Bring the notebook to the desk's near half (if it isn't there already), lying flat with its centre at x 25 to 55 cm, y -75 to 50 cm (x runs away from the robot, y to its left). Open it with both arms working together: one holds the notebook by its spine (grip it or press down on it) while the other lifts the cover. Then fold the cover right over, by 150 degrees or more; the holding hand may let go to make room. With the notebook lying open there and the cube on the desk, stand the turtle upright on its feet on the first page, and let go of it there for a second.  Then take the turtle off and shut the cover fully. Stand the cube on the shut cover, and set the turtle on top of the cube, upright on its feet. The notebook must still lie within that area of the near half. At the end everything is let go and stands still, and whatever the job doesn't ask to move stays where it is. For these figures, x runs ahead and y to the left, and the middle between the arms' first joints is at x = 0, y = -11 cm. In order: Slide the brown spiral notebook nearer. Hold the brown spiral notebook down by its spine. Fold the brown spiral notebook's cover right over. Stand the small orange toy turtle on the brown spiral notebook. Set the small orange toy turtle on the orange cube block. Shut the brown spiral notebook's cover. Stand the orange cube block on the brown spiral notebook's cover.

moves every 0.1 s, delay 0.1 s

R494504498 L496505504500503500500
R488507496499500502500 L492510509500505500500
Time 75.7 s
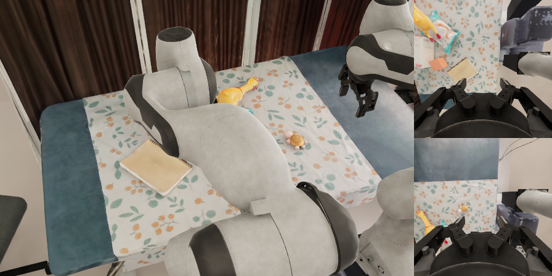C550 R600706453501600499529499404085e636622340 L481703418501600502529501404085e516621305

R476514493499500504500 L484520517500510500500
R466521490498501506500 L477530524499514500500
R462525488498501506500 L475534526499515500500
R459528487498502506500 L473538529498516500500
R458529487498502506500 L473538531498517501500
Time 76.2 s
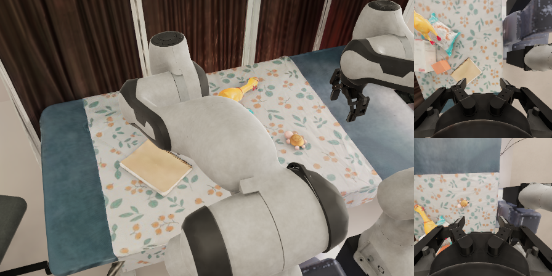C550 R593710450496600498530500405085e637621341 L476709423502600503519503402085e513618311

R457530487498502506500 L472537533498518501500
R467524490498502505500 L478528527498514501500
R467525490498502505500 L477529527498514501500
R465525489498502506500 L476530529498516501500
R460528487498502506500 L473534531498517501500
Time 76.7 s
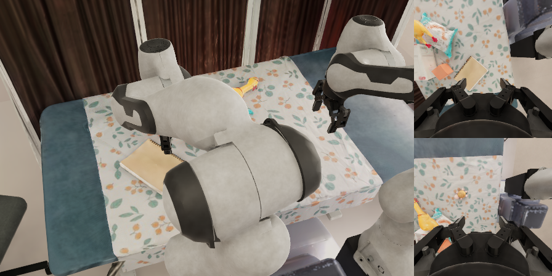C550 R580717447489599497529500404085e637619346 L468720432502600503502503400085e507614327

R467523489498502505500 L478528525498514501500
R466525489497502504500 L477531527498514501500
R465525489497502505500 L476532529498515501500
R460528488497502506500 L473535532499517501500
R468524489498502505500 L478529526499513501500
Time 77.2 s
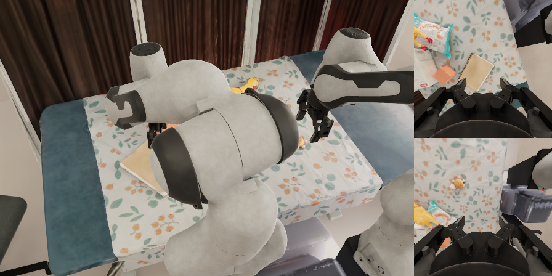C550 R568724444483598495529500404085e636617351 L461729440501600502485502401085e502613341

R467525488498502504500 L478532527499514500500
R466526488498502505500 L478533529499515500500
R461528487497503506500 L476536533499516499500
R469524489498502504500 L480530528499513499500
R468526489498502504500 L479532529499513499500
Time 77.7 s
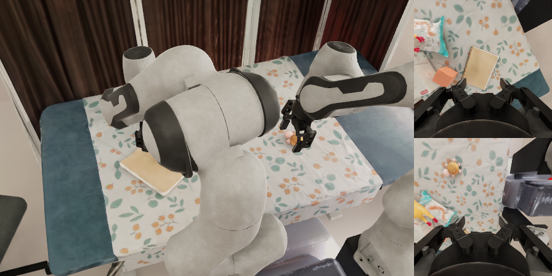C550 R556731440476597494528501404085e633615359 L453738448500600501468501405085e497615356

R466526489498502505500 L477534530500514500500
R461528488497502506500 L474536533500516500500
R469524490498501504500 L478531526500512500500
R471523492498500503500 L478531525500512500500
R472520494498500503500 L480528523500511499500
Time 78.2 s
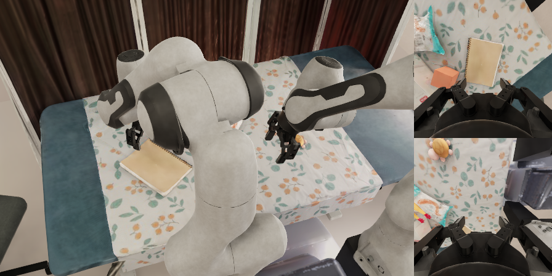C550 R545738436470595492526500403085e628613368 L446748456500600500454500411085e493620370

R472518495498500504500 L482526523500511499500
R474517495499499504500 L484524521500509499500
R478516496499499503500 L486522519501508499500
R482514497 L490519517501506499500
R484512498 L491517514501506499500
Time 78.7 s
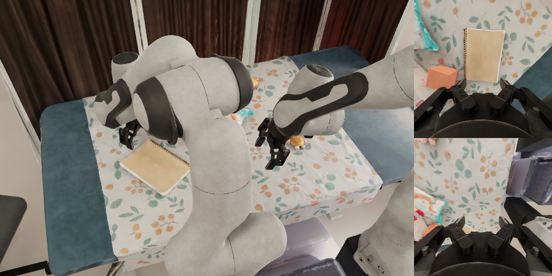C550 R538742433466594491526499403085e622613374 L440755462500600499444499417085e490625379

R486511499500500502500 L493515513501505499500
R486510498 L493514512501505499500
R487510498 L493513512501504499500
R487510498500500502500 L493514511501504499500
R489509498 L494512510501504499500
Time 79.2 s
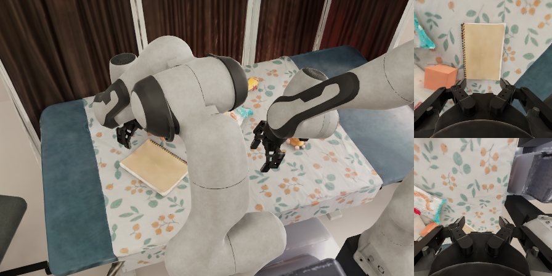C550 R535744433465593490525499403085e620613377 L439757465500600499440499420085e488627382

R491508499 L496511508501503499500
R494507500 L497509507
R495506500 L498508506
R495506500 L499507506
R495505500 L499507505
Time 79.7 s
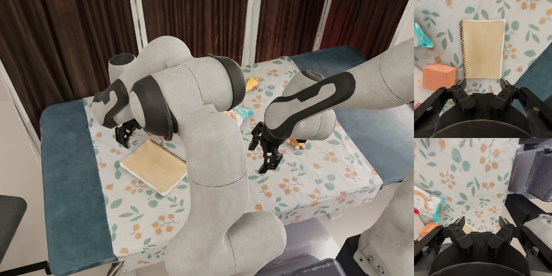C550 R533745432464593490525499403085e618613378 L438758466500600499439499421085e488628384

R496505500 L499507504
R497504500 L499505503
R499502500 L499503502
hold
hold
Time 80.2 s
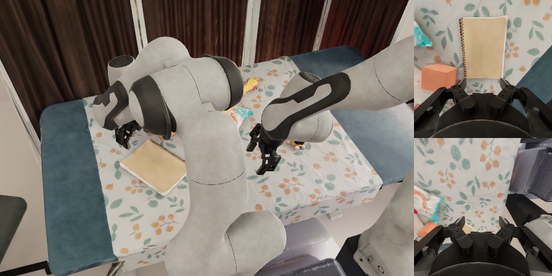C550 R532747432464593490525500403085e617613379 L437760467501600500438500421085e487629385

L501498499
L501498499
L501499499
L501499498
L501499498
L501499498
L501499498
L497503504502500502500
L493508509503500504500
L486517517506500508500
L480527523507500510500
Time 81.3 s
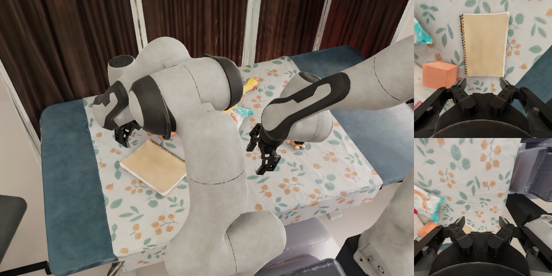C550 R532746432464593490525500403085e616613379 L436760469499600503438501422085e487630386

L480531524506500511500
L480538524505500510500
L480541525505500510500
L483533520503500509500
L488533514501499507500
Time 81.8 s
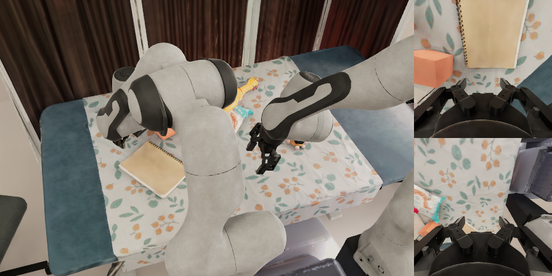C550 R532746433463593491525500403085e617613379 L430771476489599512437503422085e484636393

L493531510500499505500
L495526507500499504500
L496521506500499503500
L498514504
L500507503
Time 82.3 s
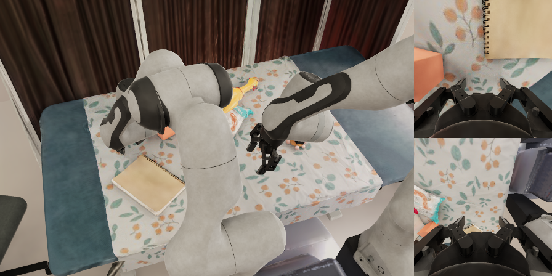C550 R532746432464593491525500403085e617613379 L429780477486598513437502423085e483643398

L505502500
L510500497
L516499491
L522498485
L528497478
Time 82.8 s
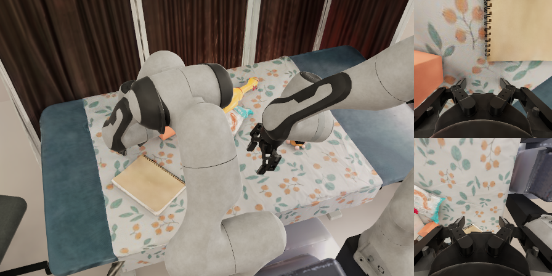C550 R532746432464593491525500403085e617613379 L430782477486598514436502423085e484643399

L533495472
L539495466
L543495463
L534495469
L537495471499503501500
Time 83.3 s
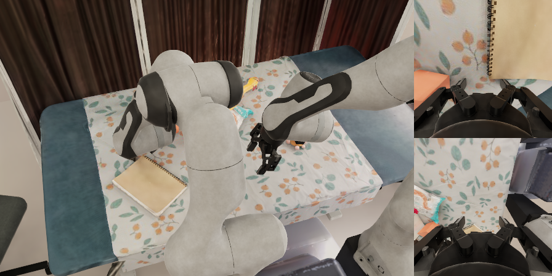C550 R532746432464593491525500403085e617613379 L441782470485598514436502423085e488638396

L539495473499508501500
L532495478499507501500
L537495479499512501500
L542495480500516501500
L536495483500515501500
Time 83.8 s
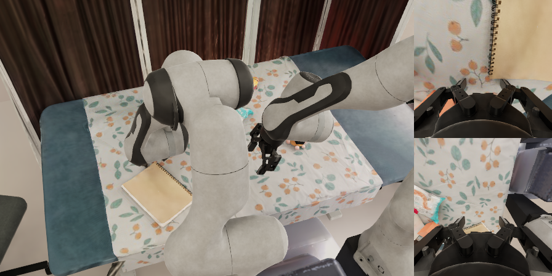C550 R532746432464593491525500403085e617613379 L453782463486598515429501429085e492634393

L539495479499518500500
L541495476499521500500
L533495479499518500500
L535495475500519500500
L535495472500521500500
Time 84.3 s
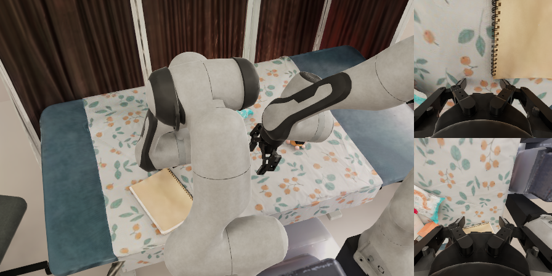C550 R532746432464593490525500403085e617613379 L466782458490598517416501446085e494631390

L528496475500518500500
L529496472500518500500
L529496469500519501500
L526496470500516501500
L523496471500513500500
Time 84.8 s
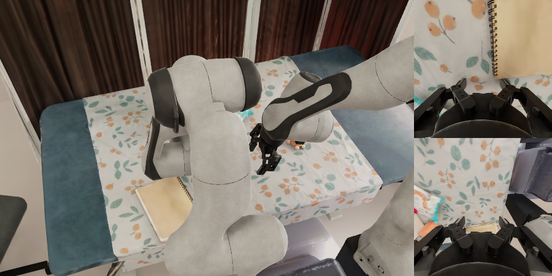C550 R532746432464593490525500403085e617613379 L476781451493598520406500466085e495628386

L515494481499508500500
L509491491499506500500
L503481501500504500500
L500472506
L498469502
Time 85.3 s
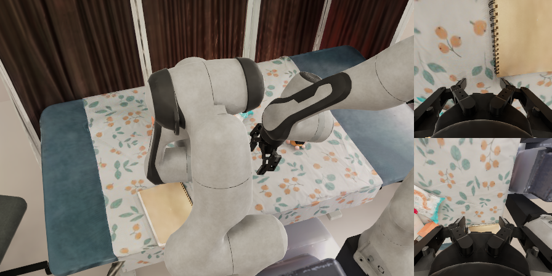C550 R532746432464593490525500403085e617613379 L480779448495598521404501473085e495626383

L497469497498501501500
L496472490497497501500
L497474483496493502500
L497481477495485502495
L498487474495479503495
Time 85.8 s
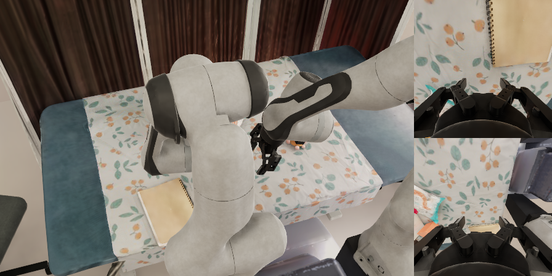C550 R532746432464593490525500403085e617613379 L478770449494597521405500470084e496621374

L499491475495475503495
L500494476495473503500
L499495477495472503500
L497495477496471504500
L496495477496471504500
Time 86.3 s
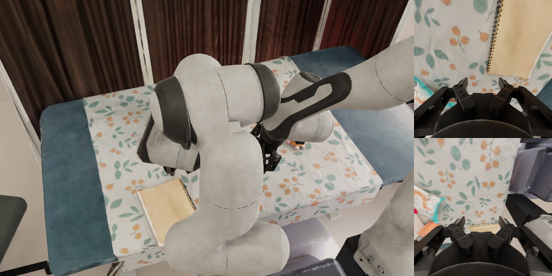C550 R532746432464593490525500403085e617613379 L477768442486598514417496444078e500618369

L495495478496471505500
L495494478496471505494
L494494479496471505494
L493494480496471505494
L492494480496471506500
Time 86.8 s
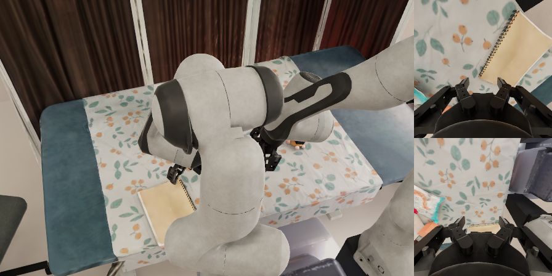C550 R532746432464593490525500403085e617613379 L475768435479598504441491419071e501617366

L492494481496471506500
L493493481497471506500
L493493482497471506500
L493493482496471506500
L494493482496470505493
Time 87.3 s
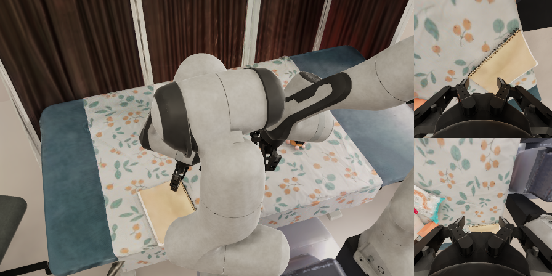C550 R532746432464593490525500403085e617613379 L473767429475597492472485405070e501617364

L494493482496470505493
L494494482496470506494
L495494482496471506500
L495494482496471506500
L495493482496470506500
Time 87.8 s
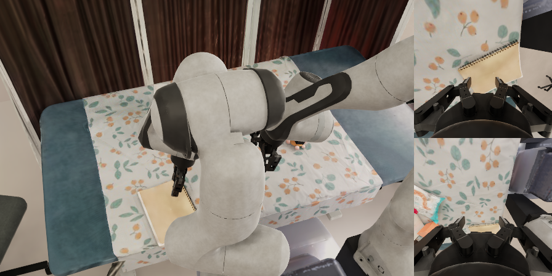C550 R532746432464593490525500403085e617613379 L471766423476595480506481402061e501616363

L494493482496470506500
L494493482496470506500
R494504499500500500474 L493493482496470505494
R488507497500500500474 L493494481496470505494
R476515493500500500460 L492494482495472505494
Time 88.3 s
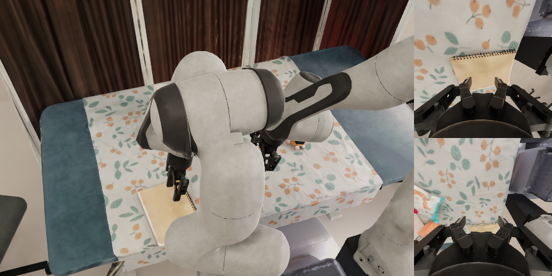C550 R532746432464593490526500403076e616613379 L470765417481593470539479410057e500616363

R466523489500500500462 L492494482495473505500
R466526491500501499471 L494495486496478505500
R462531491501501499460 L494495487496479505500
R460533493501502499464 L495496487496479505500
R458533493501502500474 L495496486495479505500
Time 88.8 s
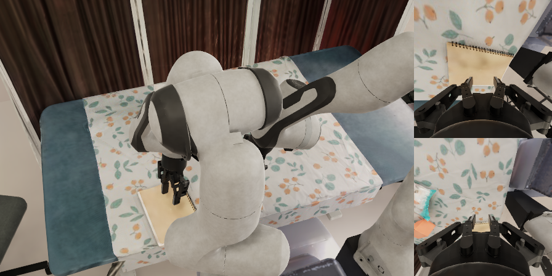C550 R523750428464593488528499404029e610615383 L468765413487592463563479425053e499616363

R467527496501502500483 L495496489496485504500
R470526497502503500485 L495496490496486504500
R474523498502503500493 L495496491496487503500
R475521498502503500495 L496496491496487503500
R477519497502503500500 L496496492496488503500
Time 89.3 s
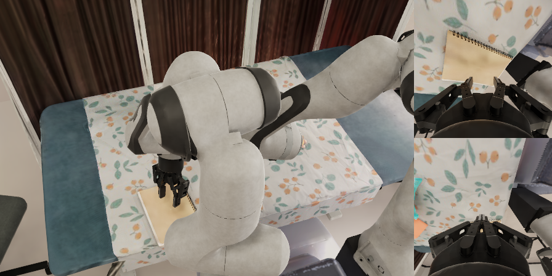C550 R513757425464593488528498404001e599618390 L467764410492591460574479436053e499616363

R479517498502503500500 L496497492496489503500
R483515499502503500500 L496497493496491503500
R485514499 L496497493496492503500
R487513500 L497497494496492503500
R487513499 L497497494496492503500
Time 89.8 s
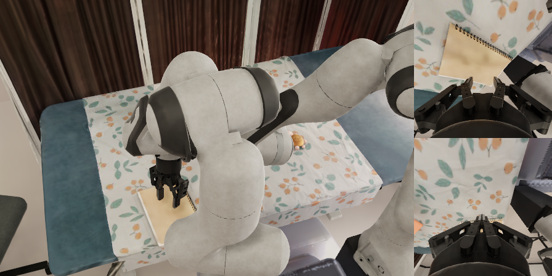C550 R508761423464593488527498404001e594621392 L467764409495591459580479443053e499616362

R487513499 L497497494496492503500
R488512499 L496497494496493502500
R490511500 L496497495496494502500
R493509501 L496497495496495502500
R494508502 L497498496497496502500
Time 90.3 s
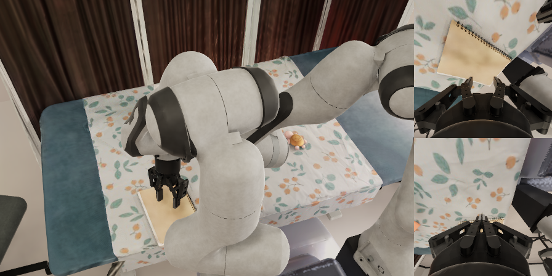C550 R505763422464593488527498404001e592622393 L467764408496591458582479447053e498616362

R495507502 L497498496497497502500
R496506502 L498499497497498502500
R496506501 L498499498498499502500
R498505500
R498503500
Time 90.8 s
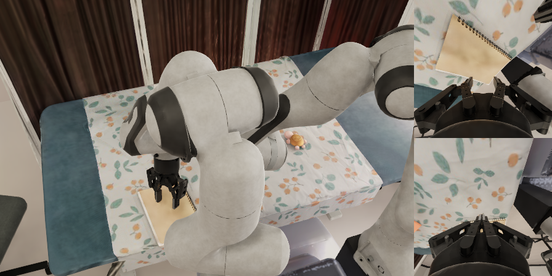C550 R504764423464593490526500403001e590623394 L466763407497590456584479450053e498616363

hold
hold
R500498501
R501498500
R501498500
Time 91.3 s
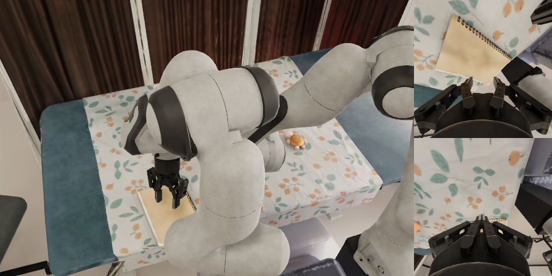C550 R503765423464593491525500403001e589624395 L466763407496589455584479450053e498617363

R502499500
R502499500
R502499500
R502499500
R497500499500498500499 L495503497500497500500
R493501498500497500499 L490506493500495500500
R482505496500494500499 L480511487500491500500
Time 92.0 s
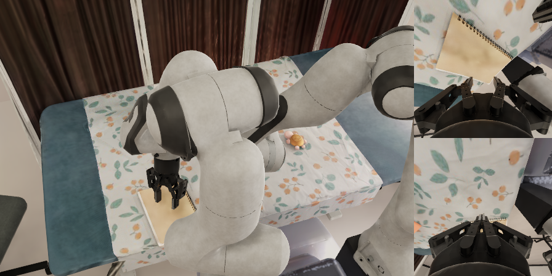C550 R503765423464593491525500403001e589624395 L465763407495589455585480451053e498617363

R471509494500491500499 L472517482500489499500
R462515493499488499499 L470522482501488499500
R458520492499488499499 L472525485502488499500
R467519495498491498499 L482521492502492498500
R472522497498493498499 L491522499503496498500
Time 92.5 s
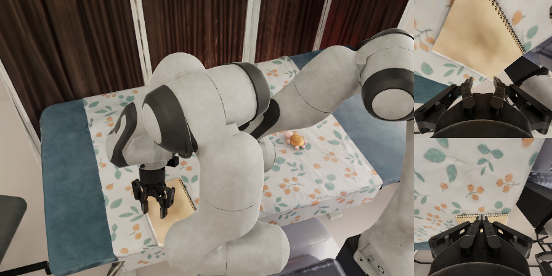C550 R493766420463592488534502406001e584627396 L456767399500588453591480463053e496618367

R476522498498494498499 L497523504503499498500
R482519499498495498499 L500520505503500497500
R487520500499496498499 L501520505503501497500
R492520501499497498499 L501519505503501497500
R495519501499497498499 L501517506503501497500
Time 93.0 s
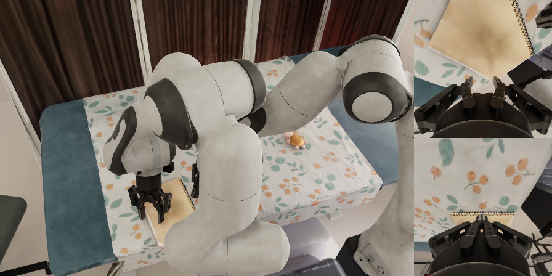C550 R487771419464592486539501408001e578632399 L454772398501588453592481466053e496620373

R496518502500497498499 L501516505503501497500
R496516502500497499499 L501515505503501497500
R497515503500497499499 L501514505503501497500
R497515503 L501514505503501497500
R497515504 L501513505504500497500
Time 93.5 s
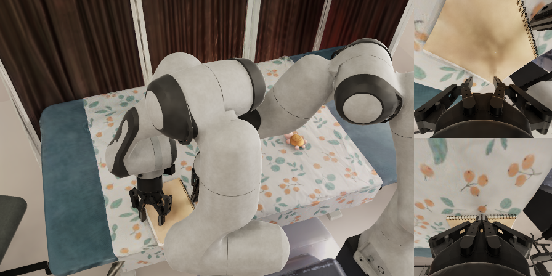C550 R486776419466593484539499408001e575635401 L455775398501588452592480466053e496622376

R497513504 L501511505504500497500
R497511504 L501509505504501497500
R497508504 L501508505503501497500
R497507504 L501507505503501497500
R497507504 L501507505503501497500
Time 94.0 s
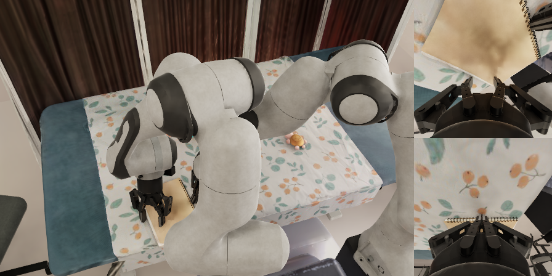C550 R486778419466593484540499408001e574636402 L455777398501588453592480466053e496623378

R497507504 L500506503503501498500
R497507504 L500504502
R498507503 L500503501
R499507502 L501502501
R500507502 L501502501
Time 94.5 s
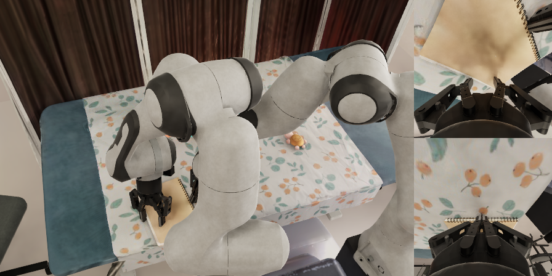C550 R485778419466593484541499409001e574637403 L455778399503589455591479465053e495623379

R501507501 L501502501
R501507501 L501501501
R501507501 L502500501
R501507501 L502500501
R501507501 L502500501
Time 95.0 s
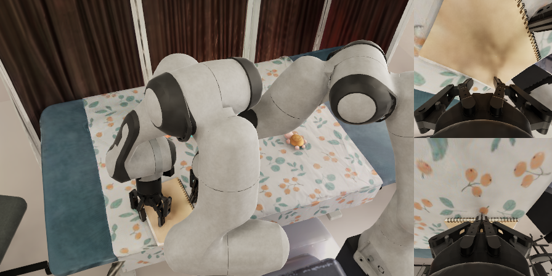C550 R485778419466592484541499409001e574637403 L454779399502589455591480464053e495624379

R501507501 L502500501
R501507501 L502500501
R501506501 L502500501
R501506501 L502500500
R501506501 L502500500
R502506501 L503499501
R501506501 L505499502
R502506501 L508499503
R502506501 L510498504
R502506501 L511497504
R502506501 L512496504
R502506501 L511495504
R502506501 L510493503
R502506501 L510492503
R502506501 L510491503
R502506501 L511488503501498499500
R502506501 L511486503
R501506501 L512480504505496495495
R501506501 L514475504509495492495
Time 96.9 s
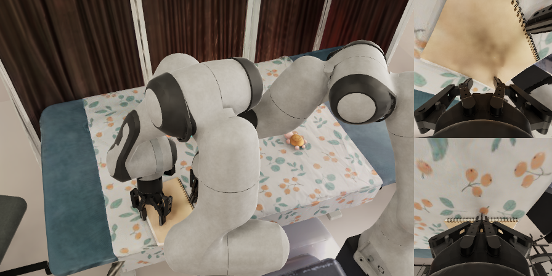C550 R485778420466592484541499409001e574637403 L455778400503590456591480464053e495623378

R501506500 L515469503513493487500
R501506499 L518466501517492483500
R501506498 L520463500519490481500
R501506497 L522462500519489480500
R500506497 L524462501518487481500
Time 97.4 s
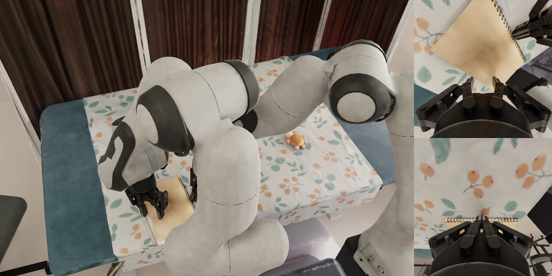C550 R485778420465592484540500409001e574637403 L455772402518594472591474469048e493619367

R500506497 L527461502517486482500
R500506497 L532460505515483485493
R500506497 L537459507514481488493
R500506497 L544459510510479493491
R500506496 L549459511507478497495
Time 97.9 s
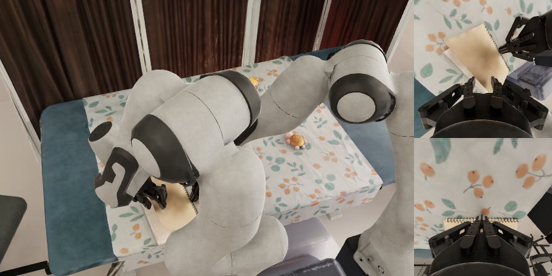C550 R485778421465592484540500409001e574637403 L460762406533594497593467481041e493615351

R501506496 L540466509504481500500
R501506496 L530474505503486501500
R501506496 L522482500501490502500
R501506496 L515487497499492502500
R501506496 L511490496498493502500
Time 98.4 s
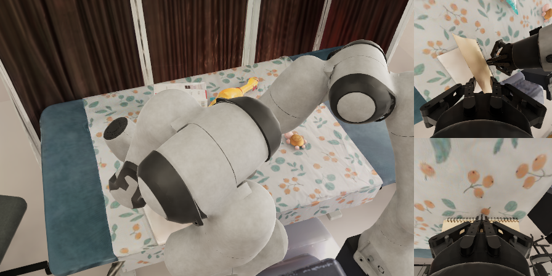C550 R485778421465592484540500409001e574637403 L471754411532594508595468496037e497613335

R501506496 L507492494498495501500
R501506496 L504493493498497501500
R501506496 L503494492
R501506496 L502494492
R501506496 L502495493
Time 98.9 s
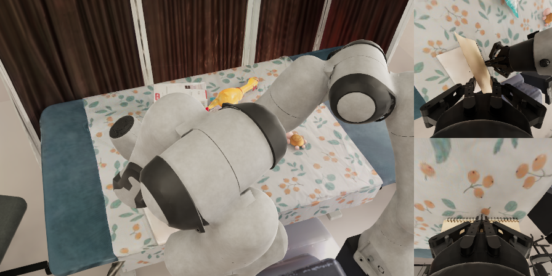C550 R485778421465592484540500409001e574637403 L473753411530595509595469500037e499613332

R501506496 L502495494
R501506496 L503495495
R501506496 L503497497
R501506496 L503498498
R501506496 L502499499
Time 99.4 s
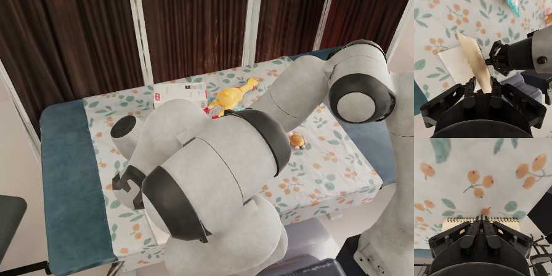C550 R485778421465592484540500409001e574637403 L473752410529595509596471502037e499614329

R501506496
R501506496
R501506496
R501506496 L498500501
R501506496 L498500501
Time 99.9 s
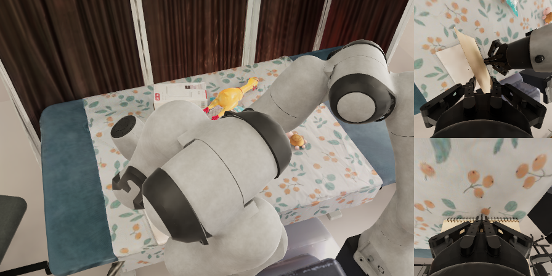C550 R485778421465592484540500409001e574637403 L473751409530595508595470502037e499614328

R501506496 L498500501
R501506496 L498500501
R501506496 L498501501
R501506496 L498501500
R501506496
R501506496
R501506496
R501506496
R501506496
R501506496
R501506496
R501506496
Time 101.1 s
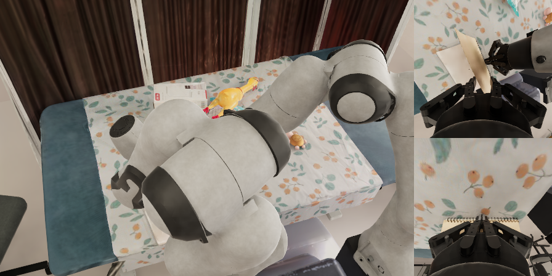C550 R485778421465592484540500409001e574637403 L473752409530595508595470502037e499614329

R501506496
R501506496
R504499498
R507492499
R516481504500499499514
R525470508500499499510
R529466510500500499507
R539462511499499499510
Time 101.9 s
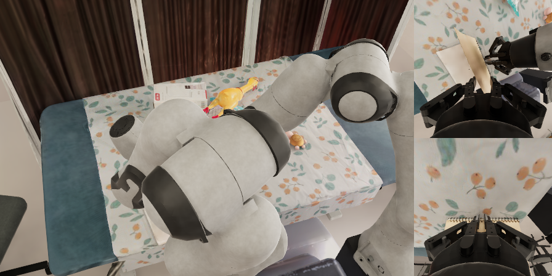C550 R486777423465592486540501408013e576636403 L473752409530595507595470502037e499614329

R546461510499499498511
R551461510498498498511
R554463511498498498515 L502499503500498501500
R556464511498498498511 L504497506499497503500
R556465511498499499508 L506496508499496504500
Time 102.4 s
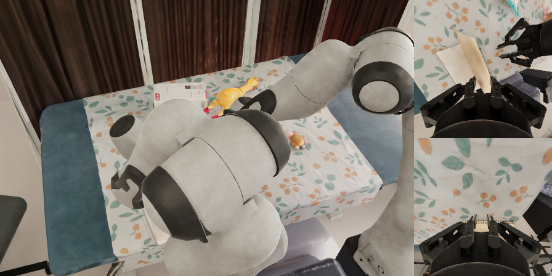C550 R498768431465593486540502408030e585628402 L473752409530595507595470501037e499614329

R545472504 L505496508499495504500
R544472503497499499511 L508494512499492507493
R545472503497499499511 L512492515498489510493
R548470506497500499508 L516490519498487512495
R541474502 L513492514499489510500
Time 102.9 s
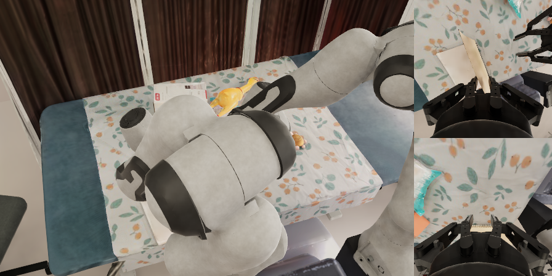C550 R510761439466593487541502409046e595622399 L476750413525597505597475506029e501613330

R542473503498500500512 L514494512499489511500
R544473503498499500512 L515496511498489512500
R549471505497499499508 L519496513497488514500
R541475501497499499500 L516497510499490512500
R542474502497499499511 L518500512499491512500
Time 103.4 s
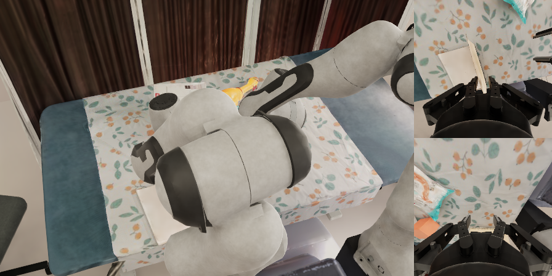C550 R522755446465593487540502408058e602619396 L483748418512599501598488516029e505613331

R543474501497499500511 L520503513498492514500
R548472503497499499508 L524505516497492515500
R540476499 L519506514498493512500
R541475500498499500511 L521511517498494512500
R542475500498499500511 L522517518497495512500
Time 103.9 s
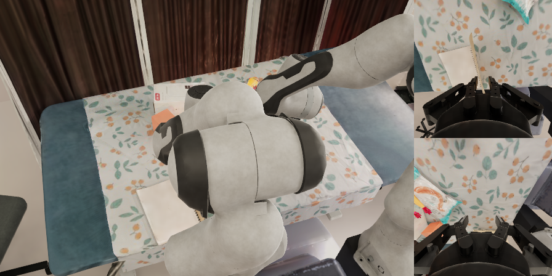C550 R534749453466593487540502408071e610616392 L492749422496600497598504520029e510613334

R546473502497499500508 L527521520496496514500
R538477497497499500500 L522518517497496510500
R539476498497499500505 L524525517497496509509
R540476498497499500505 L523530517497496509509
R540477497497499500500 L522532516497496509507
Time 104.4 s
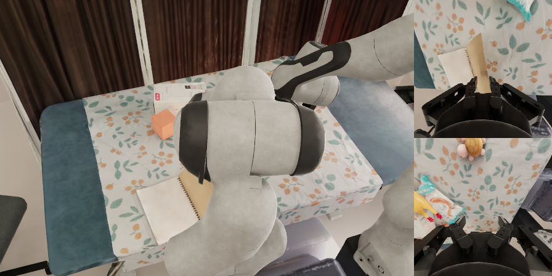C550 R546744460466593487540502408084e615614388 L500754426481598492596520520035e511613346

R537478496497499500500 L524539516497495507506
R532480494497499500500 L524544515497495506506
R523484489497499500500 L518537512498495504505
R516489486496501500500 L518533511498495502500
R512493485496503499500 L518527511499496500500
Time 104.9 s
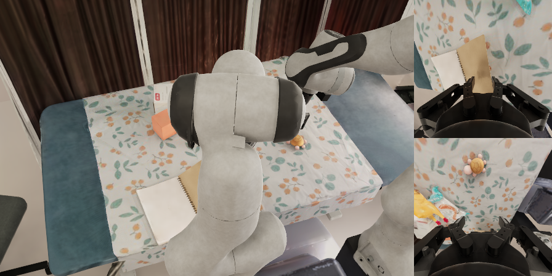C550 R555739465466593488540502408085e619613386 L507766430472595489593530519044e507616363

R512499488496509497500 L518505511500496500500
R514503491495515495500 L519486510501496500500
R516507496496520493500 L507480504502496500500
R517510500496523492500 L496480496502497500500
R515512500497523492500 L479481486502498499500
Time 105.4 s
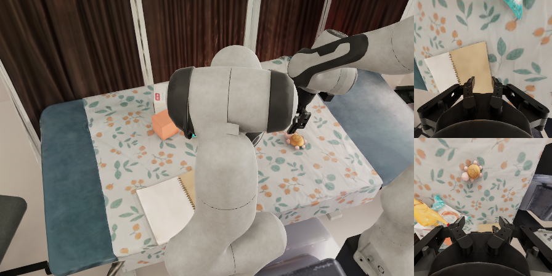C550 R558740467468594490528499404085e619614386 L511768434472595488593530521043e506618369

R513512500497522492500 L466483478501498498500
R511511499497520493500 L459483474502498497500
R511509498497519494500 L456483473503498496500
R511508498498518494500 L458484473504498495500
R511508499498518494500 L459484473505499495500
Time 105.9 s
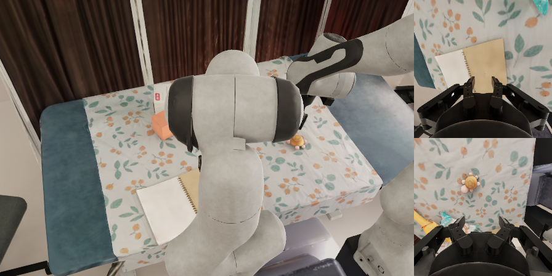C550 R562744471474596495504496400085e618614389 L499763429474595486593529521043e506615360

R509506497498514495500 L470487479505499496500
R509506497498514495500 L471487480506499496500
R509506498498515495500 L470487480506499496500
R510507500498517495500 L465486478506499495500
R508505499498514496500 L471488481505499496500
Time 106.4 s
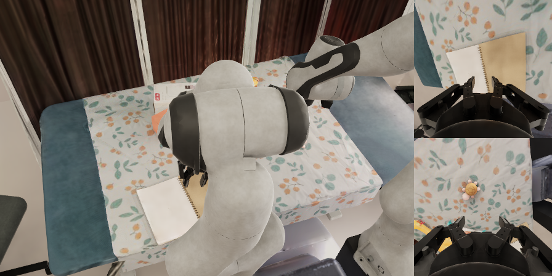C550 R564747473479598498488495401085e617615391 L485759422477597487594525521043e507613350

R508505499498514495500 L470488481505499496500
R508505500498515495500 L469488481506499496500
R508506502498517494500 L466487479506499496500
R507505501498514496500 L472489482506499496500
R507505501498514496500 L471489482506499496500
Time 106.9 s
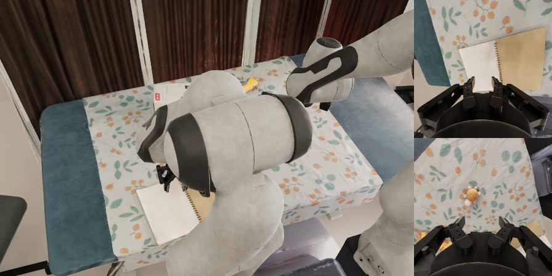C550 R567750476484599500472495404085e616615394 L471755415481597488595521522043e507613343

R507506502498515495500 L471489482506499496500
R508506503498517494500 L466488481506499496500
R507505502498514495500 L473490484506498497500
R507505502498515496500 L472490483506498497500
R509505503498516495500 L471489483505499496500
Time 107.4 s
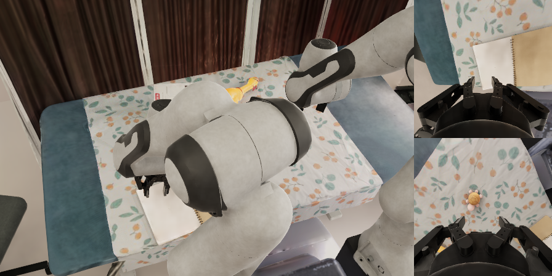C550 R569753478490599500457496410085e614617398 L456752408485598490596517522043e507613337

R510506504498517494500 L467488481505499496500
R509504503499514495500 L474490485505499497500
R509504502499514495500 L471489485505498497500
R510504502499515495500 L470488485504499497500
R511505503498516495500 L464486484504499496500
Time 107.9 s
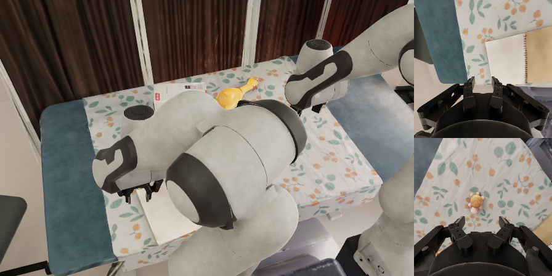C550 R570756481495600501443498418085e613618402 L444749401488599493597513523043e506613333

R509503502498513496500 L471488487504499496500
R508502500498511496500 L470488486503498496500
R507500499499509496500 L469488485503499496500
R507499497499509496500 L464488483503499496500
R506498496499507497500 L471491487502499496500
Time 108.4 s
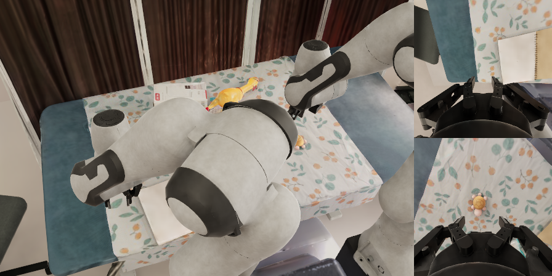C550 R572758484498600501436499424085e612619405 L433745395491599496597510523043e505613332

R505497495498506498500 L469492486502498496500
R505496494498504498500 L467492487502498495500
R504495493498504498500 L462492485502499495500
R504495493498504498500 L468493488502499496500
R504495492498504498500 L469494489502499496500
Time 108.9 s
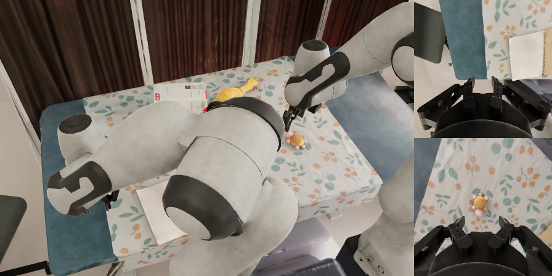C550 R572759484498600501433500425085e612619405 L420741389494600498597506523043e502613332

R504495492498503498500 L473495491502499496500
R503495493 L475495492502499496500
R503494495 L477496493501499496500
R502495497 L481496494501499497500
R502496498 L485498497501499497500
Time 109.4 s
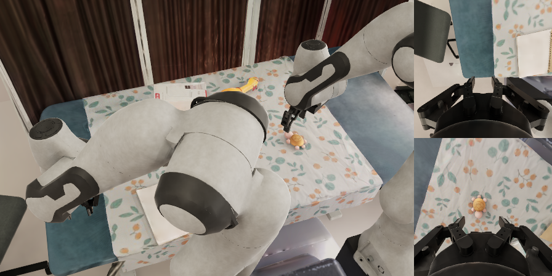C550 R573758483500600499431499428085e612619404 L409738384497600498597503523043e498613335

R502498498 L488498499502498497500
R501501498 L491499499502498497500
R501502498 L491499499502498498500
R501502498 L492498499502499498500
L492498499502499498500
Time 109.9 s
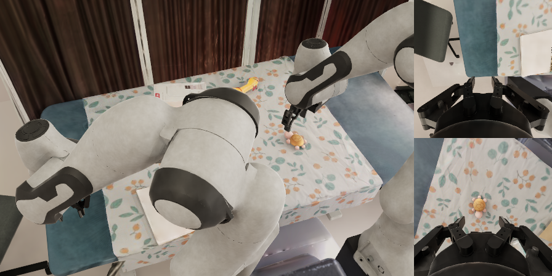C550 R573757482500600499431500428085e612619404 L405738382498600498597502523043e496613336

L493498499502499498500
L495499501502499498500
L498500502502498498500
L499500503502498498500
L500500503502498498500
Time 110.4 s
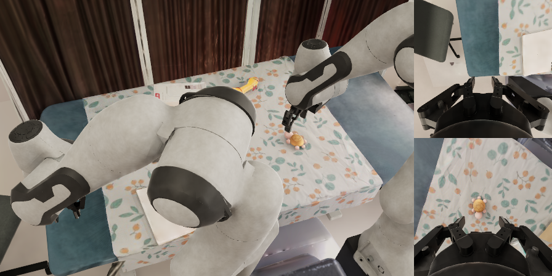C550 R573758482500600499431499428085e612619404 L403737381498600499597502523043e495613337

L500500503502499498500
L500500502
hold
hold
hold
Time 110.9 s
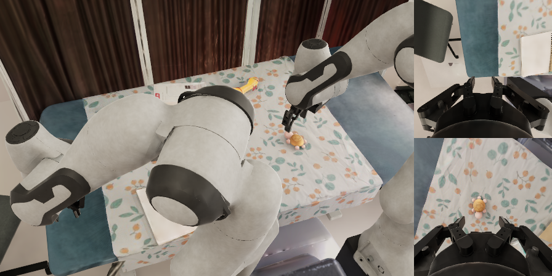C550 R573758482500600499431500428085e612619404 L403737382500600500597500524043e495613338

hold
hold
hold
R502504500
R504508500
R509516499500502500500
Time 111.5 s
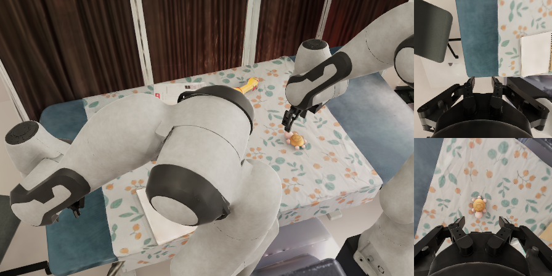C550 R573758482500600500431500428085e612619404 L403737382500600500597500524043e494613338

R514524499500503500500
R516531500500504500500
R516536501500504500500
R511537502499504500500
R506535503
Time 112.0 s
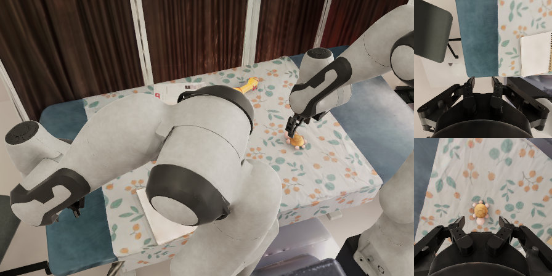C550 R578765481500600501429500430085e611620407 L403737382500600500597500524043e494613338

R502526504
R500523504
R499519505
R499518506
R499515506
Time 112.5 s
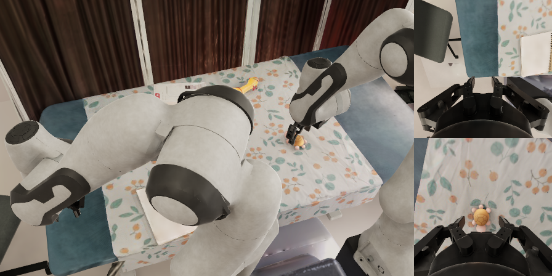C550 R579773480500600500428500430085e609623412 L403737382500600500597500524043e494613338

R499515506
R499515507
R498516507
R498514507
R498513508
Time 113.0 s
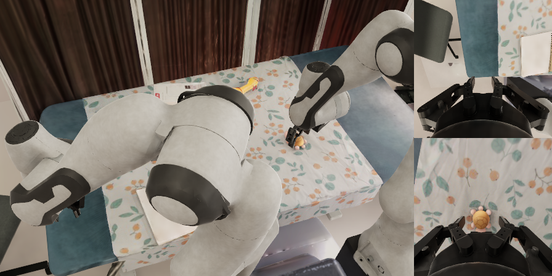C550 R579776480500600500428500430085e608624414 L403737382500600500597500524043e494613338

R498512508
R498510508
R498509508
R498508507
R498507507
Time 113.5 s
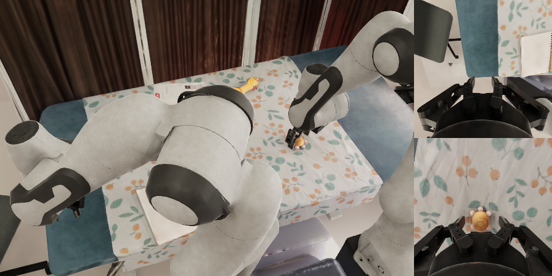C550 R579777480500600500428500430085e608625416 L403737382500600500597500524043e494613338

R498506507
R498506507
R499506507
R499505505
R500503503
R500501500
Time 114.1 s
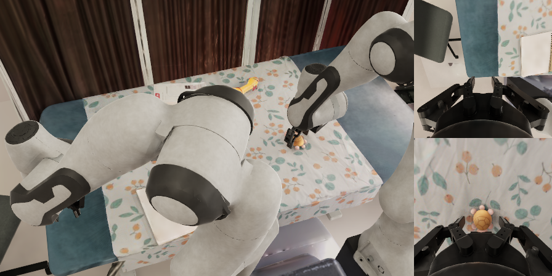C550 R579779482500600500428500431085e607627418 L403737382500600500597500524043e494613338

hold
R500498498
R500498498
R500498498
R500498498
R500498498
R500498498
R500498498
R500498498
R500493498
R500489498
R500479498
R501470497500499499500
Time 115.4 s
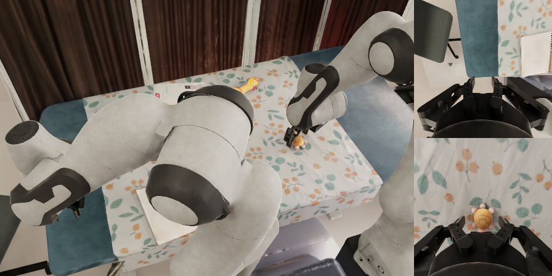C550 R579779482500600500427500431085e607627417 L403737382500600500597500524043e494613338

R501467495499495499500
R502467494499491499500
R502476493499485499500
R502485492499480499500
R502493492499476499500
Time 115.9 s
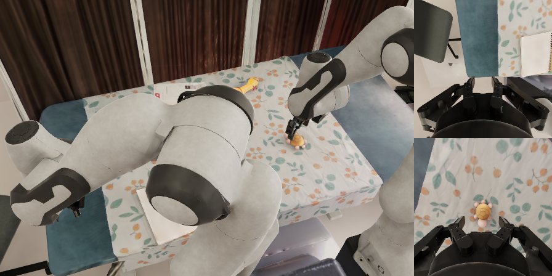C550 R578769483499600501434500425085e610622411 L403737382500600500597500524043e494613338

R502497492499475499500
R503498493499474499500
R504498495499473498500
R504497495499473498500
R504497496500473498500
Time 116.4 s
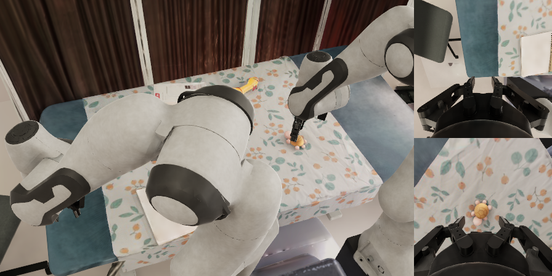C550 R577768482499600500460499408085e611621410 L403737382500600500597500524043e494613338

R504497496500473498500
R504497496500472498500
R504497496500472498500
R504497496500472498500
R505497496500472498500
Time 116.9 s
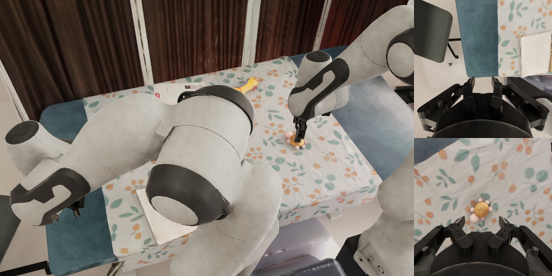C550 R576767481498600500493500400085e611621410 L403737382500600500597500524043e494613338

R505497495500472498500
R505497495500472498500
R505497496500473498500
R504496496500473498500
R504497496500473498500
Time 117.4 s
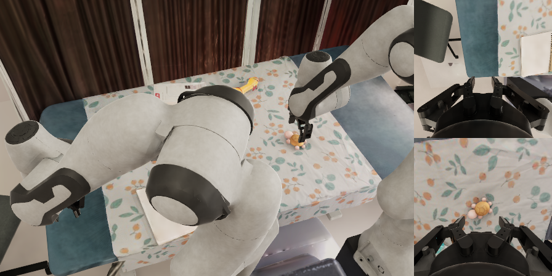C550 R575767481498600500526501403085e612621409 L403737382500600500597500524043e494613338

R504497496500472497500
R505497496500472497500
R505497496500473497500
R505497496499474498500
R505497496499479498500
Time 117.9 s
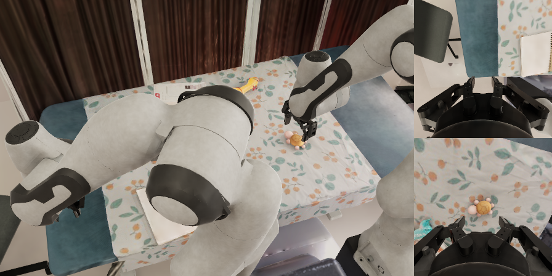C550 R575766480498600500556501417085e613621409 L403737382500600500597500524043e495613338

R506497497500484498500
R506498497500490498500
R506498497500494498500
R506498497500497498500
R505498497500498498500
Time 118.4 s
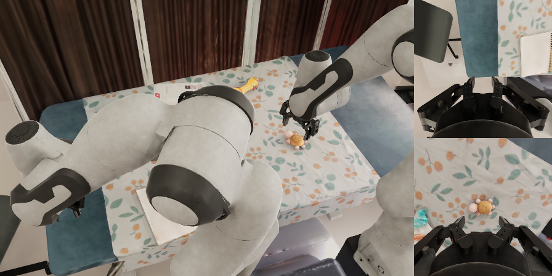C550 R575766480498600500568501427085e613620409 L403737382500600500597500524043e495613338

R505499498
R505499498
R504499498
R502499499
hold
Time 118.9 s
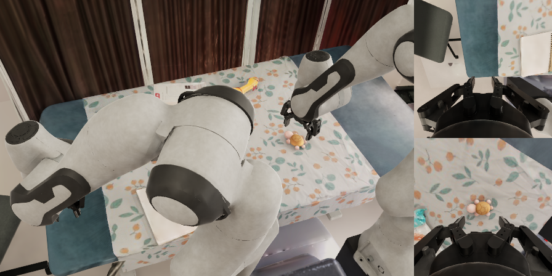C550 R576765479500600500570500429085e614620408 L403737382500600500597500524043e495613338

hold
hold
hold
hold
hold
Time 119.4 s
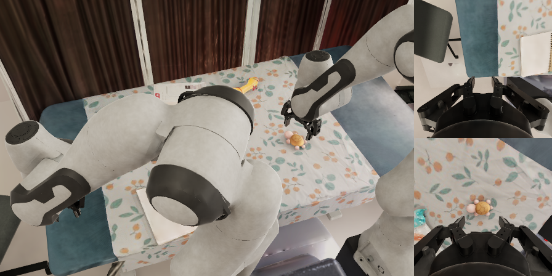C550 R576765479500600500570500428085e614620408 L403737382500600500597500524043e495613338

hold
R500501500500497500500
R500501500500494500500
R500501501500487500500
R501501501499481500500
R502502502499476500500
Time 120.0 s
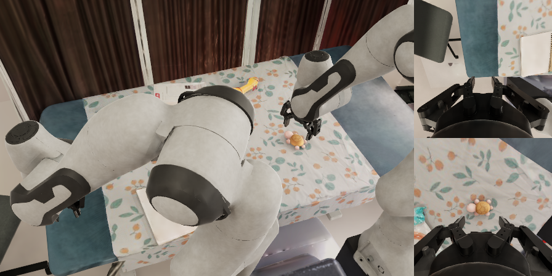C550 R576765479500600500573500432085e614620408 L403737382500600500597500524043e495613338

R503502503499473500500
R503502503500471500500
R502502504500470501500
R501503503500470501500
R501503503500470501500
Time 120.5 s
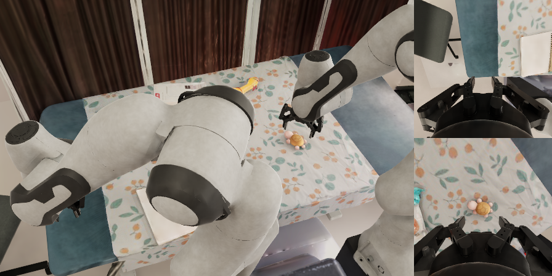C550 R577765479501600500591499458085e615620408 L403737382500600500597500524043e495613338

R502504503500470501500
R502504503499470501500
R502505503499470501500
R501505503499470501500
R501506503499470501500
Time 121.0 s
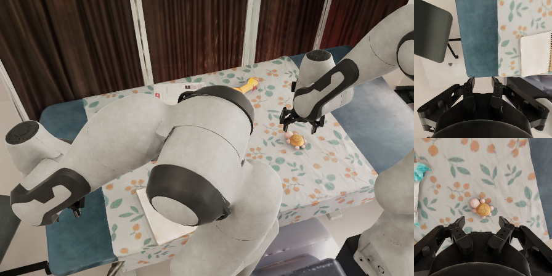C550 R578765480501600500600499492085e616620408 L403737382500600500597500524043e495613338

R501506503499470501500
R501506503499470501500
R501507503499470501500
R500507503499470501500
R500507503499470501500
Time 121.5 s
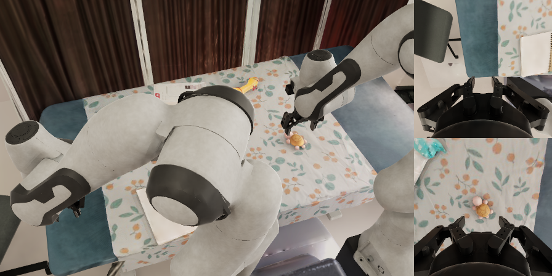C550 R578765480501600500596499527085e616620409 L403737382500600500597500524043e495613338

R500507503499470501500
R500506504499470501500
R500508504499471501500
R499510504499473501500
R499516504499479501500
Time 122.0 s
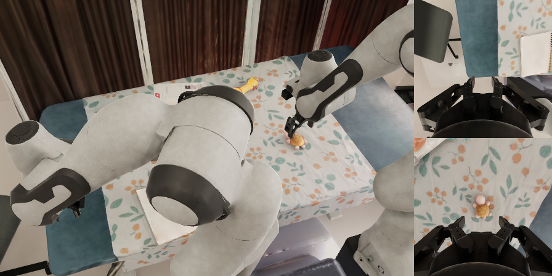C550 R579765480502600500581499559085e617620410 L403737382500600500597500524043e495613338

R498522504499485502500
R496526505500491502500
R495527507500494503500
R495526508501496503500
R494521509501498503500
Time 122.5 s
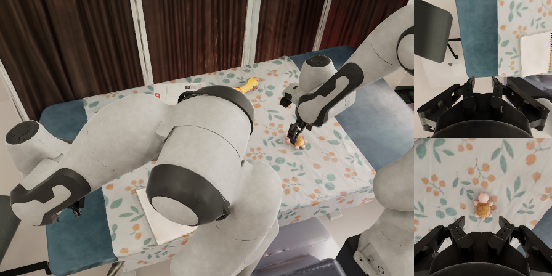C550 R580771479503600499572499570085e618622413 L403737382500600500597500524043e495613338

R494518510501499503500
R493516510
R492516510
R492516509
R492516509
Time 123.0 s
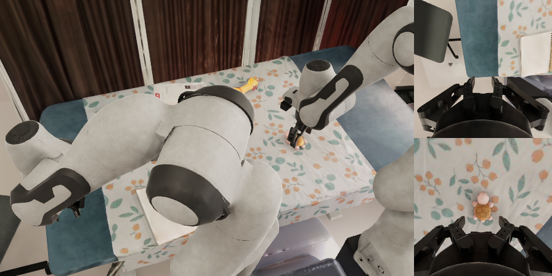C550 R581775479502600499571499571085e618624417 L403737382500600500597500524043e495613338

R493515508
R493513509
R494511509
R494509509
R494508509
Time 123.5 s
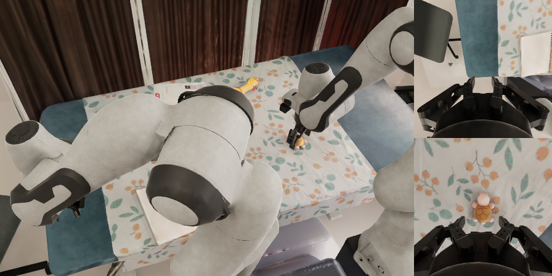C550 R580777479502600498571500571085e618626419 L403737382500600500597500524043e495613338

R493507509
R493507508
R494507507
R496506504
R498503503
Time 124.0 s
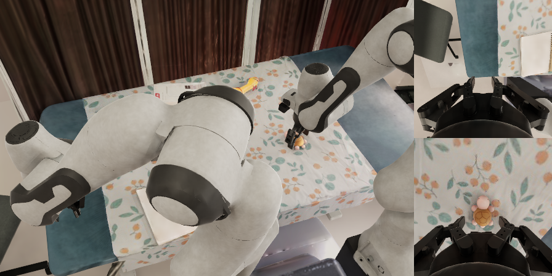C550 R579778481501600500571500571085e617627421 L403737382500600500597500524043e495613338

hold
hold
R501498500
R501498499
R501498499
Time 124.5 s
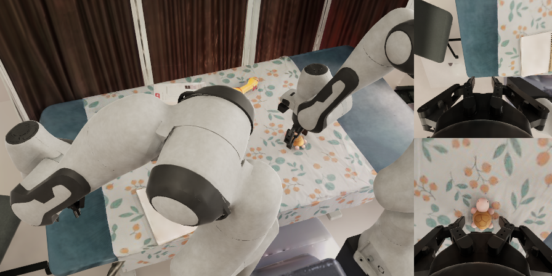C550 R579779481500600500571500571085e617628422 L403737382500600500597500524043e495613338

R501498499
R501498499
R501498499
R501498499
R501498499
R501498498500500500460
R501498498500500500460
R501498498500500500460
R501499498500500500460
R501499498500500500460
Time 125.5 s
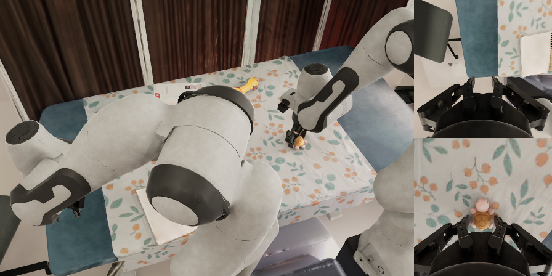C550 R579779482500600500571500571057e617627422 L403737382500600500597500524043e495613338

R501500498500500500460
R501500498500500500460
R501501498500500500461
R500501499500500500461
R500501499500500500461
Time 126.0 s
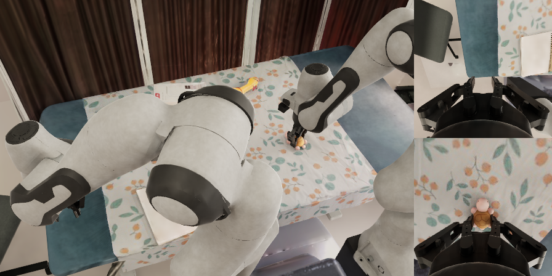C550 R579779481500600500571500571039e617627421 L403737382500600500597500524043e495613338

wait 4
R500496501
R500491501
R497475499
R494459497
R485447489
R477441482
R470453475
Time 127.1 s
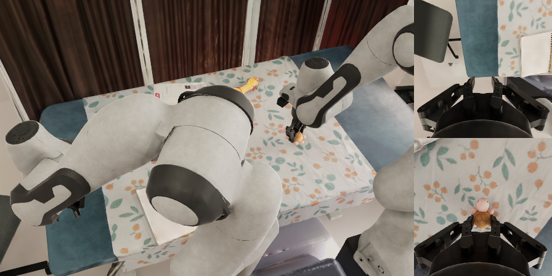C550 R575770481499600501572500570039e617623415 L403737382500600500597500524043e495613338

R465468470
R464482467497499499490
R462492467497500499490
R460496468496501500490
R458497469497501500490
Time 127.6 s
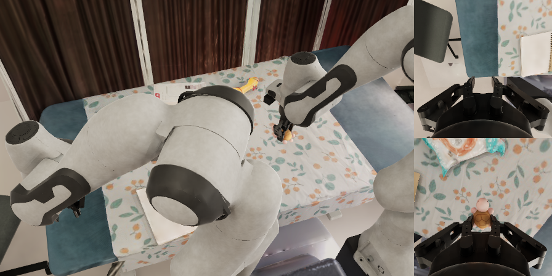C550 R562760472500600503570498572039e614618404 L403737382500600500597500524043e495613338

R468497476497501499490
R467498477497501499490
R465498477497501499490
R460498476497501499490
R466498481497501499490
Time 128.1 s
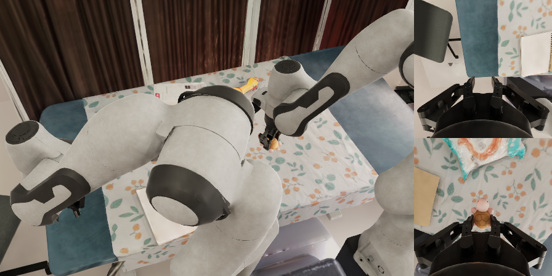C550 R550760462499600502570499571039e611618402 L403737382500600500597500524043e495613338

R463499481497501499490
R461500481497501499490
R457501479497500498490
R463502483497500498490
R461502482497500498490
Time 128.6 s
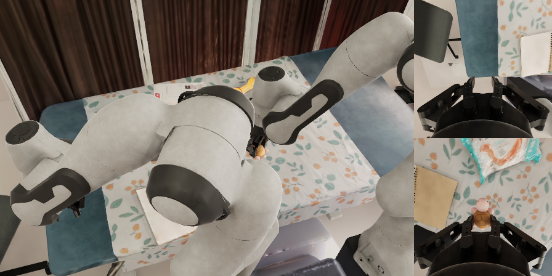C550 R537759454499600502570499571039e607619401 L403737382500600500597500524043e495613338

R460502482497500499490
R456502479497500499490
R463502483497500498490
R461502481497500498490
R459502481497501498490
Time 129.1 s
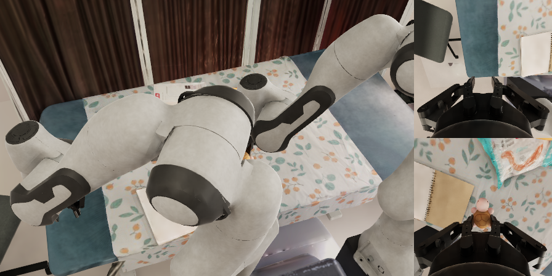C550 R525759446499600502570499571039e603621403 L403737382500600500597500524043e495613338

R455502479497501498490
R462503483497501498490
R461503482497500498490
R459503481497500498490
R455503479498500498490
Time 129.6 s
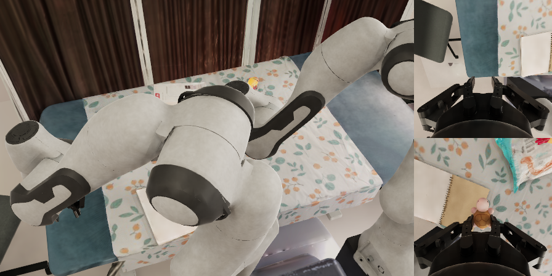C550 R512759438498600502570500571039e598623405 L403737382500600500597500524043e495613338

R462503483498500498490
R461503482498501497490
R460503482498501497490
R455503481498501497490
R462503485498500498490
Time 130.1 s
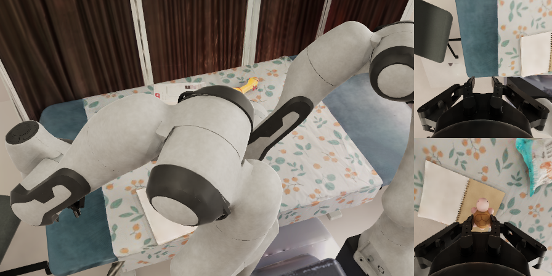C550 R499759430498600502570500571039e592626407 L403737382500600500597500524043e495613338

R461504484498500498490
R460505484498501497490
R456505482499501497490
R462504486499501497490
R460506484
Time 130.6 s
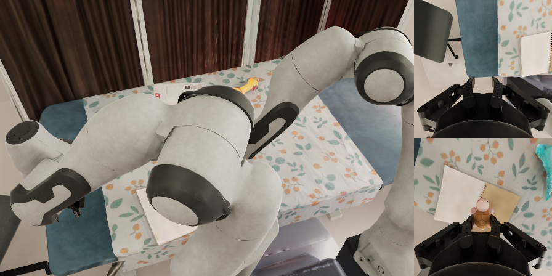C550 R487759422498600501570501571039e585631408 L403737382500600500597500524043e495613338

R459507484499500497490
R454508482
R463508487
R465517487499501497490
R468524490499501497490
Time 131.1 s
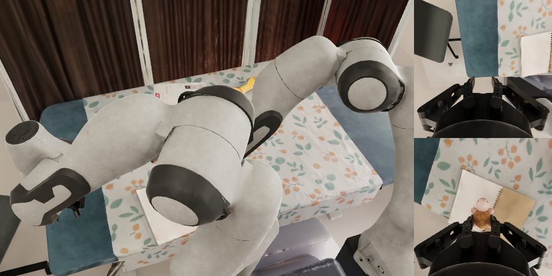C550 R474760414498600501570501572039e577637408 L403737382500600500597500524043e495613338

R472526492
R477529495
R483528498
R487526501
R489522503
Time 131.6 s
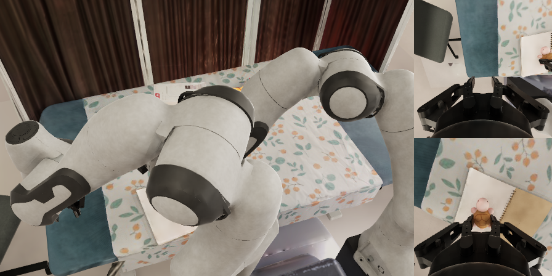C550 R468768411499600500570500571039e570644409 L403737382500600500597500524043e495613338

R489515503
R489512503
R489511502
R490511502
R490512502
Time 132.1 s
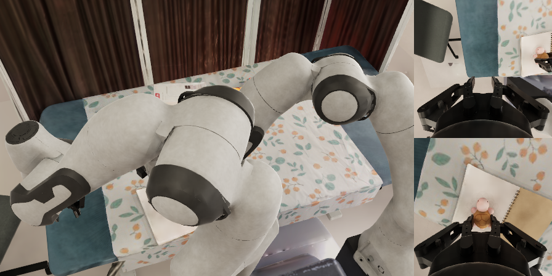C550 R468773411501600500570499571039e568647410 L403737382500600500597500524043e495613338

R490511502
R490511502
R490510502
R490508502
R490506502
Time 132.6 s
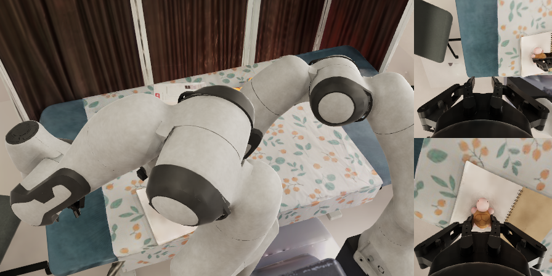C550 R468776411501600500570499571039e567649410 L403737382500600500597500524043e495613338

R490505502
R490504502
R491504502
R493503501
R496502501
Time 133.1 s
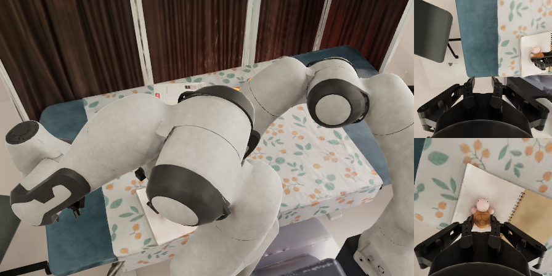C550 R466777411501600500570499571039e566650410 L403737382500600500597500524043e495613338

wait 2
R502501500
R502500500
R502500500
R502500500
R502500500
R502500500
R502500500
R502500500
R502501500500500500538
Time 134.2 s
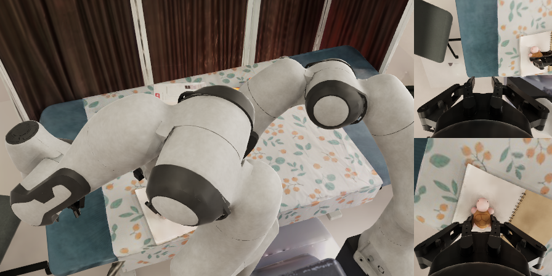C550 R465777412500600500571500571039e565651410 L403737382500600500597500524043e495613338

R502501500500500500538
R502501500500500500538
R502499499500500500530
R501497499500500500521
R500496500500500501512
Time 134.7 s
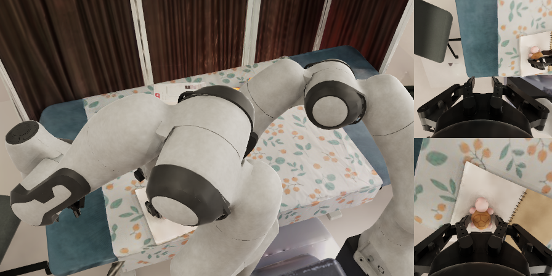C550 R466778412501600500571499571069e565652410 L403737382500600500597500524043e495613338

R500496500
R500496500
R500496500
R500496500
R500497499
R501498499
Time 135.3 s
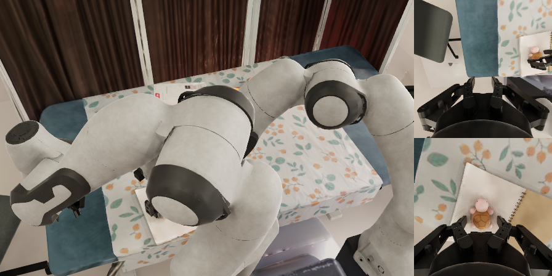C550 R465778412501600500571499571076e565651410 L403737382500600500597500524043e495613338

R502499498
R502500498
R502501498
hold
hold
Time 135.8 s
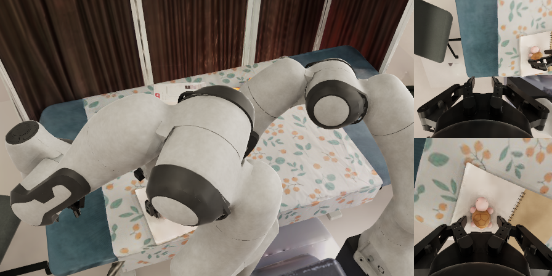C550 R466777411501600500571499571076e565651410 L403737382500600500597500524043e495613338

hold
hold
hold
hold
hold
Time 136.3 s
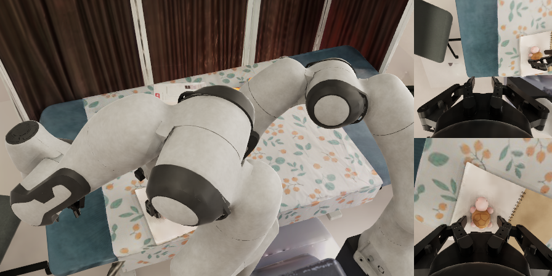C550 R466777411500600500571500571076e565651410 L403737382500600500597500524043e495613338

hold
hold
hold
hold
R500500500500500500460
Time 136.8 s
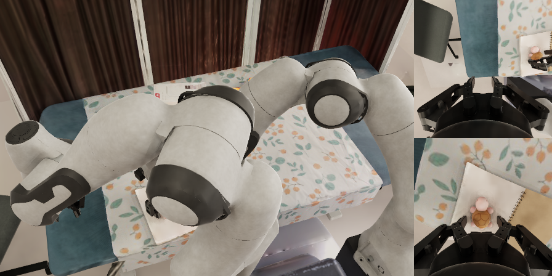C550 R466777411500600500571500571076e565651410 L403737382500600500597500524043e495613338

R500500500500500500460
R500500500500500500460
R500500500500500500460
R500500500500500500460
R500500500500500499460
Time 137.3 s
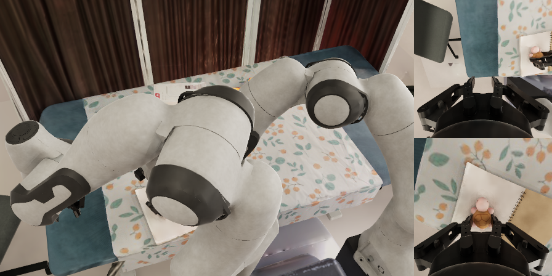C550 R466777411500600500571500571041e565651410 L403737382500600500597500524043e495613338

R500500500500500499461
R500500500500500499461
R500500500500500499461
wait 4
R500497500
R500493500
R500483500
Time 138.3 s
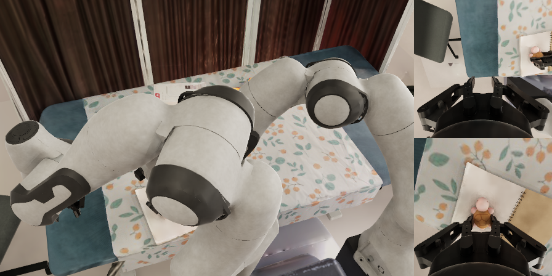C550 R466777411500600500571500571039e566650410 L403737382500600500597500524043e495613338

R499473501
R504471503 L507502503500499501500
R509473506 L513503506499499502500
R523478511 L526506513499499504500
R536483515 L538508519499499506500
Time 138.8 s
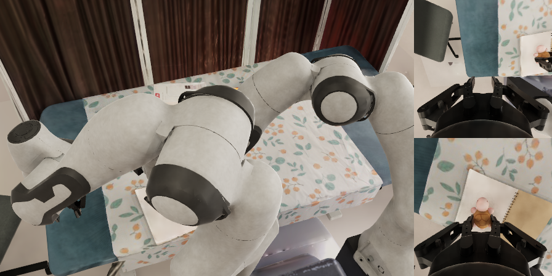C550 R466770412500600501571499570039e568647409 L404738382500600499597501525043e495613338

R541486516 L541507520499499506500
R545487518 L544507520500499507500
R546487517 L544506519500498507500
R547487517499498503490 L546506518500498508500
R538490512499498503490 L536504513501499506500
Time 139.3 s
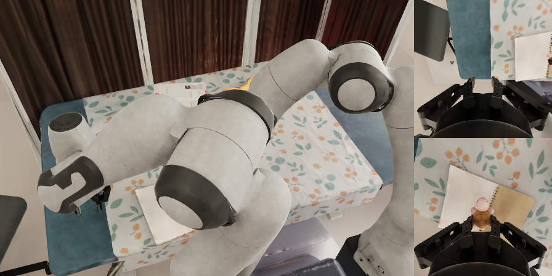C550 R479765419503600500572498569039e576639410 L417742390493600495596509526043e500613335

R539490513499498503490 L536504513501499506500
R540489513500498503490 L537505513501498506500
R543489515500497503490 L541506515500498507500
R535490512500498503490 L534505512500499506500
R537489513500498503490 L534505512500499506500
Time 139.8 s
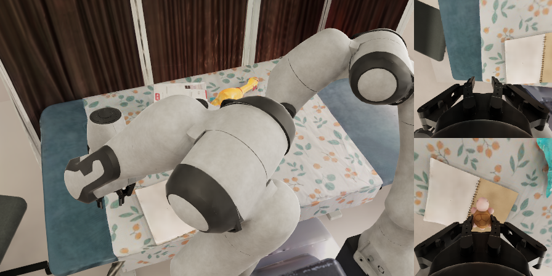C550 R493763425503600500572498569039e586632410 L430744396486599493595516528043e505613333

R539489514500498503490 L535506512500498507500
R543489516500498503490 L539507515499498507500
R535490513500498503490 L533505512500499506500
R536490514500498503490 L534506513500499506500
R538490515500498503490 L534506513500498506500
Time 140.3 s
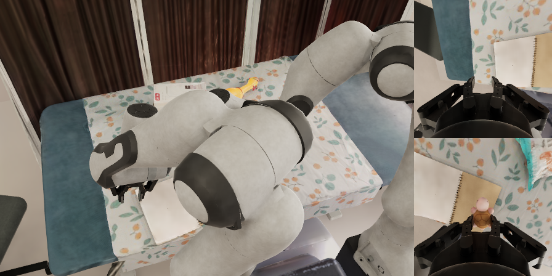C550 R506760431503600499572498569039e594626407 L443747402479597491593523529043e509613334

R542489517501498503490 L538507515499498507500
R534491514501498503490 L532506512499499506500
R536490515501498503490 L533506512499499506500
R537490514501497503490 L534507512499498506500
R541489517501497503490 L537509513498498506500
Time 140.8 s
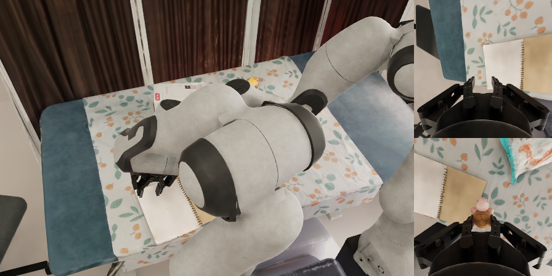C550 R519757437503600498572499569039e601621402 L455749408472595490591530530043e512613336

R534491514502498503490 L530508510497498505500
R535490516502498503490 L531509510496498505495
R537490516502498503490 L532510511496497506495
R541489518502498503490 L536510514495497506500
R534491516503498503490 L529508513495498505500
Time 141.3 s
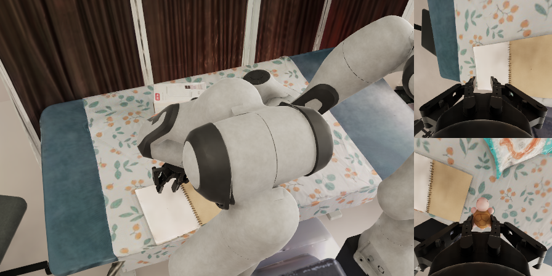C550 R532755443503600497572500570039e606617395 L468752413465593489588536531038e514613339

R536491518503498503490 L530509515495498505500
R537491518503498503490 L531510516495497506500
R542490521503498503490 L535511517495497506500
R534492518503498502490 L529510514495497505500
R536491519503498502490 L531510515495497505500
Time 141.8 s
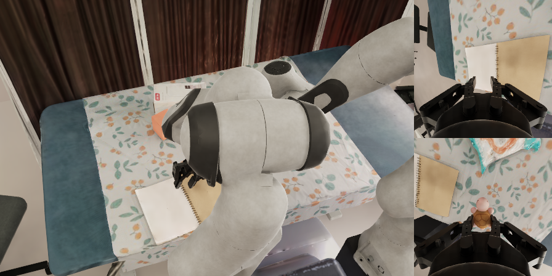C550 R546752449502600498572500570039e611615388 L480754418459590486584543532038e513613345

R538491518502498502490 L532511516495497506500
R542490520502498502490 L536512518495497506500
R536492516 L530510515495498505500
R537491516 L532511516495497505500
R538491516 L532512516495497506500
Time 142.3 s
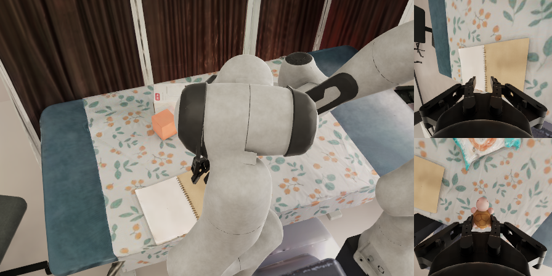C550 R558749456501600499571500570039e614614384 L492757424454587483581549532038e510614355

R543490518 L537512519495497507500
R536491514 L531511515495497505500
R537491514 L531512515495497505500
R538490514 L530512515495497505500
R542490516 L532512517495497506500
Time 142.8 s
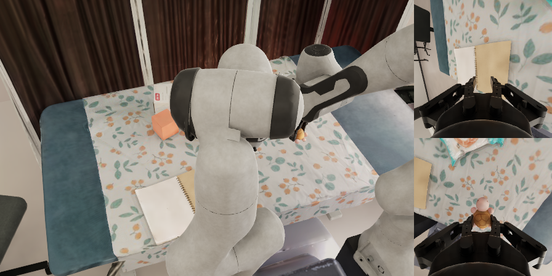C550 R571747462501600500571499570039e616613381 L504760429449583480577555533038e507618367

R535491513 L526510513496498505500
R534492513 L521509511496498504500
R530493511 L514507507496498503500
R528493510 L510505505496498503500
R526494509 L507504504497499503500
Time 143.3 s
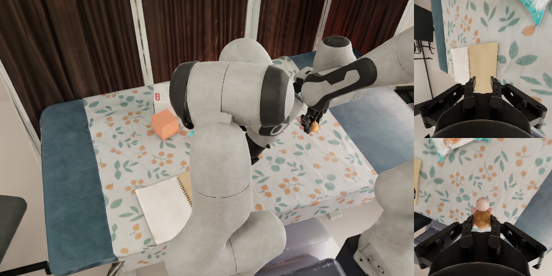C550 R583744468500600500572500570039e619613379 L512762433446581478574559533038e506622378

R523494508 L506503503497499503500e503508514
R519495506 L505502502497499503500
R516495505 L503501501497499502500
R514496505 L502501500498499502500
R514496505 L500501499498499502500
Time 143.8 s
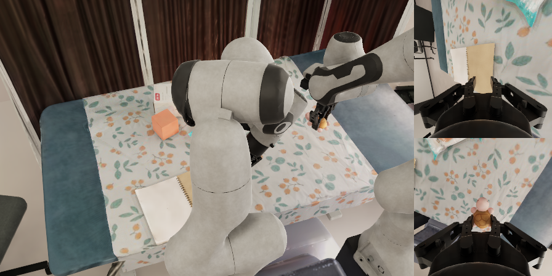C550 R590743471500600500572500570039e620613379 L515763435445580477573560533038e507624380

R514496505 L499501498497499502500
R514495506 L499501498497499502500
R513495505 L499501499497499501500
R510496505
R508496504
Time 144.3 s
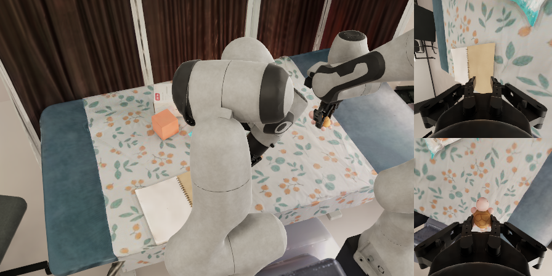C550 R593743472499600500572501569039e620613379 L514763435444579476572561532038e507624381

R506497503
R506497503
R506497503
R506497503 L501498499
R505497503 L500498499
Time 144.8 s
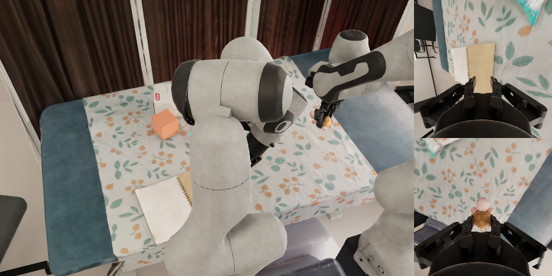C550 R593742472500600500571500570039e620613378 L514764435444579475572562532038e506625382

R503498502 L500498499
R501499501 L500498498
L500498498
L500498499
hold
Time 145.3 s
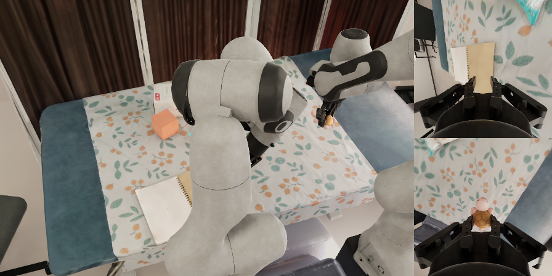C550 R594742472500600500570500571039e620613378 L515764435444579475572562532038e506625383

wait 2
L497504500
L495509500
L494518500
L493526500
L495531500
L498533502
L501528503
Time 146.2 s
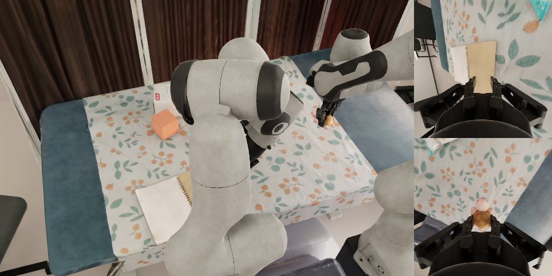C550 R595742472500600500570500571039e620613378 L512767434444578472572563531038e506626385

L502526505504500500500
L503524507504500500500
L503520508504500500500
L502520507504500499500
L501520506504500499500
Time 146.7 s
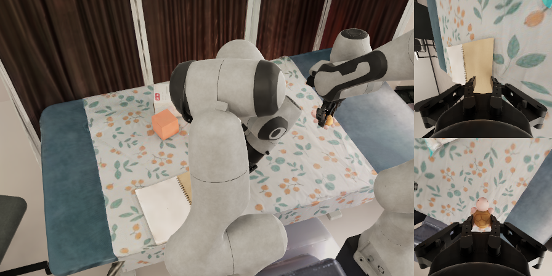C550 R595742472500600500570500571039e620613378 L512772433443577472572563530038e505629388

L498518505505500499500
L497516504504500499500
L497514503504500499500
L497513502504500499500
L498512502504500499500
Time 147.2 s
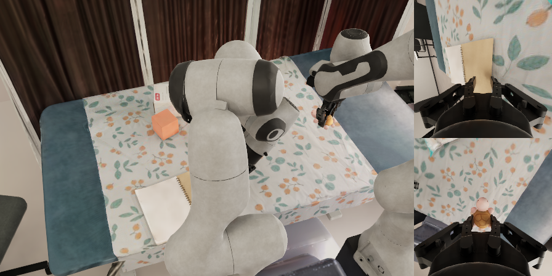C550 R595742472500600500570500571039e620613378 L511773433443577472572563530038e504630389

L498512502504500499500
L499512501504500499500
L499512501504500499500
L499512501504500499500
L499511501503500499500
L500508500
L500505500
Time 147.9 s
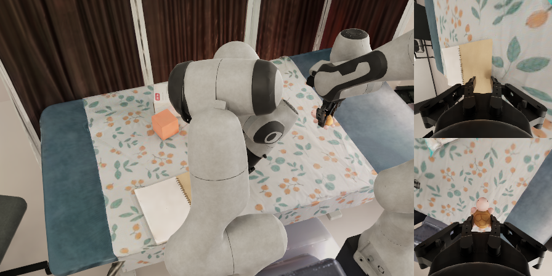C550 R594742472500600500570500571039e620613378 L510775433444579474572562532038e504630390

L500502500
hold
hold
hold
L499500500
L498499500
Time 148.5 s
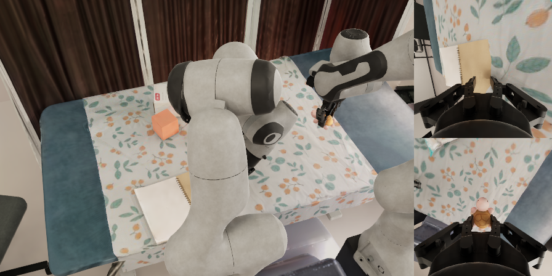C550 R594742472500600500570500571039e620613378 L510776433444579475572561532038e504631390

L496498499
L495496498
L495493497
L495490497
L495482496499501502500
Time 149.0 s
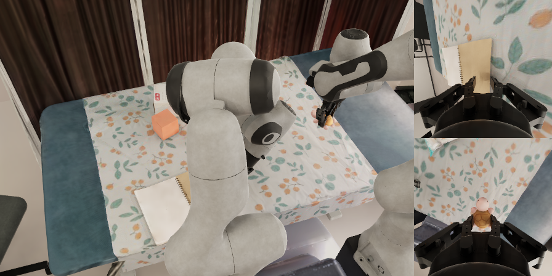C550 R594742472500600500570500571039e620613378 L509776433444579474572561533038e503630390

L495475496499501503500
L491462494
L486451492499501501500
L478442486501501495494
L470436481504502489494
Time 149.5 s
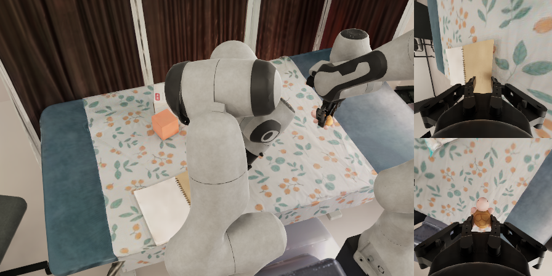C550 R594742472500600500570500571039e620613378 L507771433445579475572561534037e503627384

L462439477507502482493
L457443473510502479500
L454451471512502478495
L455458471513503479500
L468468477511503484500
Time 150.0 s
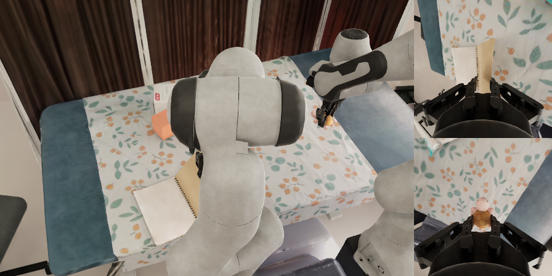C550 R594742472500600500570500571039e620613378 L493756428466592480583539539027e508615357

L471476478512504483500
L473481480512504481500
L482486485510504484500
L479491484511503483500
L478495485511504481500
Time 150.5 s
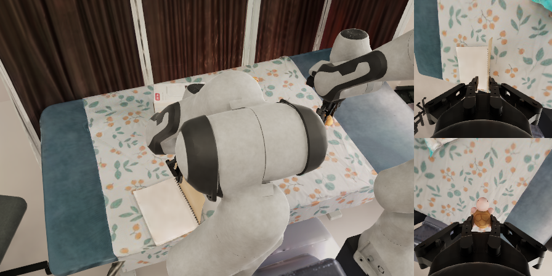C550 R594742472500600500570500571039e620613378 L478750420486599491589517543026e511613340

L484496489510504483500
L480502489510504483505
L479506490511504483505
L481508492511504484500
L479517492510504484507
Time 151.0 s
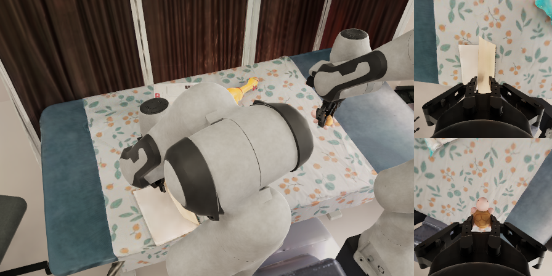C550 R594742472500600500570500571039e620613378 L467752414506600501590495544031e506613336

L478524494509504485507
L479527497508504486500
L479533500507504489505
L479537504506504491505
L484533507505504493500
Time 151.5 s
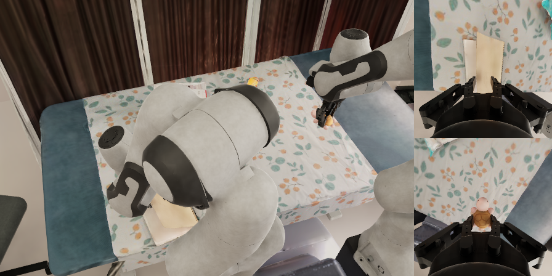C550 R594742472500600500570500571039e620613378 L458760407523597510587475543041e497613344

L484532507504504496500
L484529508503504498500
L484507509503504499500
L485487508503504499500
L489473512504503499500
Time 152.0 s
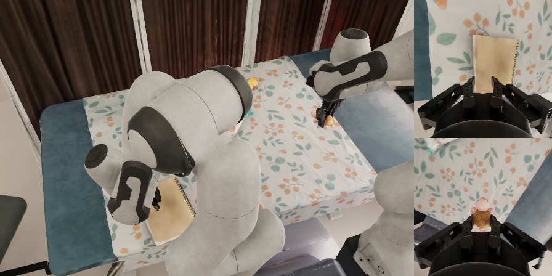C550 R594742472500600500570500571039e620613378 L452771404527596510586472542043e490616358

L496466513505503498500
L505454521505502497505
L510445527504501497505
L513448539504500498508
L515453548503499499505
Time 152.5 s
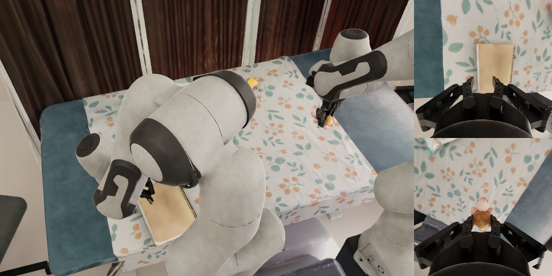C550 R594742472500600500570500571039e620613378 L448762407525596509587473541048e492615352

L516464546502499500500
L518476550500500500506
L518484552499499500506
L517489555499499501500
L515493557498499501505
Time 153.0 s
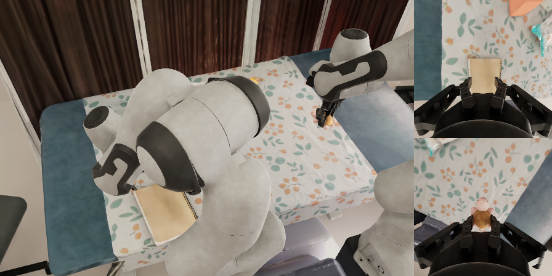C550 R594742472500600500570500571039e620613378 L451753423521597511586476544058e495614350

L513495559498499502505
L512497560498498502500
L511497561498498503506
L510497561498498504506
L510497561498498504500
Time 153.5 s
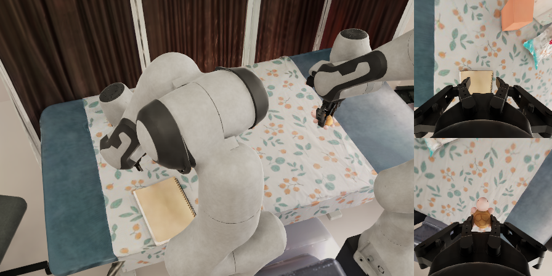C550 R594742472500600500570500571039e620613378 L453752439518598509585480548067e494616359

L510497562498498504505
L511497563498498504505
L511497562498498504500
L512496562498498503506
L513496562498498503506
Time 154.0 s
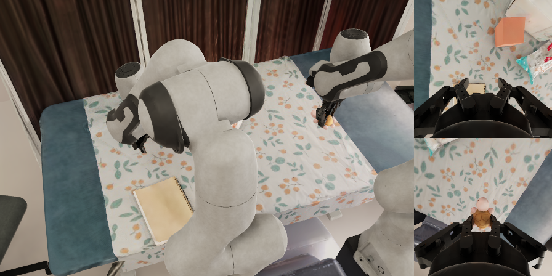C550 R594742472500600500570500571039e620613378 L455753457511599506584488552075e494620371

L513495561498498502500
L515494560497498502505
L515494560496498502505
L515494558496499502500
L514493545497500501500
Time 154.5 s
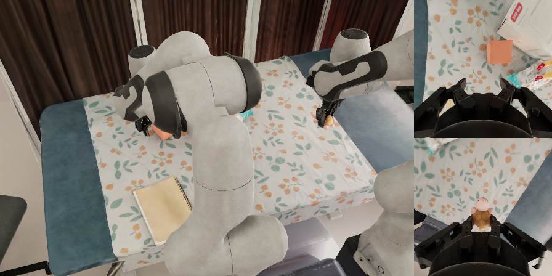C550 R594742472500600500570500571039e620613378 L457753475505600504582494556085e494626382

L513496540497500501500
L512497534497499501500
L513497532
L513497530
L514496526498500500500e510512516
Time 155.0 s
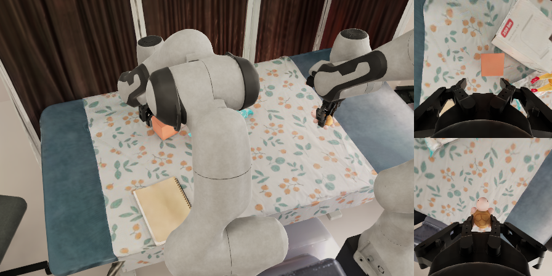C550 R594742472500600500570500571039e620613378 L457755486501600502581498558085e494632390

L514494522e510510513
L514494519
L514494518
L513494517499500499500
L513495516
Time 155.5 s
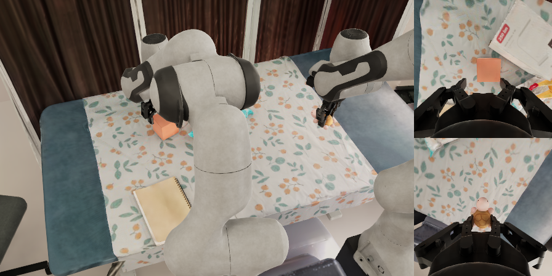C550 R594742472500600500570500571039e620613378 L458758491499600501581500559085e495635395

L513494515
L514492513
L514490511
L514488510
L513487509
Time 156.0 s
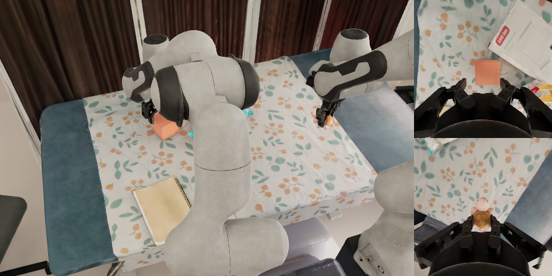C550 R594742472500600500570500571039e620613378 L458760493499600501580501560085e496637397

L512489508
L510492505
L506496502
L502499499
L499500498
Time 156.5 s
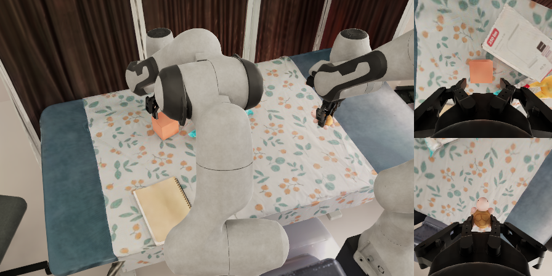C550 R594742472500600500570500571039e620613378 L461756495500600500581500559085e497637397

L498500498
L499500498
hold
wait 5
L499504500
L498507502
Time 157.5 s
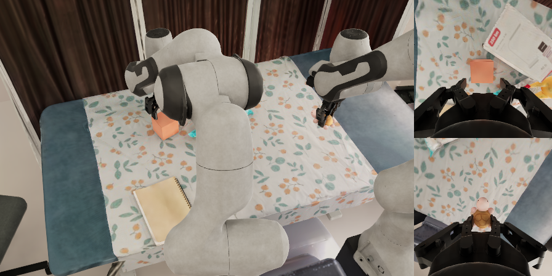C550 R594742472500600500570500571039e620613378 L461757495500600500580500559085e497637397

L495514504
L493520507
L493525508
L494528511
L495527513
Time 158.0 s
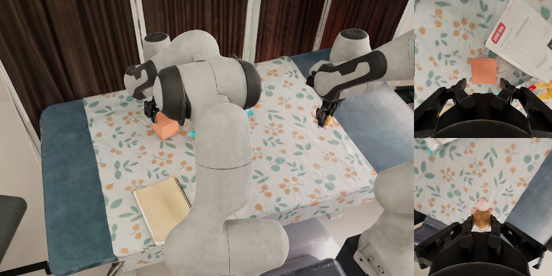C550 R594742472500600500570500571039e620613378 L460761493501600498581500559085e497638398

L496525514
L496520513
L496517513502501502500
L496514513503501501500
L496514513503501501500
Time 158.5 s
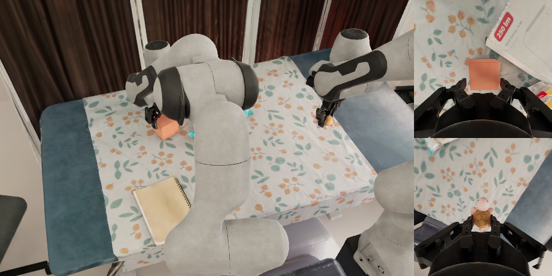C550 R594742472500600500570500571039e620613378 L460768493501600497581501559085e496642401

L496513513503500501500
L496513512503500501500
L496513512503500501500
L496510512503500501500
L496508512503500501500
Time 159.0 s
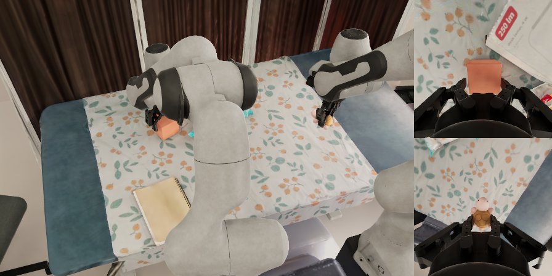C550 R594742472500600500570500571039e620613378 L460771493501600497581500559085e496643403

L496506512503500501500
L497505512503500501500
L497505512503501501500
L497505510
L498504507
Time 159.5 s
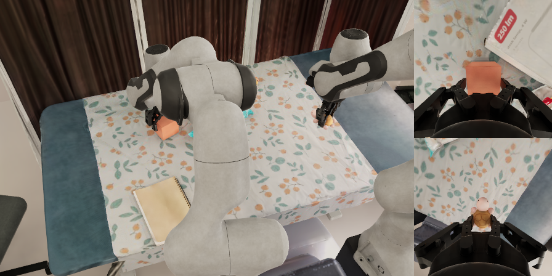C550 R594742472500600500570500571039e620613378 L459772495501600499581500559085e495645403

L498502504
hold
hold
hold
L501499499
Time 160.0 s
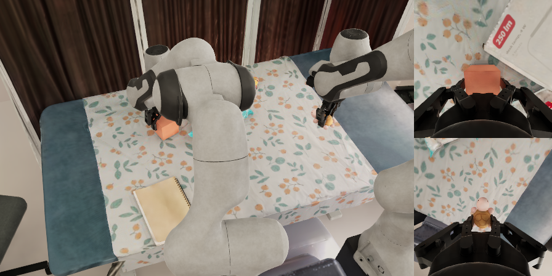C550 R594742472500600500570500571039e620613378 L459773497500600500581500558085e495646404

L501499498
L501499498
L501499498
L501499498
L501499498
L501499498
L501499498500500500460
L501499498500500500460
L501499498500500500460
L501499498500500500460
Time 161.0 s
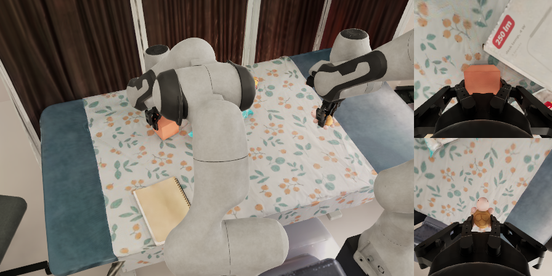C550 R594742472500600500570500571039e620613378 L459773497500600500581500558068e495646404

L501500498500500500460
L501501497499499500460
L501501498499499500460
L501500498499500500460
L501500498
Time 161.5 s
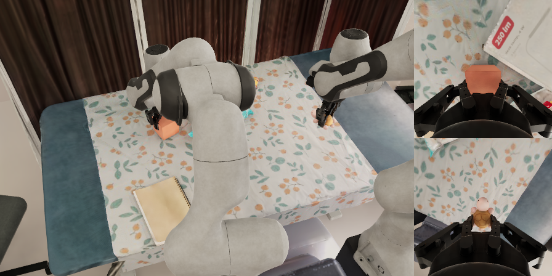C550 R594742472500600500570500571039e620613378 L459772497500600500581499558062e495645404

L501500498
L501500498
hold
L501496499
L500491499
L500475496
L500459494
L500440487
L499426480
L499428465
L499436453
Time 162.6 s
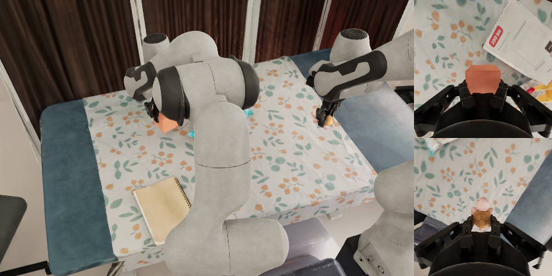C550 R594742472500600500570500571039e620613378 L460758495502600501581498558062e496638397

L500457445
L502475441
L502487440
L501493457
L500494461502500503490
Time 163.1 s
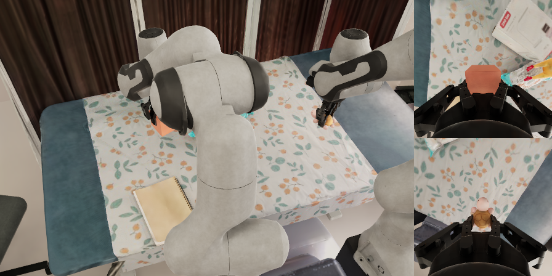C550 R594742472500600500570500571039e620613378 L461746477503600498581498558062e498625382

L499494462502500504490
L498494457502500504490
L497493465503500504490
L498492464503499504490
L498492462503499503490
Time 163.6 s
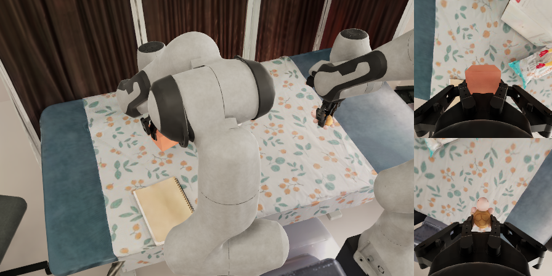C550 R594742472500600500570500571039e620613378 L462746460503600498581499558062e498619370

L499492457503499503490
L498492467503499503490
L498492465503499504490
L497492463503499504490
L497492458503499504490
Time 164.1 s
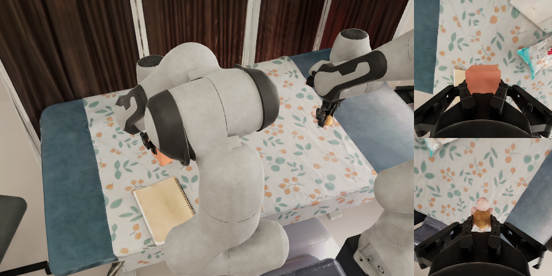C550 R594742472500600500570500571039e620613378 L464746447503600497582499558062e498615359

L496492467503498503490
L496492466504498503490
L496492464504498503490
L496494459504498503490
L495493469503498503490
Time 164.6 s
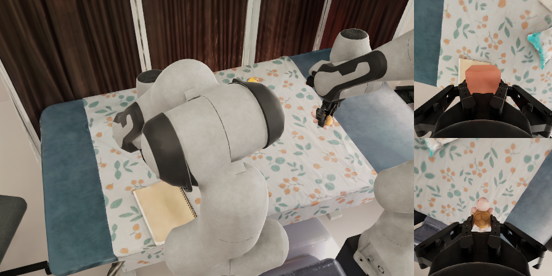C550 R594742472500600500570500571039e620613378 L465747432503600497582499557062e498613346

L495501470504498503490
L495508471504498504490
L495513471503498504490
L495523474503498504490
L494528480503498503490
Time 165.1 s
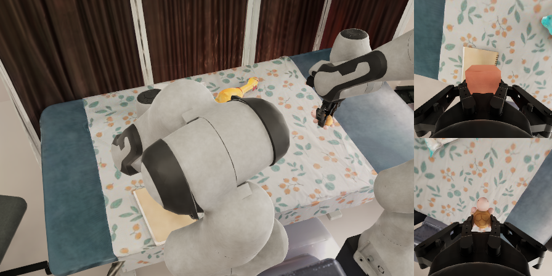C550 R594742472500600500570500571039e620613378 L466751418503600497582499557062e499613337

L493531486503499503490
L491522494502499503490
L488522499501500504490
L487520504501501504490
L487521505501501503490
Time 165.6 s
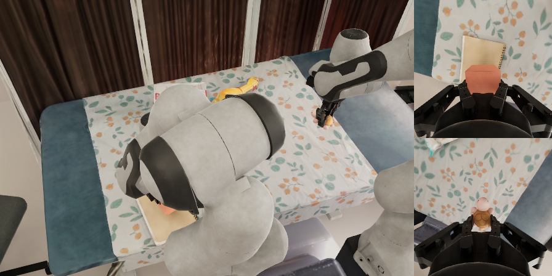C550 R594742472500600500570500571039e620613378 L468760411503600499580498559062e498613340

L487520505501501503490
L488514507
L489512508
L490511510
L491511510
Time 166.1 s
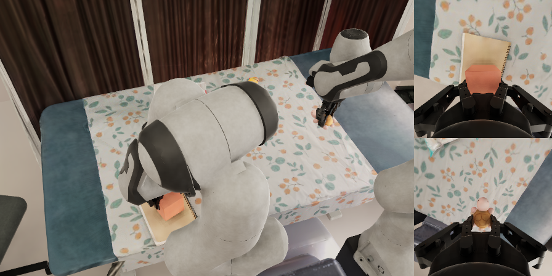C550 R594742472500600500570500571039e620613378 L467765410502600499581500559062e497614347

L491511510
L490510509
L490509509
L489508510
L489506510
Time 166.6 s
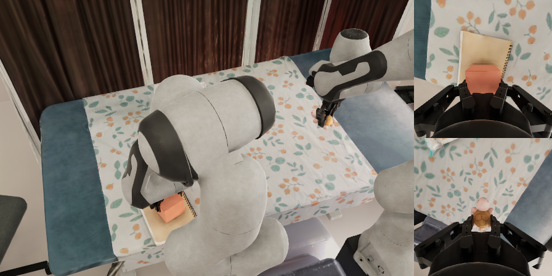C550 R594742472500600500570500571039e620613378 L467769410502600499581499559062e496614351

L489504510
L489502511
L489501511
L489501511
L489501511
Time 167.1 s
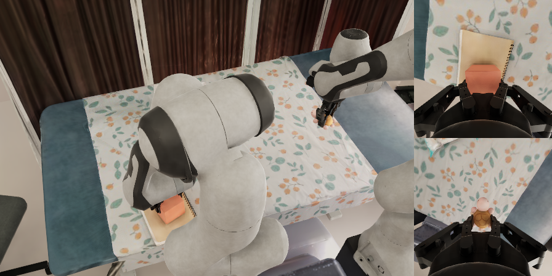C550 R594742472500600500570500571039e620613378 L467769410502600499581499559062e496614353

L491501510
L493501507
L496501504
L499501501
hold
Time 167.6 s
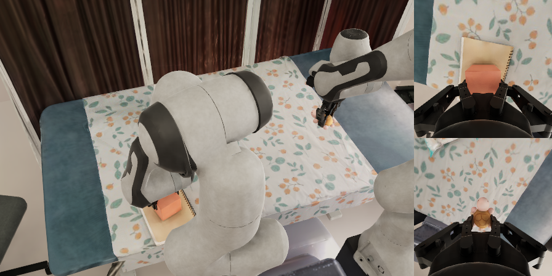C550 R594742472500600500570500571039e620613378 L464770413500600500581500559062e496615356

hold
hold
hold
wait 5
L501499499500500500523
L501499499500500500523
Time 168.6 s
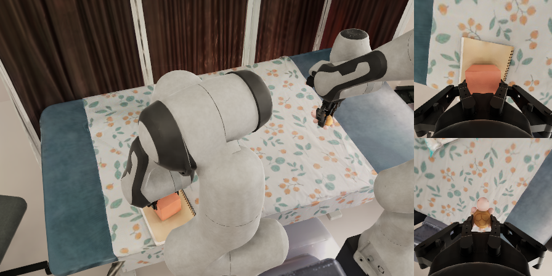C550 R594742472500600500570500571039e620613378 L464770413500600500581500559062e496615356

L501499499500500500523
L501499500500500500517
L501499500500500500509
hold
hold
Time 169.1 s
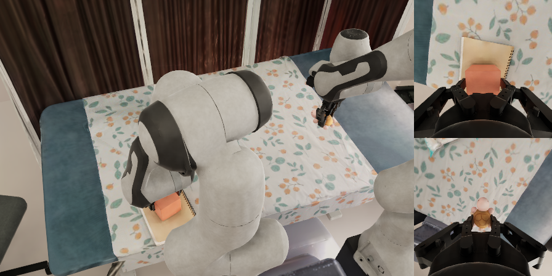C550 R594742472500600500570500571039e620613378 L464770413500600500581500559085e496615356

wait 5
R494500496 L500496500
R487500492 L500493500
R475501485500501500490 L500486499
R465501479 L500480498
R464500477500503500490 L499478497
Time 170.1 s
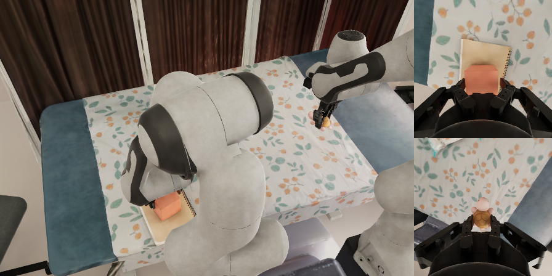C550 R590742470500600499570501572039e620613378 L465768413499600500582501557085e496615354

R462500475501503499490 L499474496
R462499474501504499490 L500472496
R461498473501504499490 L500471496
R473497480501503500490 L501478496
R473497480501503500490 L499481496
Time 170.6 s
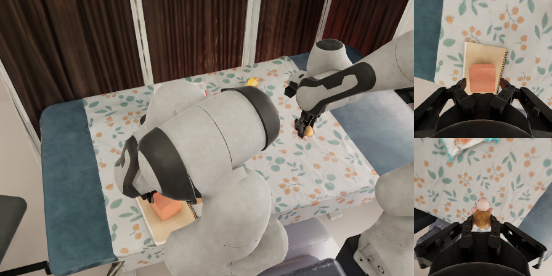C550 R575744461500600499571501571039e618613376 L464760413499600501582500557085e497613342

R472498480501504500490 L497485494
R466499476501504499490 L496486493
R473498481501503499490 L496490494
R470499480501503499490 L488488490
R468499480501503500490 L480486486
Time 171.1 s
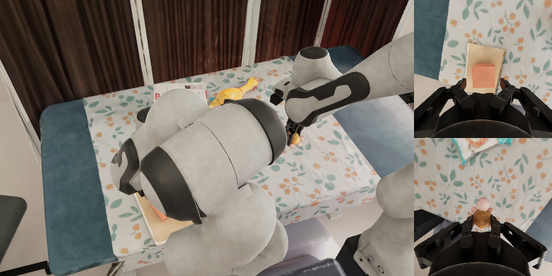C550 R564744454500600499572501569039e617613374 L463755413500600501582499558085e498613335

R462499478501503500490 L472483482
R469499483 L476485485
R467499483 L469485484
R465500483500503500490 L464486481
R460501481499504500490 L457487478
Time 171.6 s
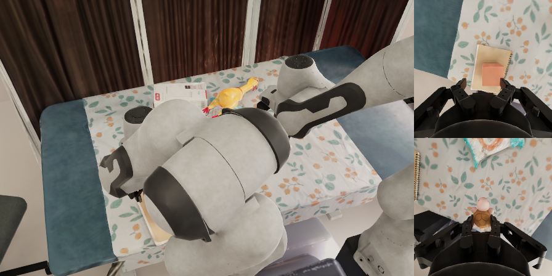C550 R552744446500600501573499568039e616613373 L455751408499600501580500560085e500614329

R466501484499503500490 L463489481
R464502483499503500490 L462489480
R463502483499503500490 L461489479
R458502481499503500490 L457488477
R465502485 L464490480
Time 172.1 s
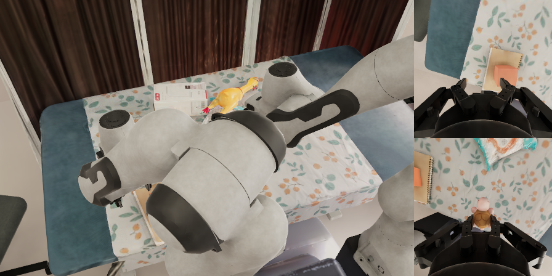C550 R541744438500600500575500567039e614614375 L443747402499600502580500560085e499614326

R464502485 L462490479
R463503485501502499490 L461490479498502499500
R459503483501503498490 L456489476498502499500
R466502486 L462491480497502499500
R464502485 L461492479497502499500
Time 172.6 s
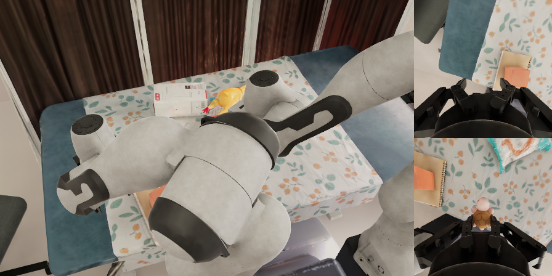C550 R529745431499600500576501565039e610614379 L430743395499600503580499560085e499614325

R463502485 L459493479496502499500
R459502482500502499490 L455493477496502499500
R466502485 L462495480496501498500
R464503484 L461495480497501498500
R462503484499502498490 L461494481497501498500
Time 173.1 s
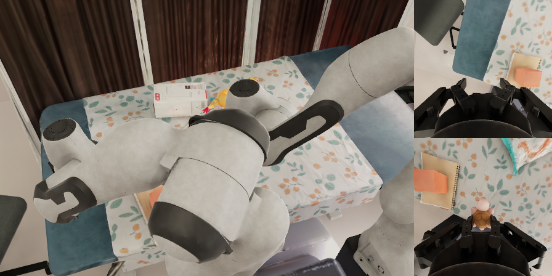C550 R517745423499600500576501564039e606616385 L417740388498600503581500559085e497614326

R457502481500503498490 L457493479497501497500
R466502486499503498490 L467495484497501497500
R465502485499502497490 L472497487497501497500
R465501485500502497490 L478498491497501498500
R460501483500503497490 L480499492498501497500
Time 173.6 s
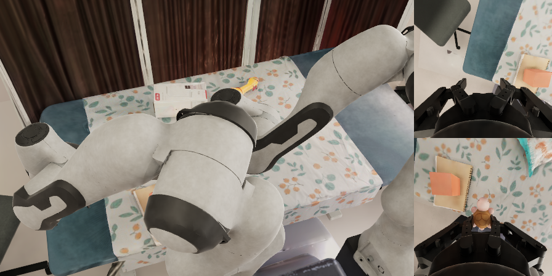C550 R504747416497600500577502563039e601618392 L406737382498600502581501559085e494614329

R468500487500502497490 L485499494498501497500
R467501487500502497490 L489500496498501497500
R465501488501503496490 L493501498498501497500
R460501487501503496490 L495501499498501497500
R467501491501503497490 L496501499
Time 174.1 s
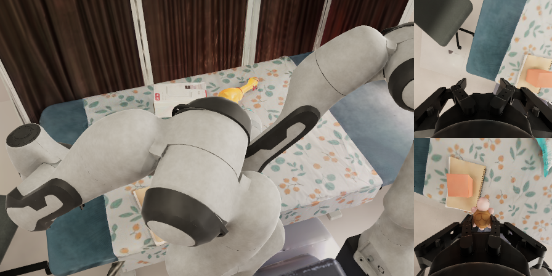C550 R492747407498600499578503562039e594622397 L402737381498600501581501559085e493614331

R468501492501502497490 L496501500
R472501496502502497490 L495500500
R473500497502502497490 L496501500
R475499498502503497490 L498501500
R478499500502503497490
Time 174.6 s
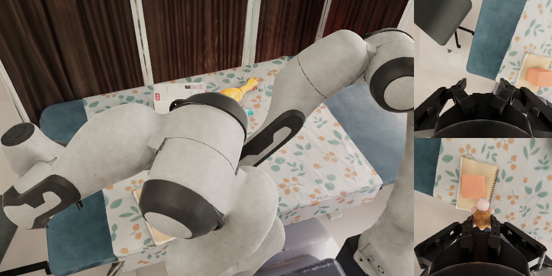C550 R482748401498600498579503561039e587626400 L401737380500600500581500559085e492614334

R483499503502502497490
R485498504503502497490
R487498505503502497490
R488497505503502498490
R488497505503502498490
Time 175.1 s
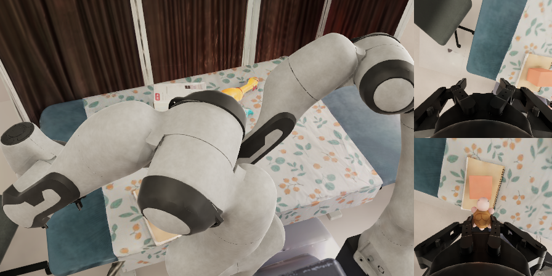C550 R477749398498600497579503561039e583629401 L401737380500600499581500558085e492614335

R488497505503502498490
R490497507503502497490
R492497508503502497490
R494497510503501498490
R496496511503501498490
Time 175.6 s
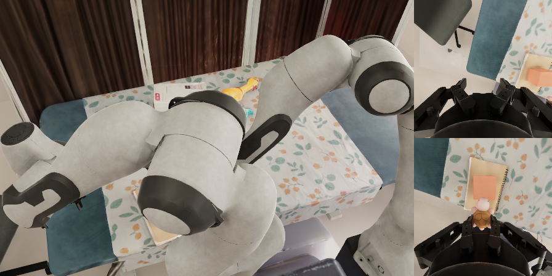C550 R475749396499600497580503560039e581631401 L401737380500600499581500558085e492614335

R497496511503501498490
R497496511503501498490
R497496509503501498490
R498498506
R499499502
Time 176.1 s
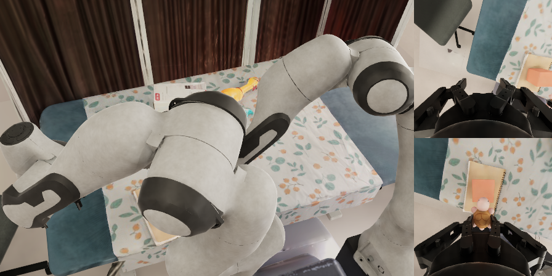C550 R474748399500600499580500560039e580631402 L401737381500600500581500558085e492614335

hold
R500501498
R500500498
hold
hold
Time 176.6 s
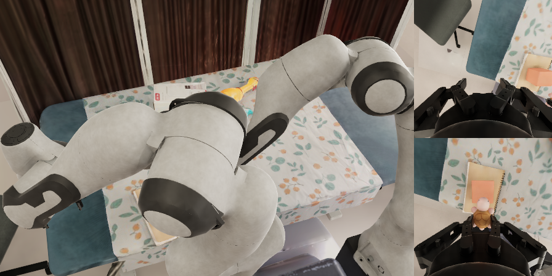C550 R474748399501600500580499560039e580632402 L401737381501600500581500558085e492614334

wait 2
R498501504
R496502508
R488505517
R482508525
R478512529
R478514527
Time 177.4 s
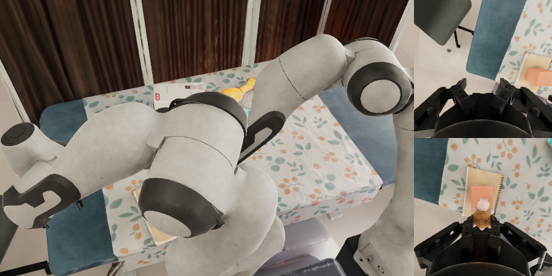C550 R471748404501600501581499559039e578634403 L401737381501600500581500558085e492614334

R481513520
R485515513
R488515508
R491514505
R493510503
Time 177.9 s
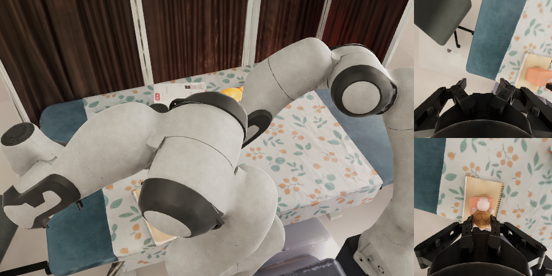C550 R467754411501600500582499558039e574639407 L401737381501600500581500558085e492614334

R494508502
R495507502
R496508501
R496508501
R496508501
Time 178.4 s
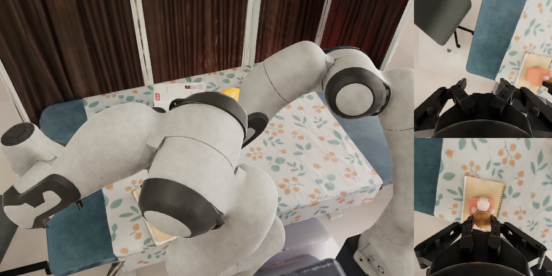C550 R466757411502600500581498558039e572642408 L401737381501600500581500558085e492614334

R496507501
R495504501499498502490
R495502501499498503490
R495501501499498503490
R495501501500498503490
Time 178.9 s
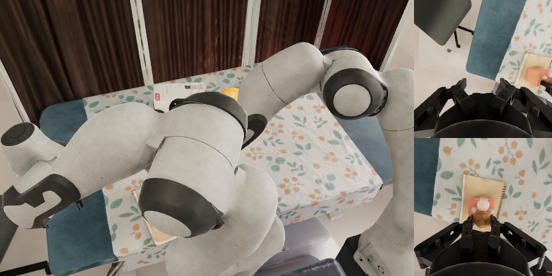C550 R466759411503600500581498558039e571643409 L401737381501600500581500558085e492614334

R495501501499498503490
R495501501500498503490
R497501500
hold
hold
R502501499
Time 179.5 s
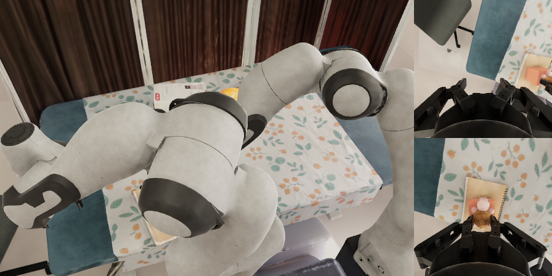C550 R465759411500600500580500560039e571643409 L401737381501600500581500558085e492614334

R502501499
R502500499
R502500500
R502499500
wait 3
R502499500500501499540
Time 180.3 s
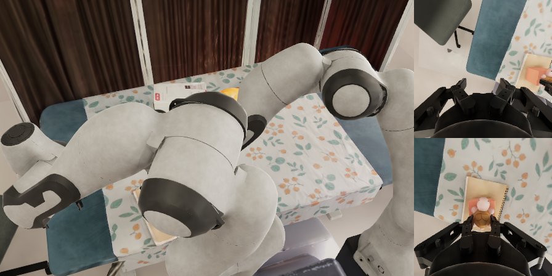C550 R465759411500600500580500560039e571643409 L401737380501600500581500559085e492614334

R501499500500501499540
R501499500500501499540
R501499500500501499538
R501498500500501500529
R501498500500501500520
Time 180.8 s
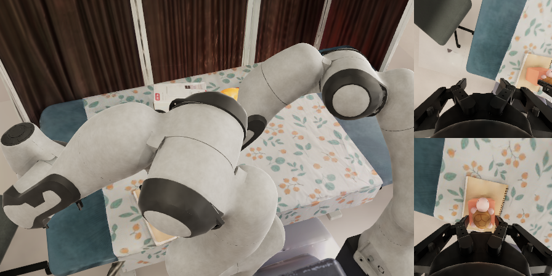C550 R465759411500600500580500560069e571643409 L401737380501600500581500559085e492614334

R501499500500501499511
hold
hold
hold
hold
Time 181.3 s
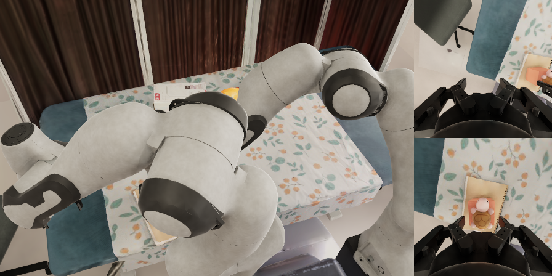C550 R465759411500600500580500560085e571643409 L401737380500600500581500559085e492614334

hold
hold
hold
hold
R499496500
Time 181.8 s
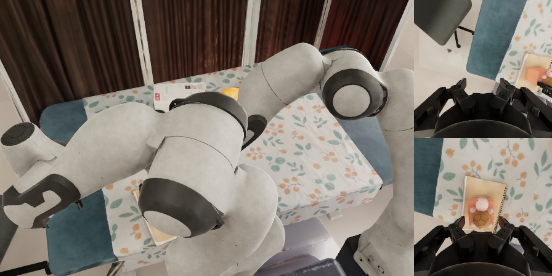C550 R465759411501600500581499559085e571643408 L401737380500600500581500559085e492614334

R499493500
R499484500
R499476500
R500463497
R501454495
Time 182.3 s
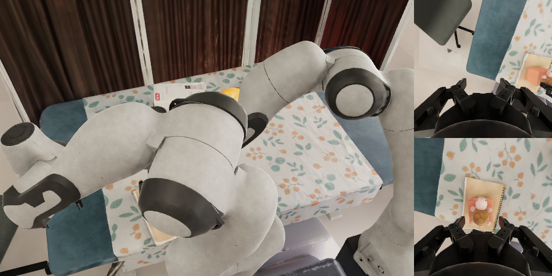C550 R465755412501600501582499558085e573641407 L401737380500600500581500559085e492614334

R504448492
R506446491499497501500
R507456493499497501500
R507467496499497501500
R507483498498497500500
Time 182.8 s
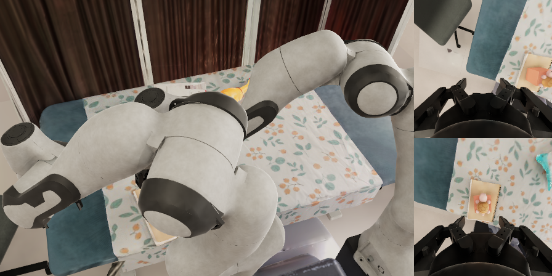C550 R466737408500600501582499557085e578634403 L401737380500600500581500559085e492614334

R506495500498497500500
R505503500498497500500
R505505500498497500500
R504504500498497500500
R503503500498497500500
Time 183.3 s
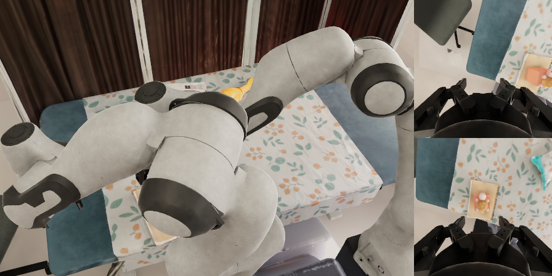C550 R467733408501600501582499557085e580632401 L401737380500600500581500559085e492614334

R501502500
hold
R499502499
R498502499
R498502499
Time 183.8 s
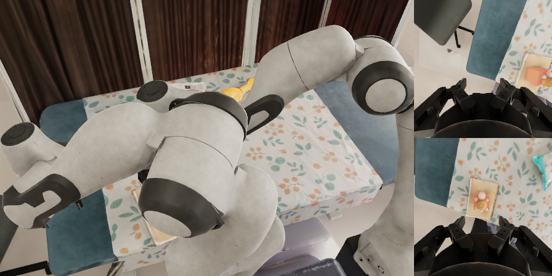C550 R468734408501600500581499559085e580632402 L401737380500600500581500559085e492614334

R497501499
R497501500
R497501500
R497501500
R497501500
R497501500
R498500501
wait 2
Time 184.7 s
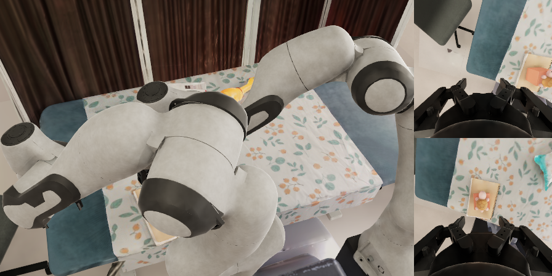C550 R467734408501600500580500559085e580632402 L401737380500600500581500559085e492614334

hold
hold
hold
hold
hold
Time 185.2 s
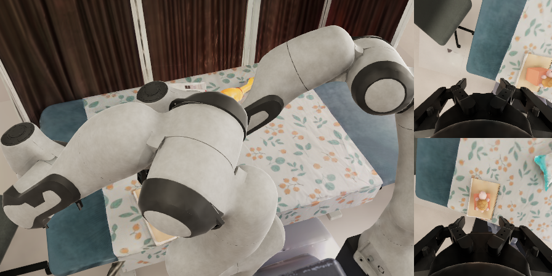C550 R467734408500600500580500559085e580632403 L401737380500600500581500559085e492614334

hold
hold
hold
hold
hold
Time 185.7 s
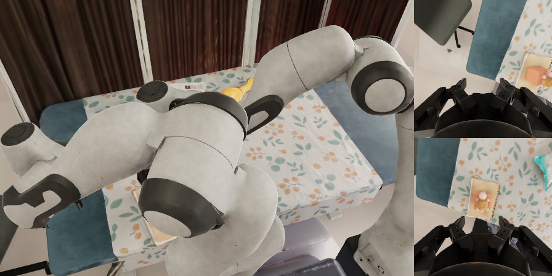C550 R467734408500600500580500559085e580632403 L401737380500600500581500559085e492614334

done
